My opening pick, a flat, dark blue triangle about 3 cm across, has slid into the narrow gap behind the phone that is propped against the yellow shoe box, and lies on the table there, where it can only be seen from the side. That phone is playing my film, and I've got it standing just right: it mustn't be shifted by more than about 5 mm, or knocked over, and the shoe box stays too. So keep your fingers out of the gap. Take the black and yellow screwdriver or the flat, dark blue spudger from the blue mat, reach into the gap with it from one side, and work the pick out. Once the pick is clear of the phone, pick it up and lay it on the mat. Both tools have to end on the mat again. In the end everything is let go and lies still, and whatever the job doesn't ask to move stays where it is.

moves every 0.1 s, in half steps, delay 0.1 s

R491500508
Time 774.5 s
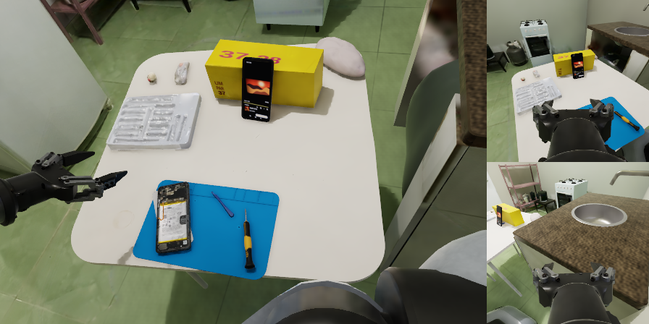C556 R671624310476559577596500530090e656593171 L420622337545559568583500445090e432595208

R483500516500498500500
R477498520e518464501
R477498520502496501500e519450499
R478504516
R478502518
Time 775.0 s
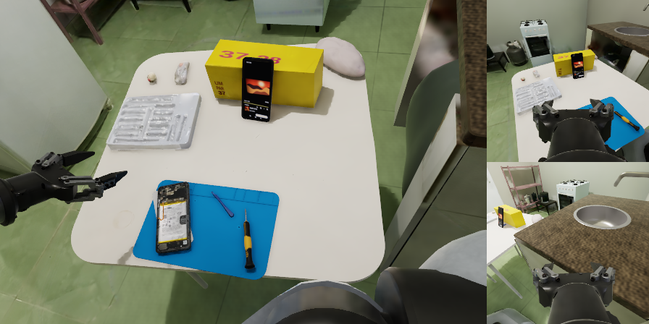C556 R668624314475558578595500531090e659588171 L420622337545559568583500445090e432595208

R475500520499496502500e520462508
R475498522e522450509
R478504516498496499500
R476500518
R483500516e514468508
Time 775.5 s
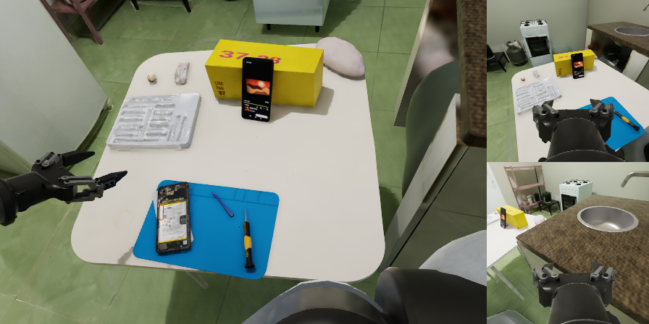C556 R662624319473558577594501533090e664581174 L420622337545559568583500445090e432595208

R481500515502496501500e516460509
R481502515
R478500518
R475500520500496500500e520474517
R475500520e521468519
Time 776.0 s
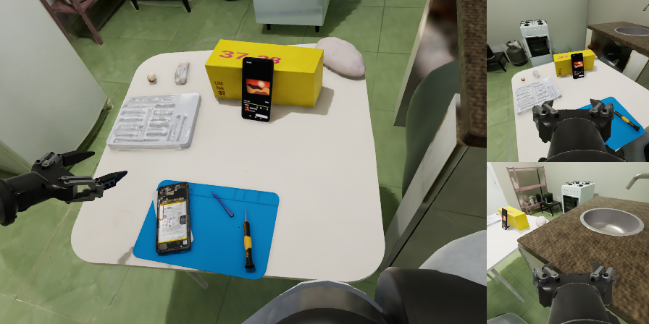C556 R658624323471557577594500535090e668577177 L420622337545559568583500445090e432595208

R478502518
R475498520502496501500
R475498520
R477500520e520480523
R475500520500496500500e520478523
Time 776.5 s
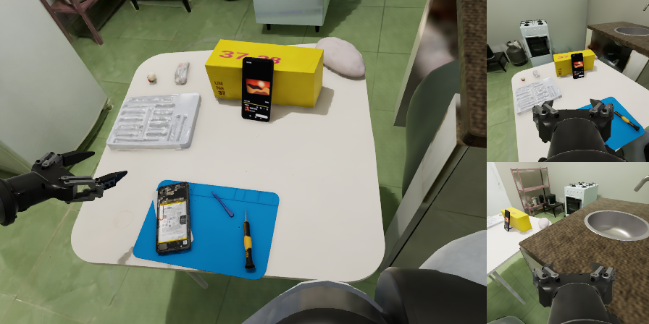C556 R653624329470556577593500536090e672573182 L420622337545559568583500445090e432595208

R475502520
R479498521502496501500
R475498520
R477498520
R475500520500496500500
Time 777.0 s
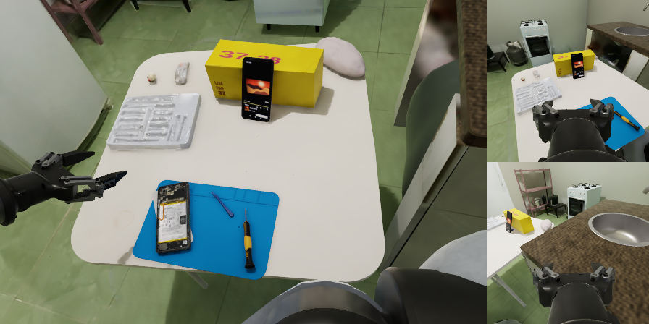C556 R647624334468556576592500539090e677571188 L420622337545559568583500445090e432595208

R475500520
R477500520501496502500
R478500518
R479500521
R479498521500498500500e517492528
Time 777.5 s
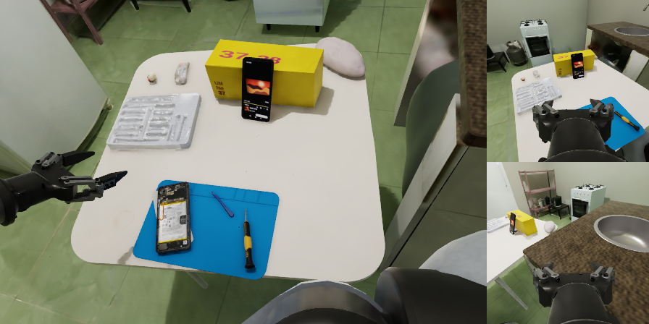C556 R641624339465555576591501541090e682571194 L420622337545559568583500445090e432595208

R477498520e516490530
R477498520502496501500
R477500520
R480502519
R480500519500496500500
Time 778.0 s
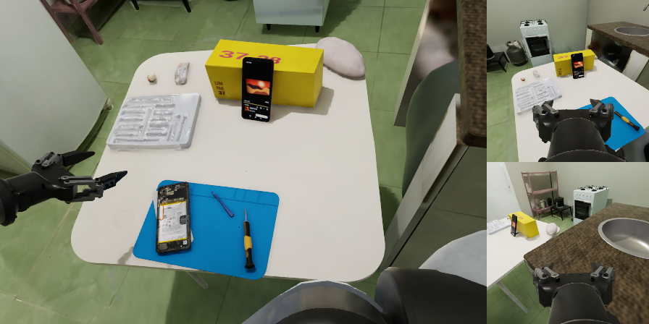C556 R636624344463554576590501543090e686570201 L420622337545559568583500445090e432595208

R477500520
R481500521
R482500519500498500500
R479500521502496501500
R481500521
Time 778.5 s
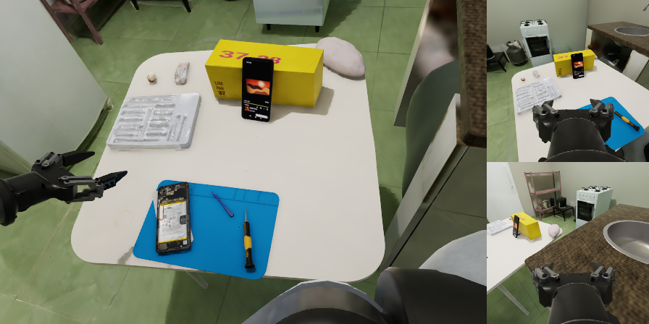C556 R630624349461554575589501546090e689571209 L420622337545559568583500445090e432595208

R481498521
R481498521500498500500
R481500521500496500500
R481500521
R481500521502498501500
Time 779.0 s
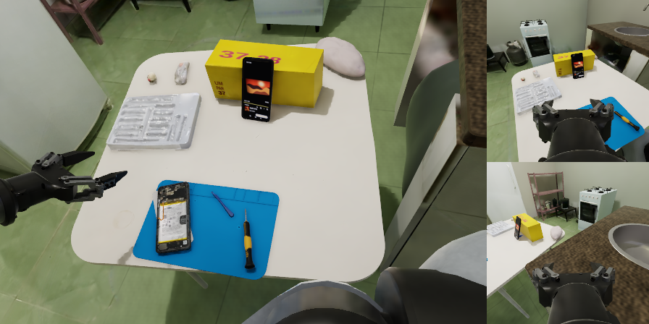C556 R625624355460554574588501548090e692571217 L420622337545559568583500445090e432595208

R479498521
R483500522500498500500
R481500521500496500500
R483498522
R481498521502498501500
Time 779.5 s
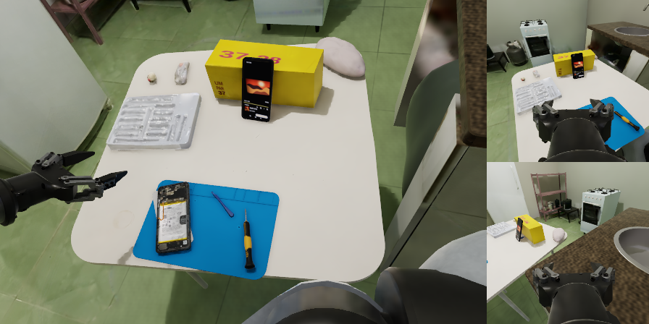C556 R619624360458553573587501550090e694571226 L420622337545559568583500445090e432595208

R479498521
R481500521499498502500
R481500521
R483500522502498501500
R481498521
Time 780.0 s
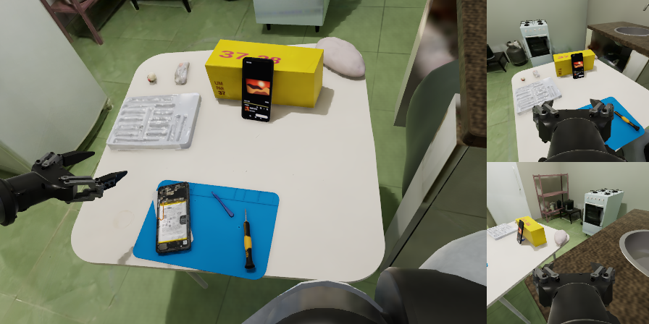C556 R614623365456552573586501551090e695571234 L420622337545559568583500445090e432595208

R481502521500498500500
R481502521500496500500
R483500522
R481500521
R479500521502498501500
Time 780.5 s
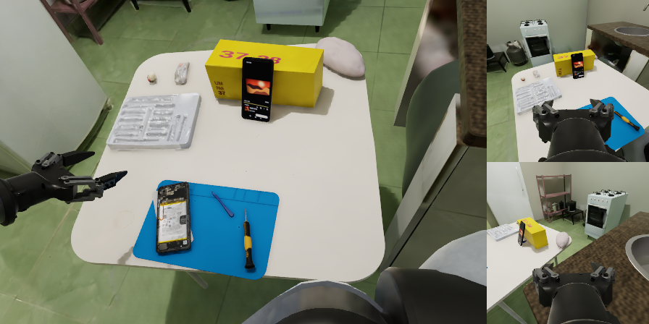C556 R609623370454552572585501553090e695571243 L420622337545559568583500445090e432595208

R481498521
R482500524502498501500
R480498523502496501500
R481500521
R481498521
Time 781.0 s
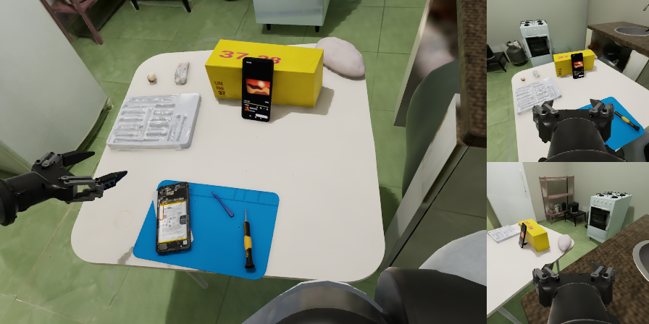C556 R603624375452551572583500555090e694571251 L420622337545559568583500445090e432595208

R479498521499498502500
R480498523
R482498524502498501500
R480498523e493488531
R482500524502498501500e492488533
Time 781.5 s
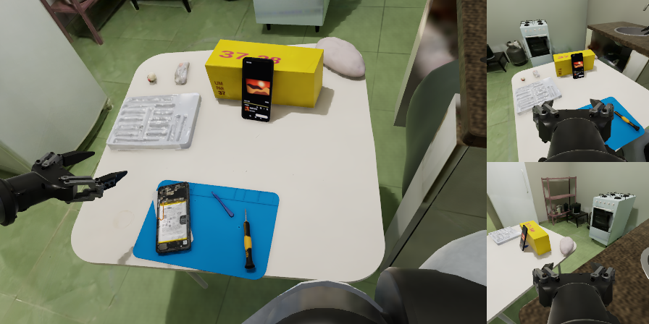C556 R598623381450550571582501557090e693571259 L420622337545559568583500445090e432595208

R483500522500496500500
R483500522
R480498523502498501500
R481498521
R483500522500498500500
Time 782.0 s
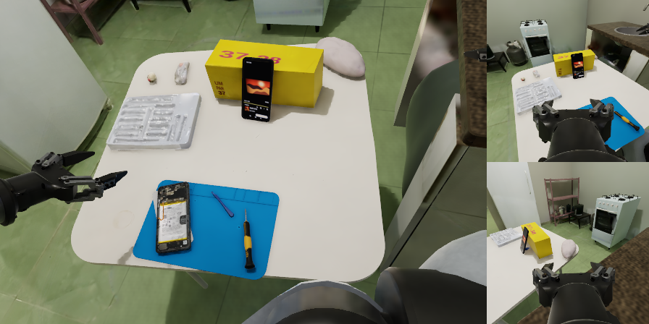C556 R592623386448550570581501559090e691569267 L420622337545559568583500445090e432595208

R480498523
R480498523502498501500
R481500521
R481500521500498500500
R480498523500496500500
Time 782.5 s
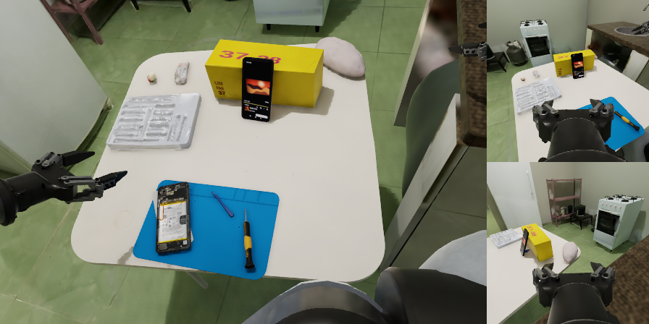C556 R587624391447549569579500561090e688569274 L420622337545559568583500445090e432595208

R480498523
R482500524502498501500
R481502521
R483504522
R480504523502498501500
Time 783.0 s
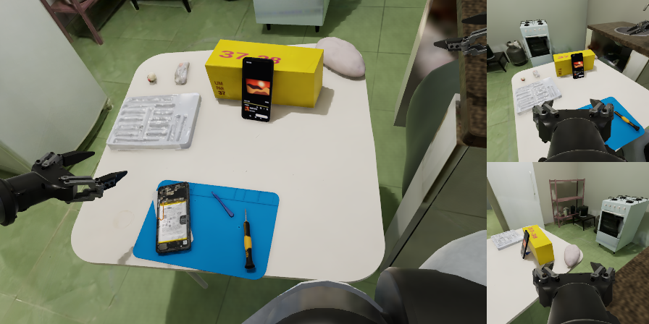C556 R582624396445549568578500563090e685569281 L420622337545559568583500445090e432595208

R480504523
R483504522500498500500
R481504521
R482504524502498501500
R484504518
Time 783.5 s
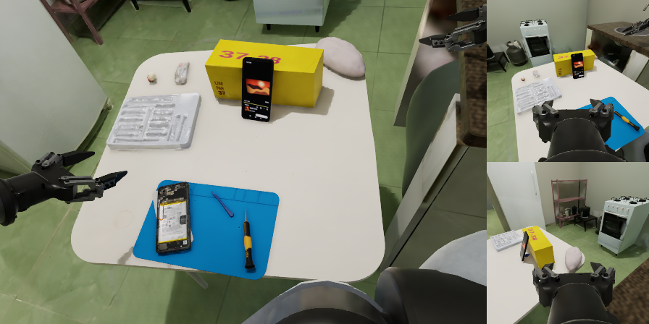C556 R576625401444548567577500564090e681570287 L420622337545559568583500445090e432595208

R486506519502498501500
R482506519
R481508521499498502500
R481508521
R484508524502498501500
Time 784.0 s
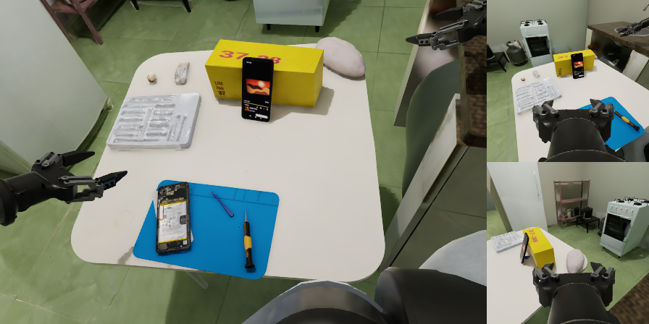C556 R572627406442547566575500566090e677571293 L420622337545559568583500445090e432595208

R481508521e480492525
R483510522500498500500e480490525
R487506517
R490504520
R486506519502498501500
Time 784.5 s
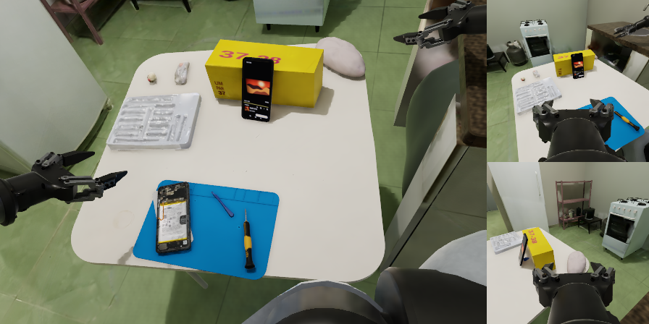C556 R567629411441547565574500567090e673571298 L420622337545559568583500445090e432595208

R484508518
R487510515
R488506513500498500500
R490506514
R492506514
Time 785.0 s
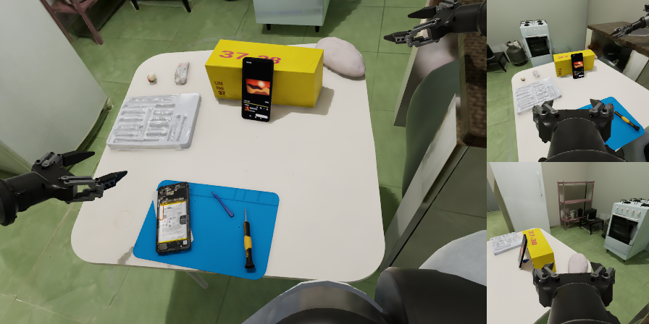C556 R563630414439546565573500569090e669572302 L420622337545559568583500445090e432595208

R490506512
R493504510502498501500e488490511
R493504508e489488509
R497504510
R493500508
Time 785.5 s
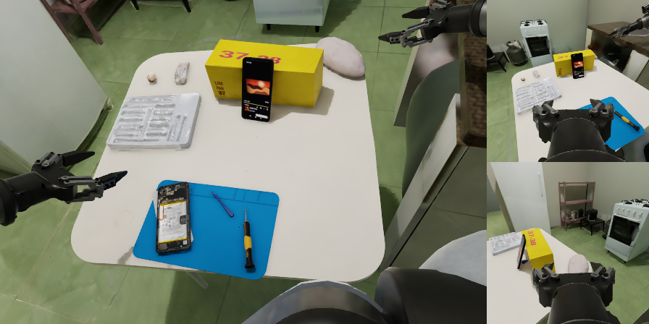C556 R561632416439546564572500569090e666571305 L420622337545559568583500445090e432595208

R496500507
R496500507
R496502507
R494502506
R492504506499498502500
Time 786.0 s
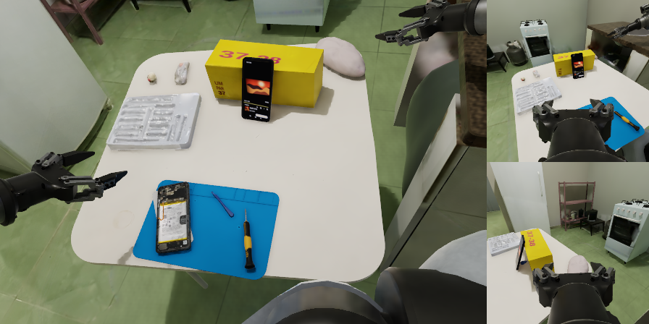C556 R560632418439546564572499569090e665571306 L420622337545559568583500445090e432595208

R493502508
R495504509
R493502508
R494502506e489490509
R496500505e492490506
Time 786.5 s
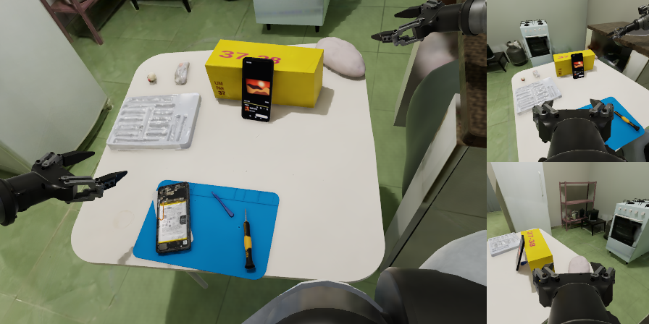C556 R558633420438545564572500570090e663572308 L420622337545559568583500445090e432595208

hold
hold
hold
hold
L510508495500496500460
L519516487500494500460
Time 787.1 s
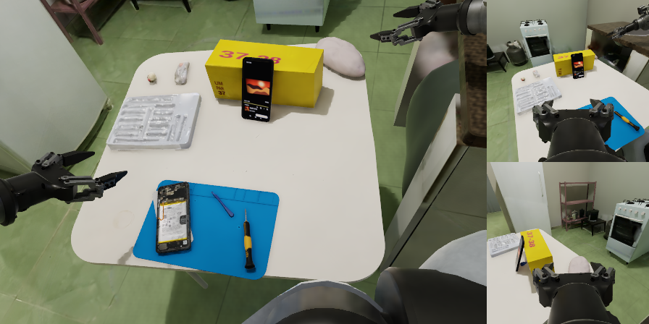C556 R558633420438545564572500570090e662570308 L420623337544559568584501445085e432595207

L539528476498490499462e532496449
L551536470498486501481e544496436
L552536468496490501492
L553532470496490499500
L555534469498486499500
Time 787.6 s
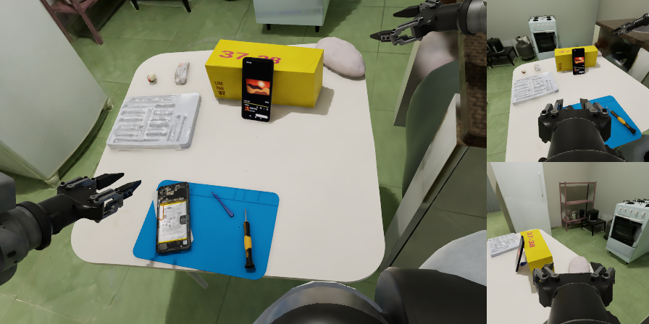C556 R558633420438545564572500570090e662570308 L429630331536560571589500455043e442596195

L560538466498486499500e558492440
L560538468498486501500e555480443
L561540464496486501500
L562538467496486499500
L560538468496488499500e560480455
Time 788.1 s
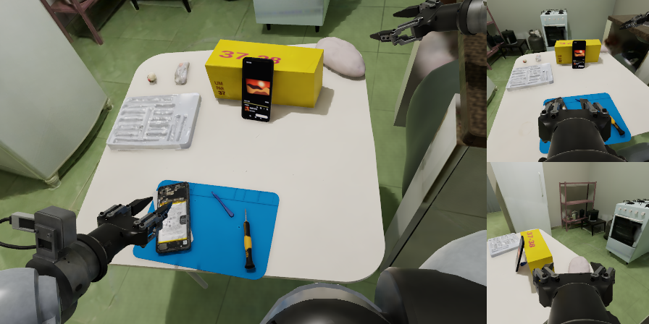C556 R558633420438545564572500570090e662570308 L441640323524562575595500469042e457596182

L560538468498486499500e560466455
L559540464496486499500
L563538465496486499500
L560538468498486499500e558456467
L562536469499486498500e547440470
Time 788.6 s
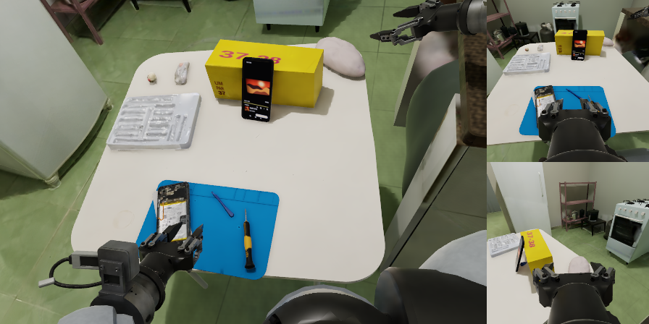C556 R558633420438545564572500570090e662570308 L453650314513564576599500483042e474591172

L562540462494486498500
L561538464496486499500
L561534470499486498500e538450484
L539522482499492498500e495444494
L537522480497496497500
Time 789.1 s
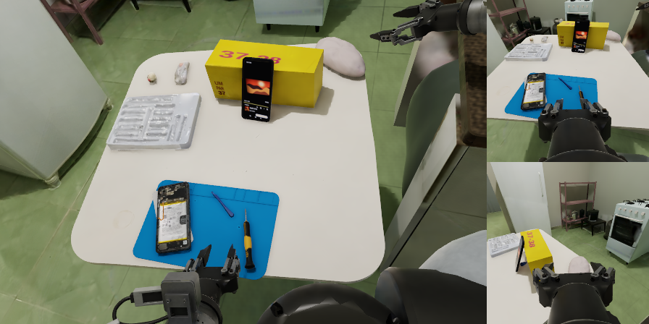C556 R558633420438545564572500570090e662570308 L466659306502565576600500497042e486580166

L533522481498492499500
L535520481499490498500e492462500
L529514486499494498500e469456505
L527516485497498497500
L517512491498496499500
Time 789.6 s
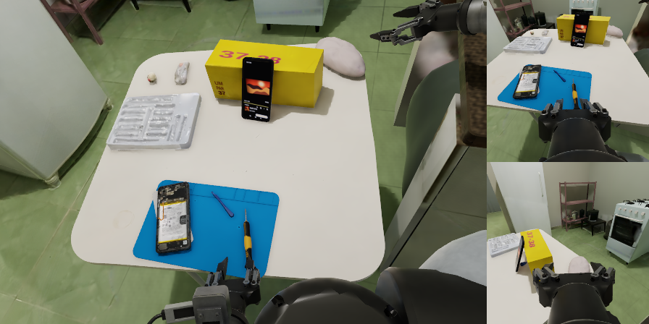C556 R558633420438545564572500570090e662570308 L472664302498566575600500503042e484571166

L515508492e464472510
L514506494501496498500e445466515
L517508491
L514508494
L512506495500498500500e463484512
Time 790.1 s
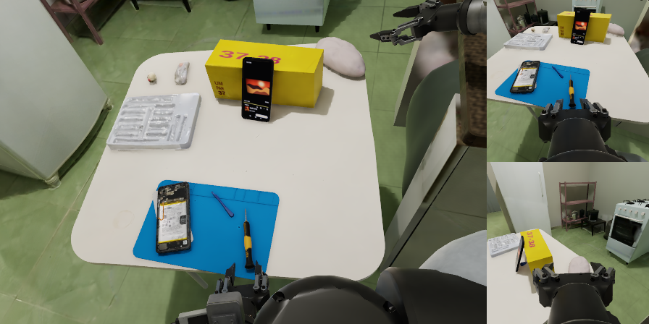C556 R558633420438545564572500570090e662570308 L475666300496567574600500506042e478567168

L507504496e453480517
L510506495
L504502499
L502500499
hold
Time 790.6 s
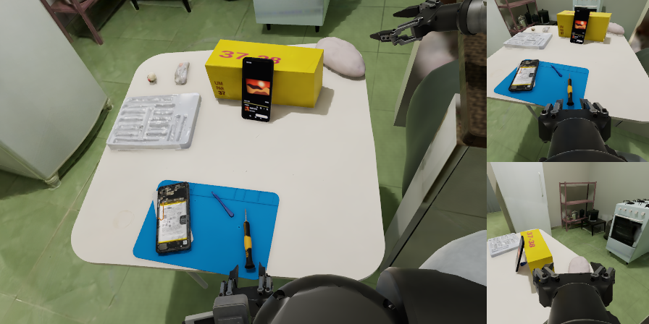C556 R558633420438545564572500570090e662570308 L476667300495567574600500507042e473565169

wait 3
L499508510
L496516520
L495522530
L493526529e452550521
L496522526e453540523
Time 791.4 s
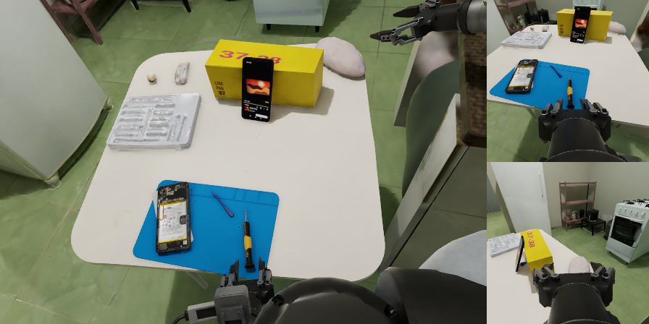C556 R558633420438545564572500570090e662570308 L476670304495567574600500507042e470572171

L499518518
L498516512
L497516510
L496516507
L496514505
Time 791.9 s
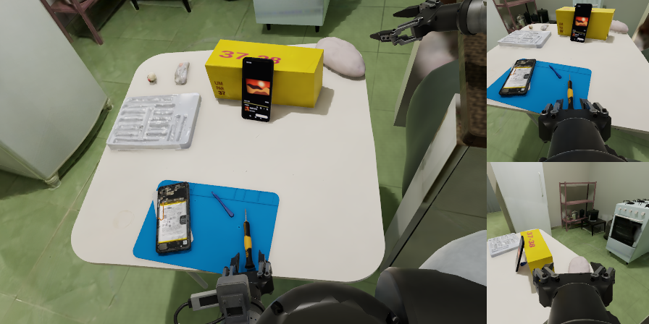C556 R558633420438545564572500570090e662570308 L476673308495566575600500507042e464579174

L497514503
L499514504
L499514504
L498510501
L498506499499500502460
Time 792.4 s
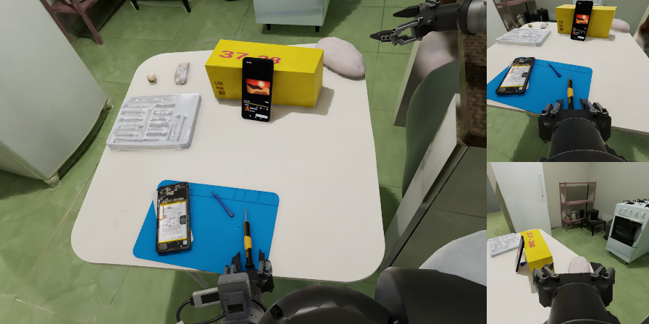C556 R558633420438545564572500570090e662570308 L476676309495566575600499507042e463583175

L498504499499500502460
L498502499498500499471
L498502499498500499490
L498502499500500500490
L498502499500500500490
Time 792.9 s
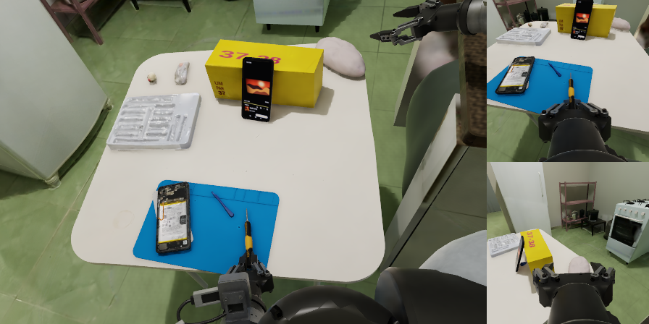C556 R558633420438545564572500570090e662570308 L475676309495567574600500507012e463584175

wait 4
L501492504
L500480508
L509466526503496497490
L518456543504490493490
L530462559508484486490
L540474569510478480490
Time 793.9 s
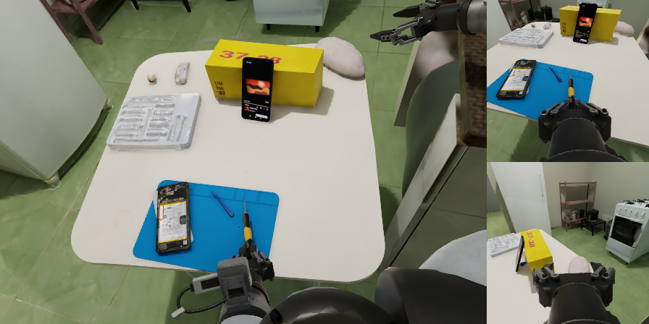C556 R558633420438545564572500570090e662570308 L476672314493567574599496513012e463589176

L533486550507484485490
L536484553509484484490e505578533
L539490558510478480490e507594546
L537490551509484484490
L534494548507484483490
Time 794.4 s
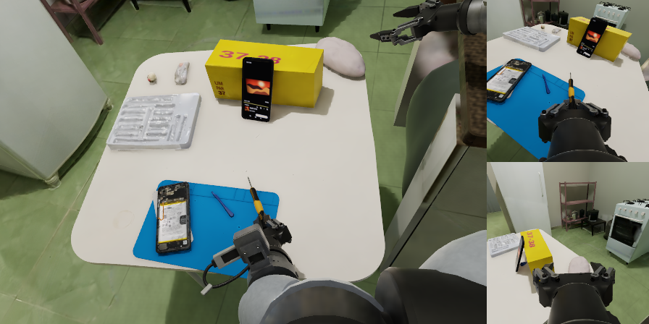C556 R558633420438545564572500570090e662570308 L484669328489564576594481530012e468613184

L537494557508478481490e521592561
L534492548507482485490e498568560
L537492551507484483490
L537494557508478480490
L532494547507484483490e517558562
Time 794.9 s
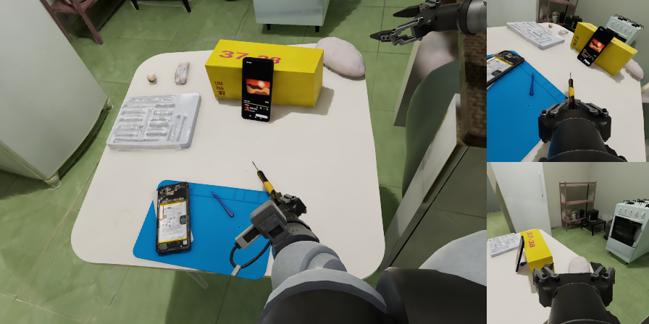C556 R558633420438545564572500570090e662570308 L491669340484562577583467544012e474632197

L534494548507484485490e504552570
L534492559507478483490
L535494548507484483490
L532494547507482483490e516540570
L533496556506476481490e519544587
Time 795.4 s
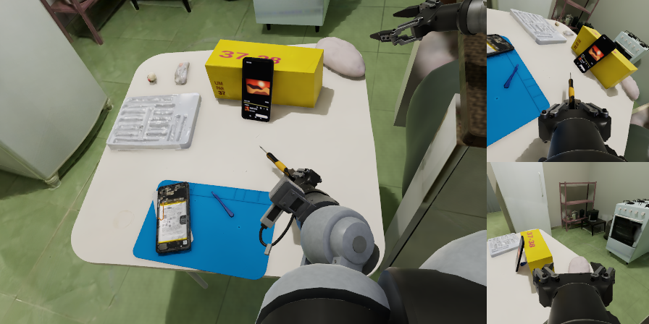C556 R558633420438545564572500570090e662570308 L498668352479560577568453556012e484646213

L535492550507486485490
L534494548507484485490
L534496554506476481490e536530580
L532496545505482485490e504520576
L531494549506484487490
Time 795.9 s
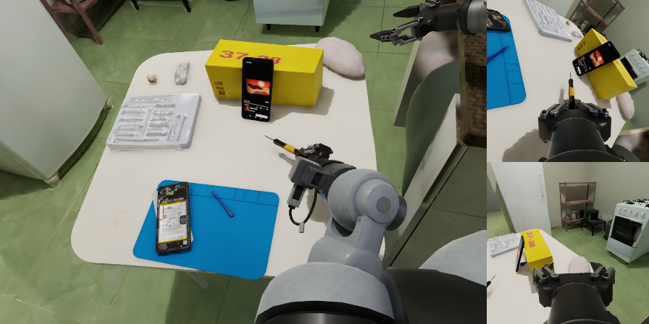C556 R558633420438545564572500570090e662570308 L505667364473560575548441564012e492655232

L535496557508478481490
L532496545507484485490e518510564
L528498544504482487490e506506571
L533494556507478483490
L534492546507484485490
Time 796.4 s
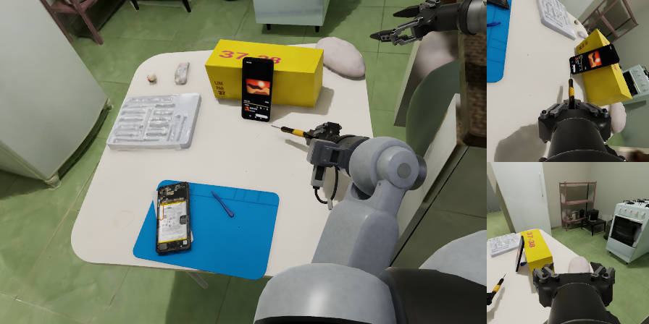C556 R558633420438545564572500570090e662570308 L512667376468560573528432568012e498657249

L530498545505484485490e518498564
L529498550505478483490e512494577
L527492548506484487490
L526496537505486489490
L520498531505486491490
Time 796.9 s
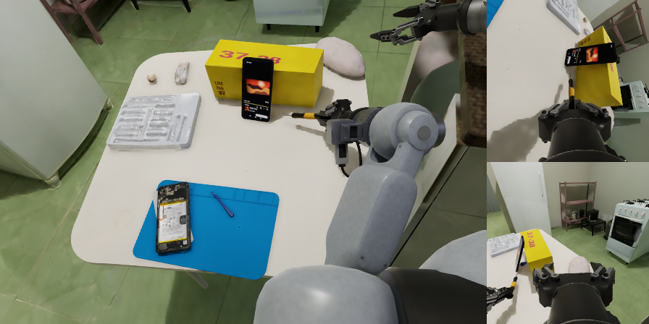C556 R558633420438545564572500570090e662570308 L520666388465561571507426567012e506657264

L517496528503488490490e509492540
L514496523502492492490
L513496521504494495490
L510500514501494496490
L511498512501496496490
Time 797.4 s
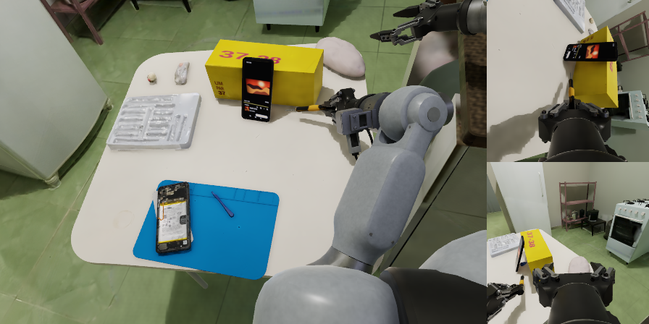C556 R558633420438545564572500570090e662570308 L523666394463562569496425566012e509655272

L509496511503496497490
L510498509501496496490
L510498509501496496490
L510496509
L507500504
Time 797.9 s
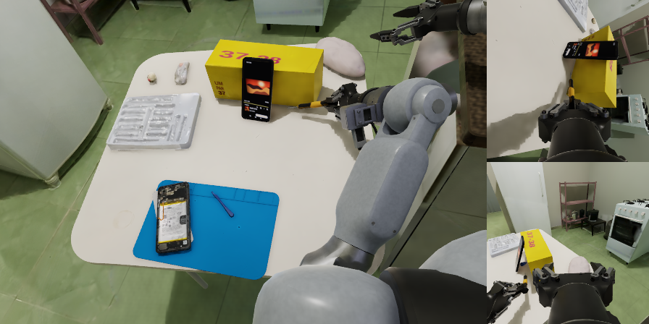C556 R558633420438545564572500570090e662570308 L524666396462562568491424564012e509654276

L504500501
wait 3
L491500503500498500490
L479504508
L458508514499494502490
L443512516496492505490e508498502
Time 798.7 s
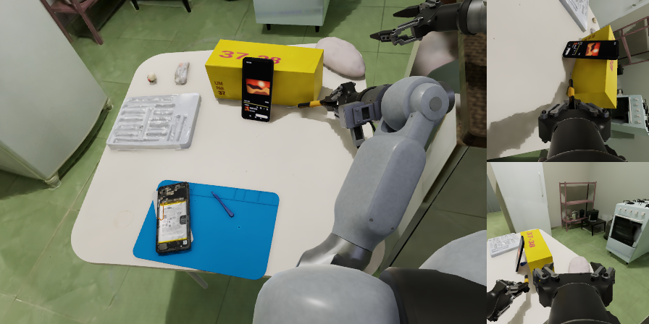C556 R558633420438545564572500570090e662570308 L523666398461562568491424565012e509654277

L445508517497492503490e511500499
L450508514498494501490
L452506515500496500490
L449502516500496500490
L450502514499496502490
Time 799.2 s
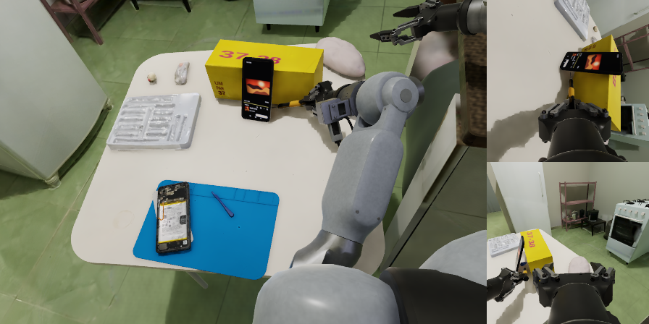C556 R558633420438545564572500570090e662570308 L510668402457563565489425565012e507653278

L449502516501496502490
L457506512500496500490e493500502
L464506510e496500501
L480510504
L489512501
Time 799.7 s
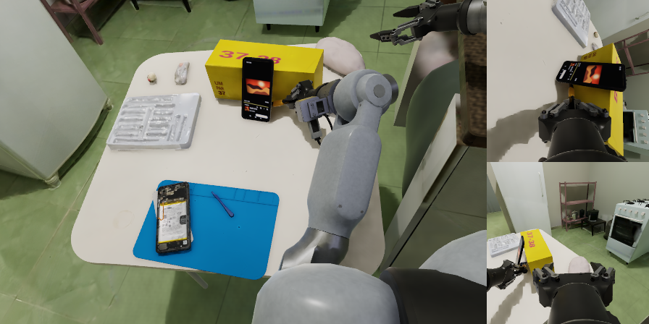C556 R558633420438545564572500570090e662570308 L500669405455563564487425565012e505653279

L501510498
L506508495
L510506495
L514506494
L517506493
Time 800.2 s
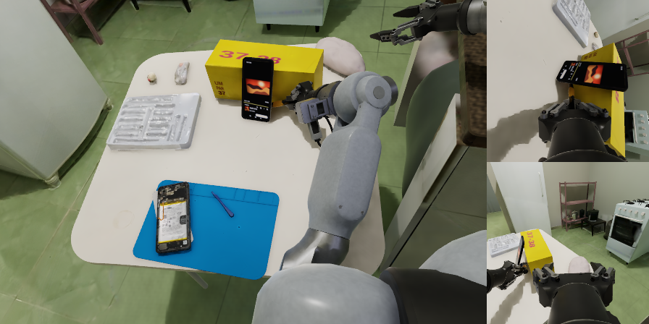C556 R558633420438545564572500570090e662570308 L501670405455562564487425564012e505653278

L517506493
L517506493
L515506492
L511506493
L510506495
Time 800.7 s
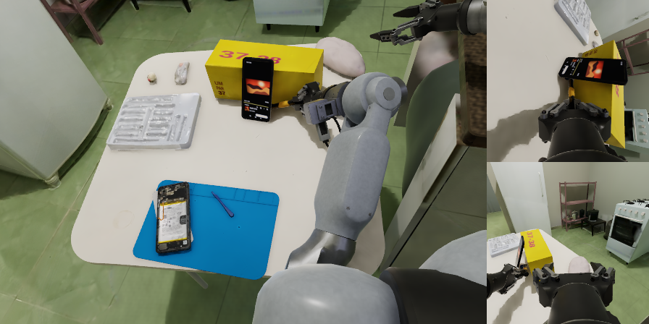C556 R558633420438545564572500570090e662570308 L505670404455562564487424564012e507653278

L511504493
L511506493
L510504495
L510504495
L507504496
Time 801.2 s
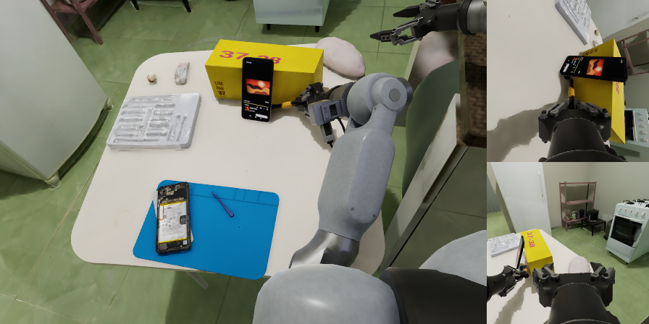C556 R558633420438545564572500570090e662570308 L507670403455562564487425564012e508653278

L503504497
L501506496
L501506496
L501504498
L501504498
L501504498
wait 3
L503502497
L506502495
L511502493
L515500492
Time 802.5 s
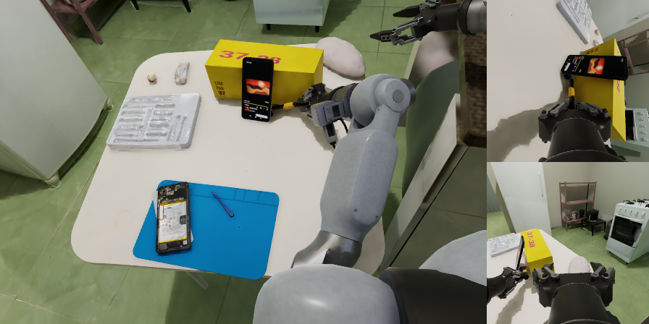C556 R558633420438545564572500570090e662570308 L508671402454562564488425565012e509654277

L517500493
L517498493500502500490
L515498492
L515496492502504501490
L515496492
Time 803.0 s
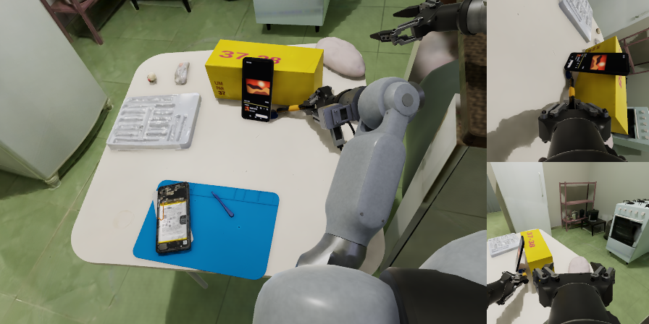C556 R558633420438545564572500570090e662570308 L511672400455562564488425565012e510654276

L514496490
L514494490501502498490
L514494490501504498490
L513494491
L516496490502504501490
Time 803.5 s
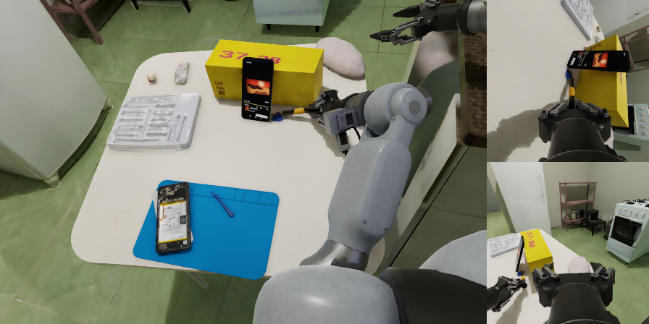C556 R558633420438545564572500570090e662570308 L514672397457563565489425565012e509655274

L514496490
L514494490500504500490
L513494491
L513494491
L514494490502504501490
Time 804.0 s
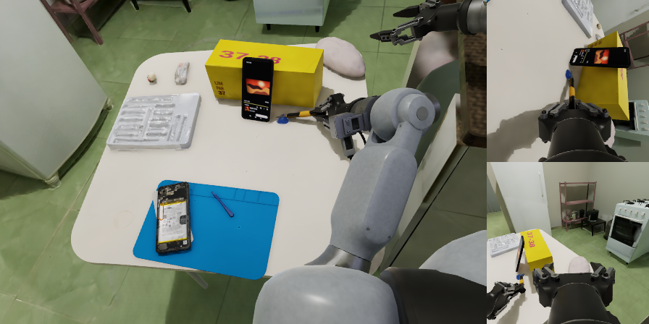C556 R558633420438545564572500570090e662570308 L518672394458563565491425566012e509655272

L514494490
L511488491
L506480494502504501490
L503468482500508500490
L498458472499510502490
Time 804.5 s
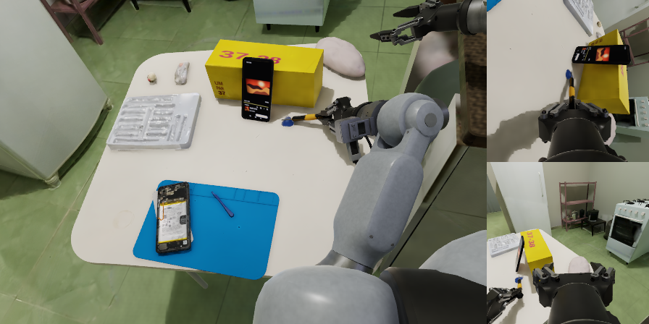C556 R558633420438545564572500570090e662570308 L521671391460564566493426567012e509656269

L496462480502508501490e498504479
L497472491504506501490e505504483
L495480494
L495480494502502501490
L497480495502504501490
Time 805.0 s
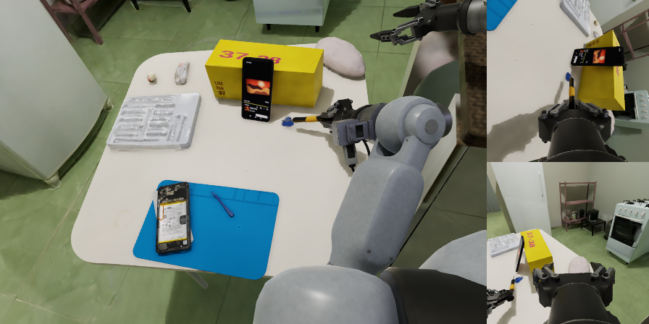C556 R558633420438545564572500570090e662570308 L521667386464565567497427569012e508656265

L497480497
L496486499
L497488503
L496488505
L496488505
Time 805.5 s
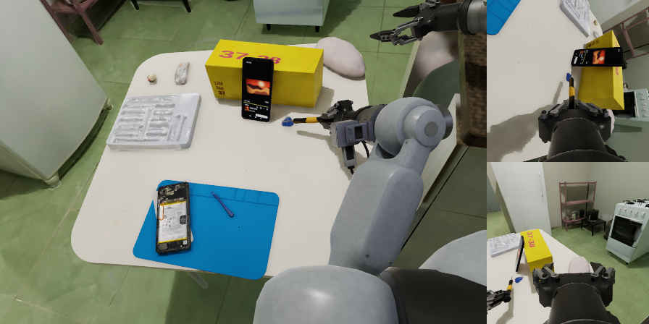C556 R558633420438545564572500570090e662570308 L520666384465565567497427569012e507657264

L496488505
L496488505
L499490504
L499494502
L499496502
hold
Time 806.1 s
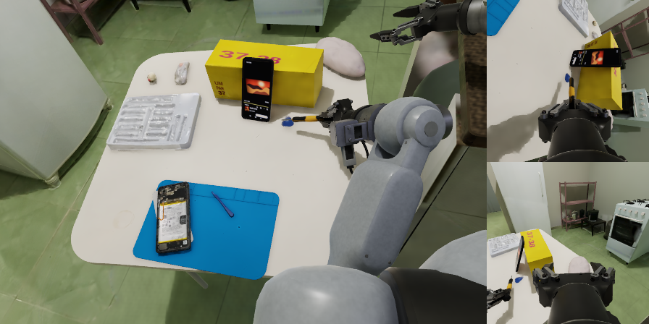C556 R558633420438545564572500570090e662570308 L520665384465564568498427568012e506657264

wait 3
L492500491499506504490
L487500481498512508490
L474504463496522513490
L465506452494530519490
L456506445496530522490
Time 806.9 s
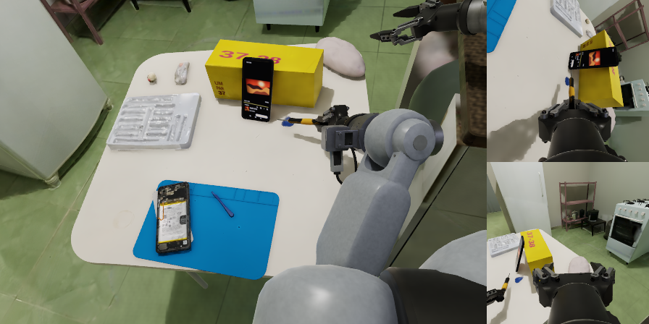C556 R558633420438545564572500570090e662570308 L516665380468563571513428569012e497657259

L461504444496532522490
L461506442494532521490
L459504442496532520490
L457504443496532520490e419462415
L455506442494530521490e426454413
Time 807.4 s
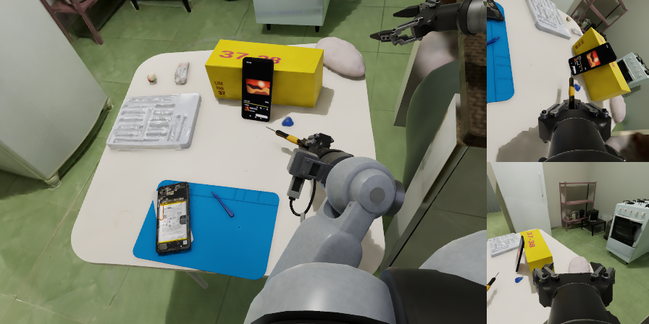C556 R558633420438545564572500570090e662570308 L506666367479560577546437562012e471650243

L455506440494530521490
L453504442496530522490
L455506442496530522490
L457506441493532523490
L460506438493532523490e422388439
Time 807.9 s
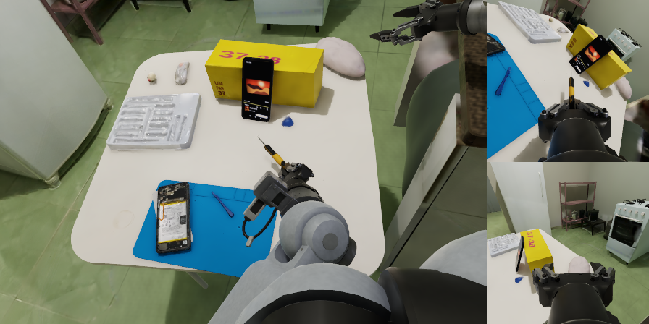C556 R558633420438545564572500570090e662570308 L496667353490560579574451546012e448631225

L464506439496530522490e436382441
L465510435493530523490
L465508435493532523490
L467506436493532523490
L465510435493530523490
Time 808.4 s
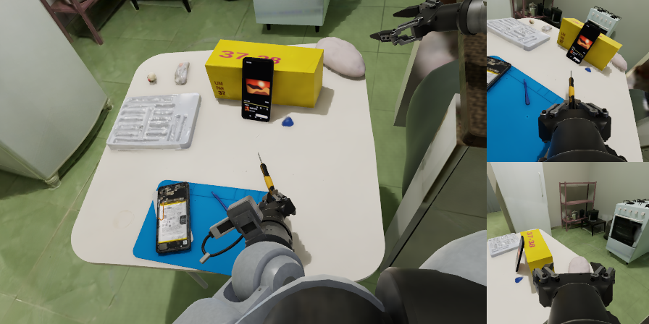C556 R558633420438545564572500570090e662570308 L489667338502562578592469522012e432600212

L465508435495530524490
L463508435495530524490
L464510433493530523490
L463510436493528523490
L472508460495516515490
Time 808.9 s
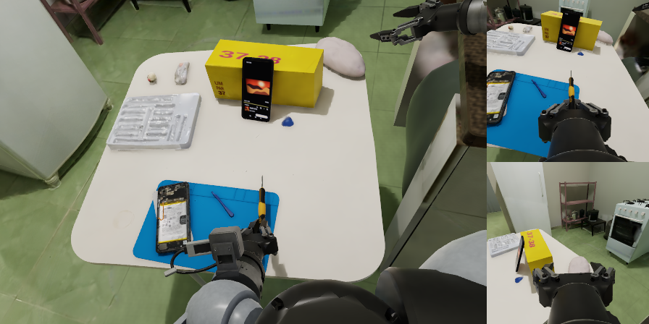C556 R558633420438545564572500570090e662570308 L483668322512566574599488494012e431572202

L474510467497512511490e525474466
L479510466497516511490e531480459
L471514466497512511490
L481508482498506508490
L485514489e520512477
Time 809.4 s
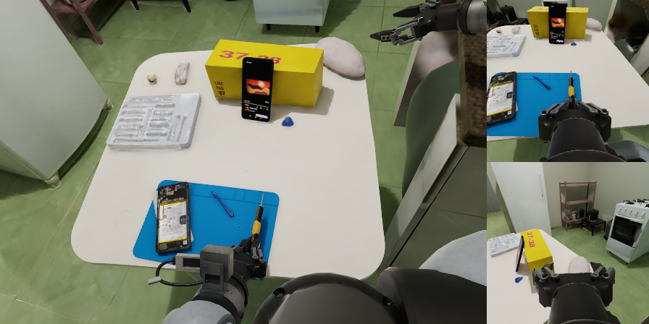C556 R558633420438545564572500570090e662570308 L479670314516570570598498480012e436564196

L490516493e523524472
L488518492499500502490
L492516493
L492514493e513514485
L494512494e516516482
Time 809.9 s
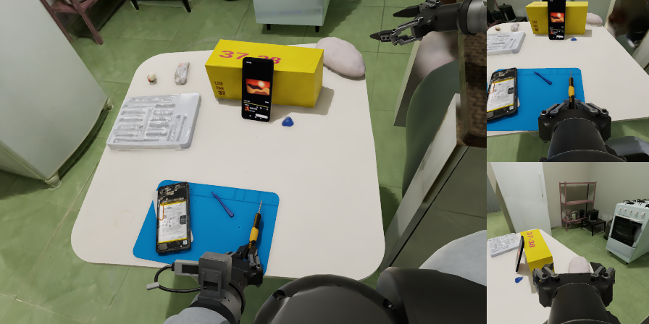C556 R558633420438545564572500570090e662570308 L478674312516571569598499479012e439566193

L491512495
L492514498
L494510498
L496504499500500500534
L496502501500500500534e507506492
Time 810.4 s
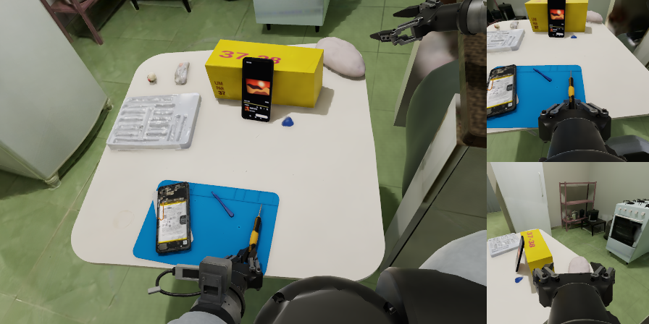C556 R558633420438545564572500570090e662570308 L477676311516571569598499479015e441569191

L494502500499500502528e507506492
L492502500501498502510
L494500500
L496502499
hold
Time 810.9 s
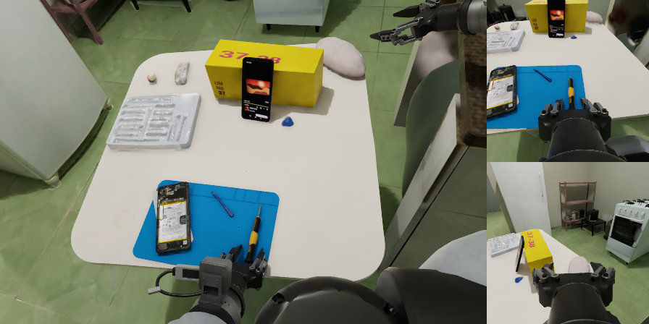C556 R558633420438545564572500570090e662570308 L477676311515570569598500479045e441569190

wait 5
L501490502
L501482504
L508468521
L514462536498500499500
L522468559e478550525
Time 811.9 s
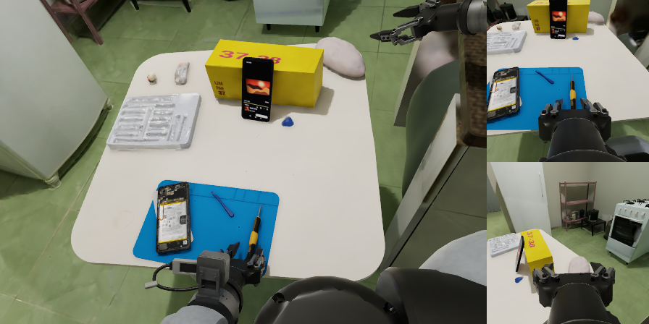C556 R558633420438545564572500570090e662570308 L476673313514572568598500480045e441570191

L528480573500502500500e463570545
L526486566
L528490565
L528496567498502499500
L525496570e443530606
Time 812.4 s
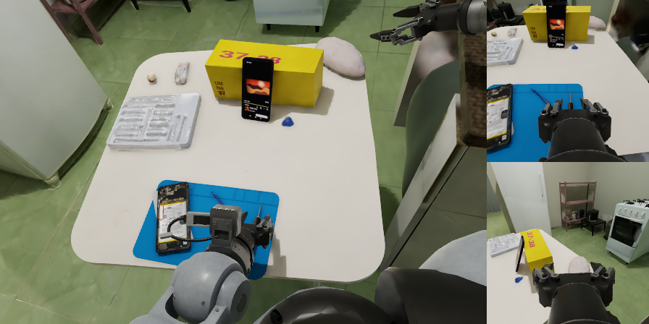C556 R558633420438545564572500570090e662570308 L482670329514573567598500480045e433583203

L524496572499502502500e441512618
L523500568
L524498566498502501500
L521500567e462476633
L522500572498502501500e465444650
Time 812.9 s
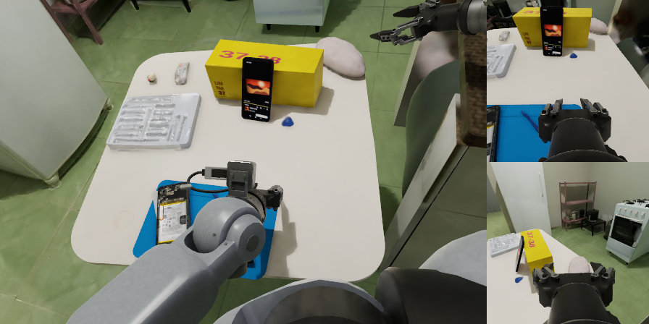C556 R558633420438545564572500570090e662570308 L488670346514574565598499480045e422586232

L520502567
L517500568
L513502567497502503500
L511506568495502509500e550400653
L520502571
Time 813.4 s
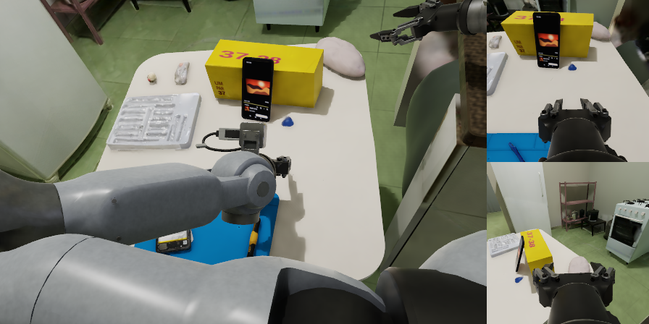C556 R558633420438545564572500570090e662570308 L493669364514576563598499479045e421559276

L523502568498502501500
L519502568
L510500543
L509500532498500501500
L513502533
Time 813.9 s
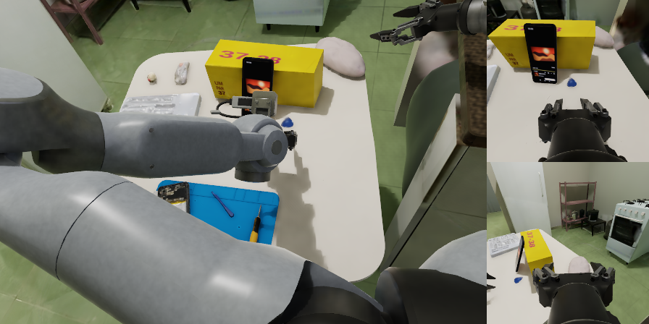C556 R558633420438545564572500570090e662570308 L497670378514578562598500479045e430552294

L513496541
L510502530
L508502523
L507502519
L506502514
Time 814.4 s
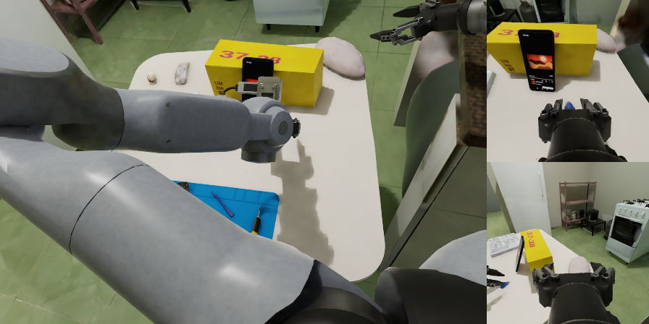C556 R558633420438545564572500570090e662570308 L500670386513578561598500479045e434551301

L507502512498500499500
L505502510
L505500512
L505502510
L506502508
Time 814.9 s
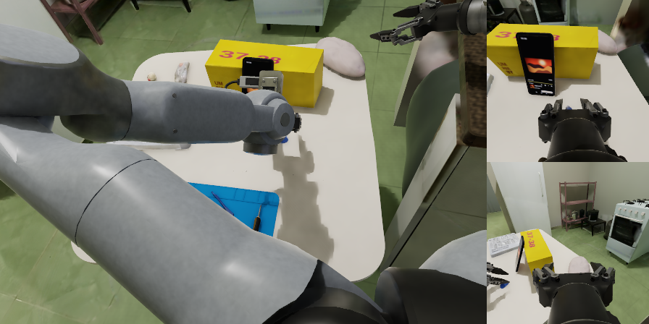C556 R558633420438545564572500570090e662570308 L500670389513578561598500479045e436551303

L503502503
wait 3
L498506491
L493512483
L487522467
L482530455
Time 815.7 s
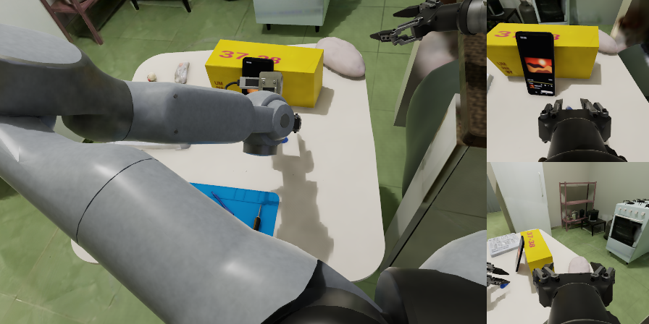C556 R558633420438545564572500570090e662570308 L500671388514578561598500479045e436551303

L485530460
L488526471
L494520484
L498518491
L501514496
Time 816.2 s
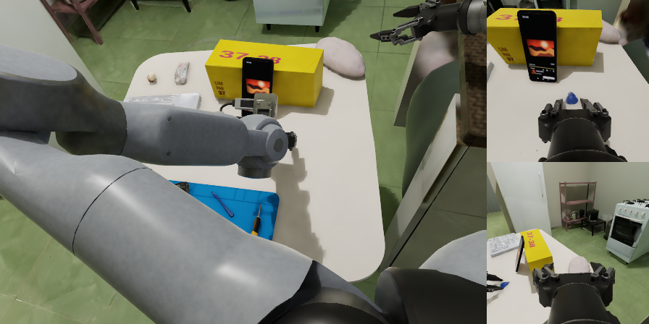C556 R558633420438545564572500570090e662570308 L497677381513578561598500479045e434554301

L500510500
L499508498498500501477
L497508495498500501477
L498508493498500501484
L500508492498500501492
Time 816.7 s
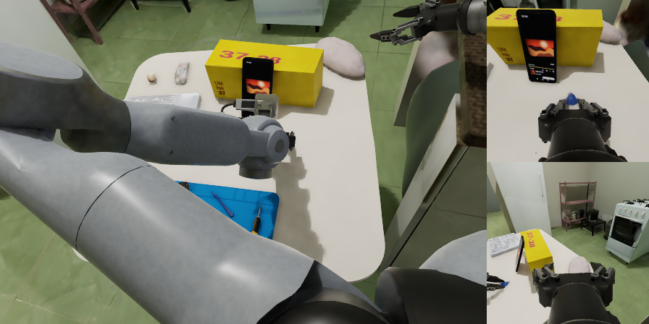C556 R558633420438545564572500570090e662570308 L497678382513578561598500479031e435554302

L500508492498500499492
L498508491498500499492
L498500491
L498494491
L496476484
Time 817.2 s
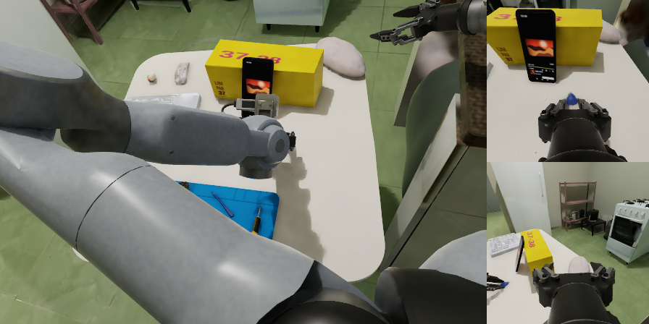C556 R558633420438545564572500570090e662570308 L497678382513578561598500479031e434554301

L497462482
L499464483
L501472484
L499484489
L502492499e493506489
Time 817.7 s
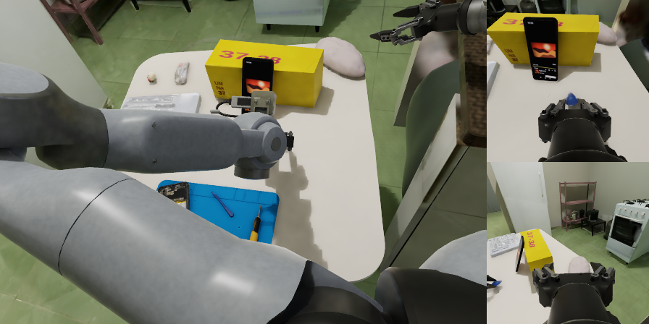C556 R558633420438545564572500570090e662570308 L496672377513579560598500479031e430552295

hold
L502496501
L501496502
L501496502
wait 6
L492500485
L483502472
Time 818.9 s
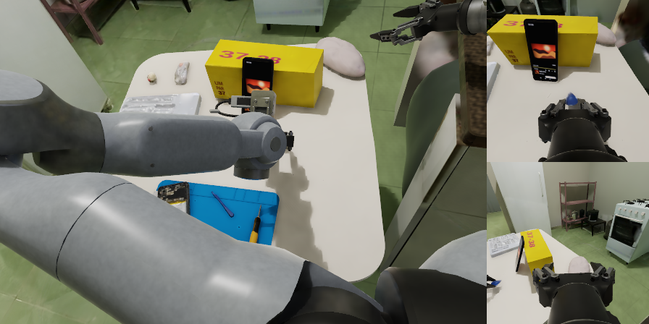C556 R558633420438545564572500570090e662570308 L496671377513578561598500479031e428554292

L471506450
L467504438
L470506439
L472504441
L467504438
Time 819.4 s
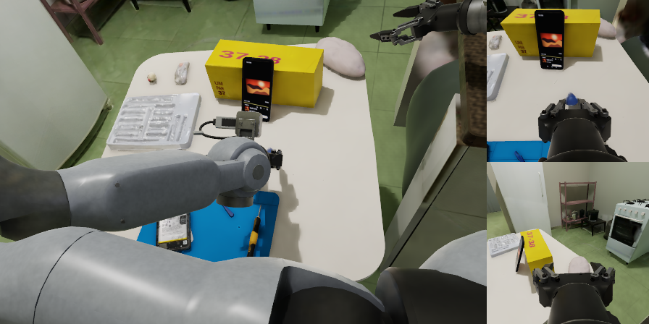C556 R558633420438545564572500570090e662570308 L488671365513578561598501478031e421562273

L470504439
L475498444500496494490e514584358
L467494444e517520390
L464502439
L469508445
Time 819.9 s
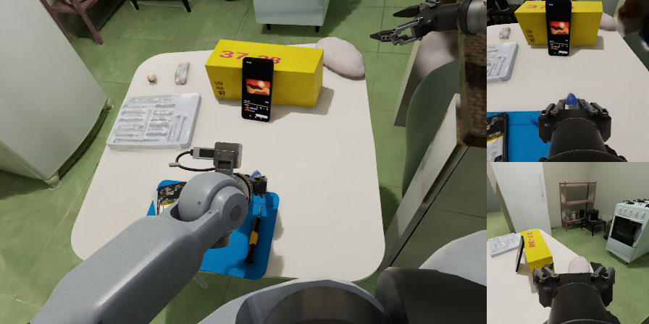C556 R558633420438545564572500570090e662570308 L480671350513578561598500478031e419585235

L474508455e509468448
L481508461e503456470
L483506468
L489506476
L493510483e498474499
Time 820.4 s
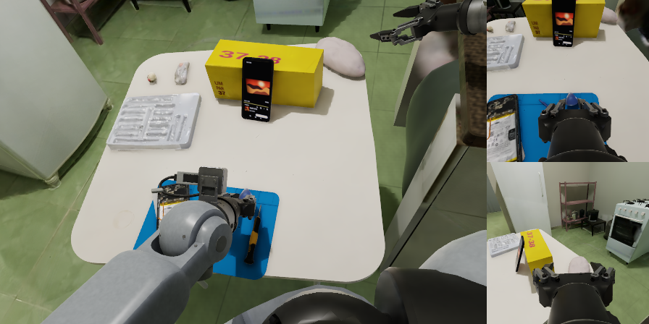C556 R558633420438545564572500570090e662570308 L474673340513579560598500479031e422580222

L497514489e492470512
L495516488
L492516491
L494514492
L496512493e495484511
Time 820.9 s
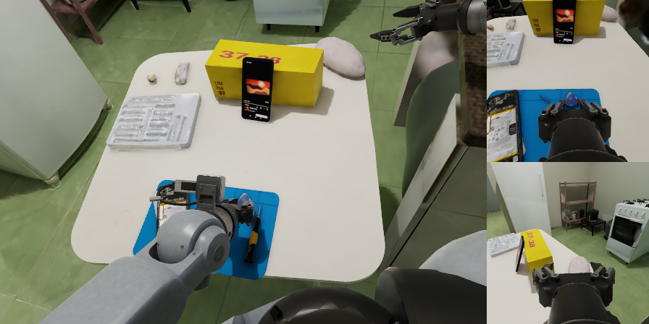C556 R558633420438545564572500570090e662570308 L473675338513578561598500479031e422577222

L497512495e493482517
L497514497
L497510497498500499514
L499508496498500499511
L499506498500500500507
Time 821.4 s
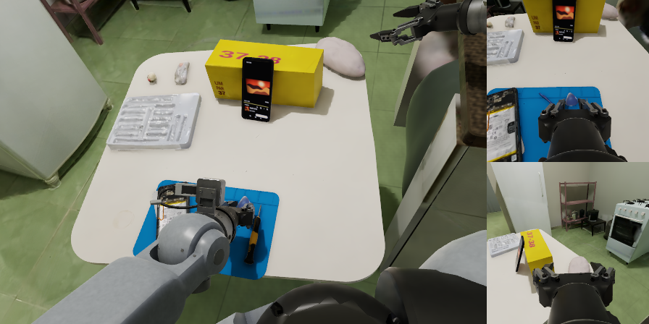C556 R558633420438545564572500570090e662570308 L473676338514578561598500479036e421575224

L499504498
L497504497
L497504497
L499504498
hold
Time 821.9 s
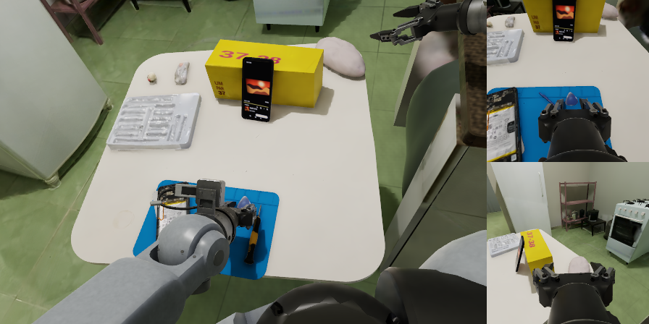C556 R558633420438545564572500570090e662570308 L473677337514578561598500479040e421575223

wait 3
L500492500
L500482500
L501458496
L502438492
L500420485e523472446
L498414479e526460441
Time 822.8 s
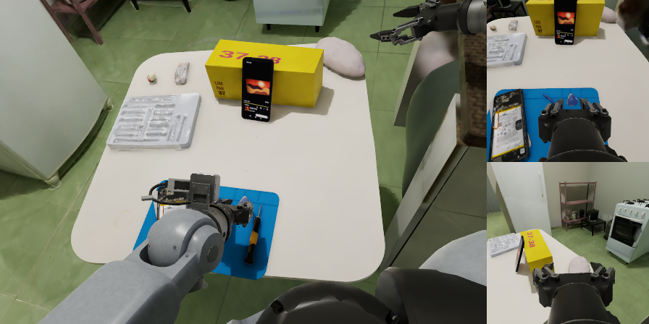C556 R558633420438545564572500570090e662570308 L472668335513579560598500479040e424574216

L499434481
L499454489
L504476495
L502490499e499486504
L504498499e495486509
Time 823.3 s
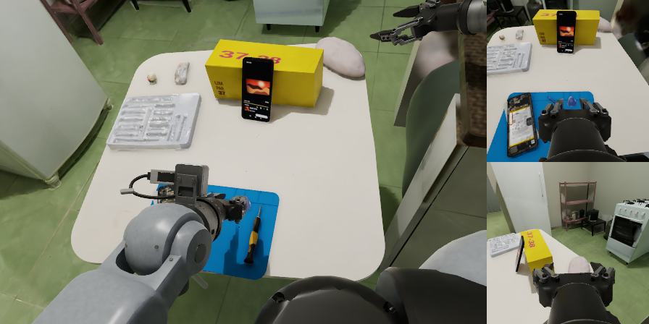C556 R558633420438545564572500570090e662570308 L471657332513578561598500479040e428569207

hold
hold
L504498501
hold
hold
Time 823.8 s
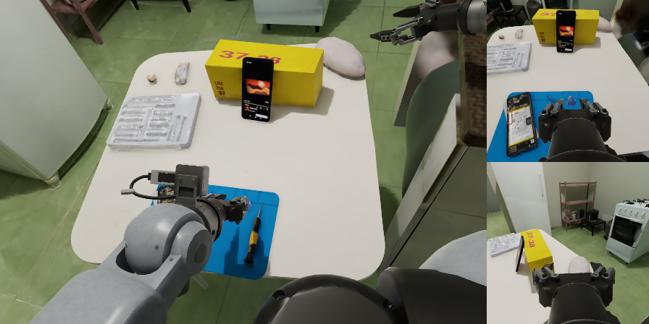C556 R558633420438545564572500570090e662570308 L471657332513579560598500479040e428567208

hold
hold
hold
hold
hold
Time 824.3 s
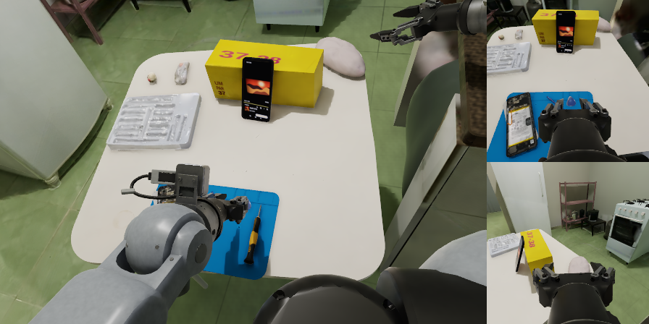C556 R558633420438545564572500570090e662570308 L472657332513579560598500479040e428567208

hold
hold
hold
hold
hold
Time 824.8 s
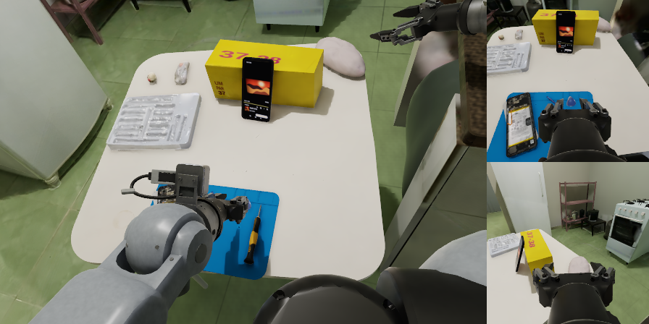C556 R558633420438545564572500570090e662570308 L472656332513578560598500479040e428567208

done
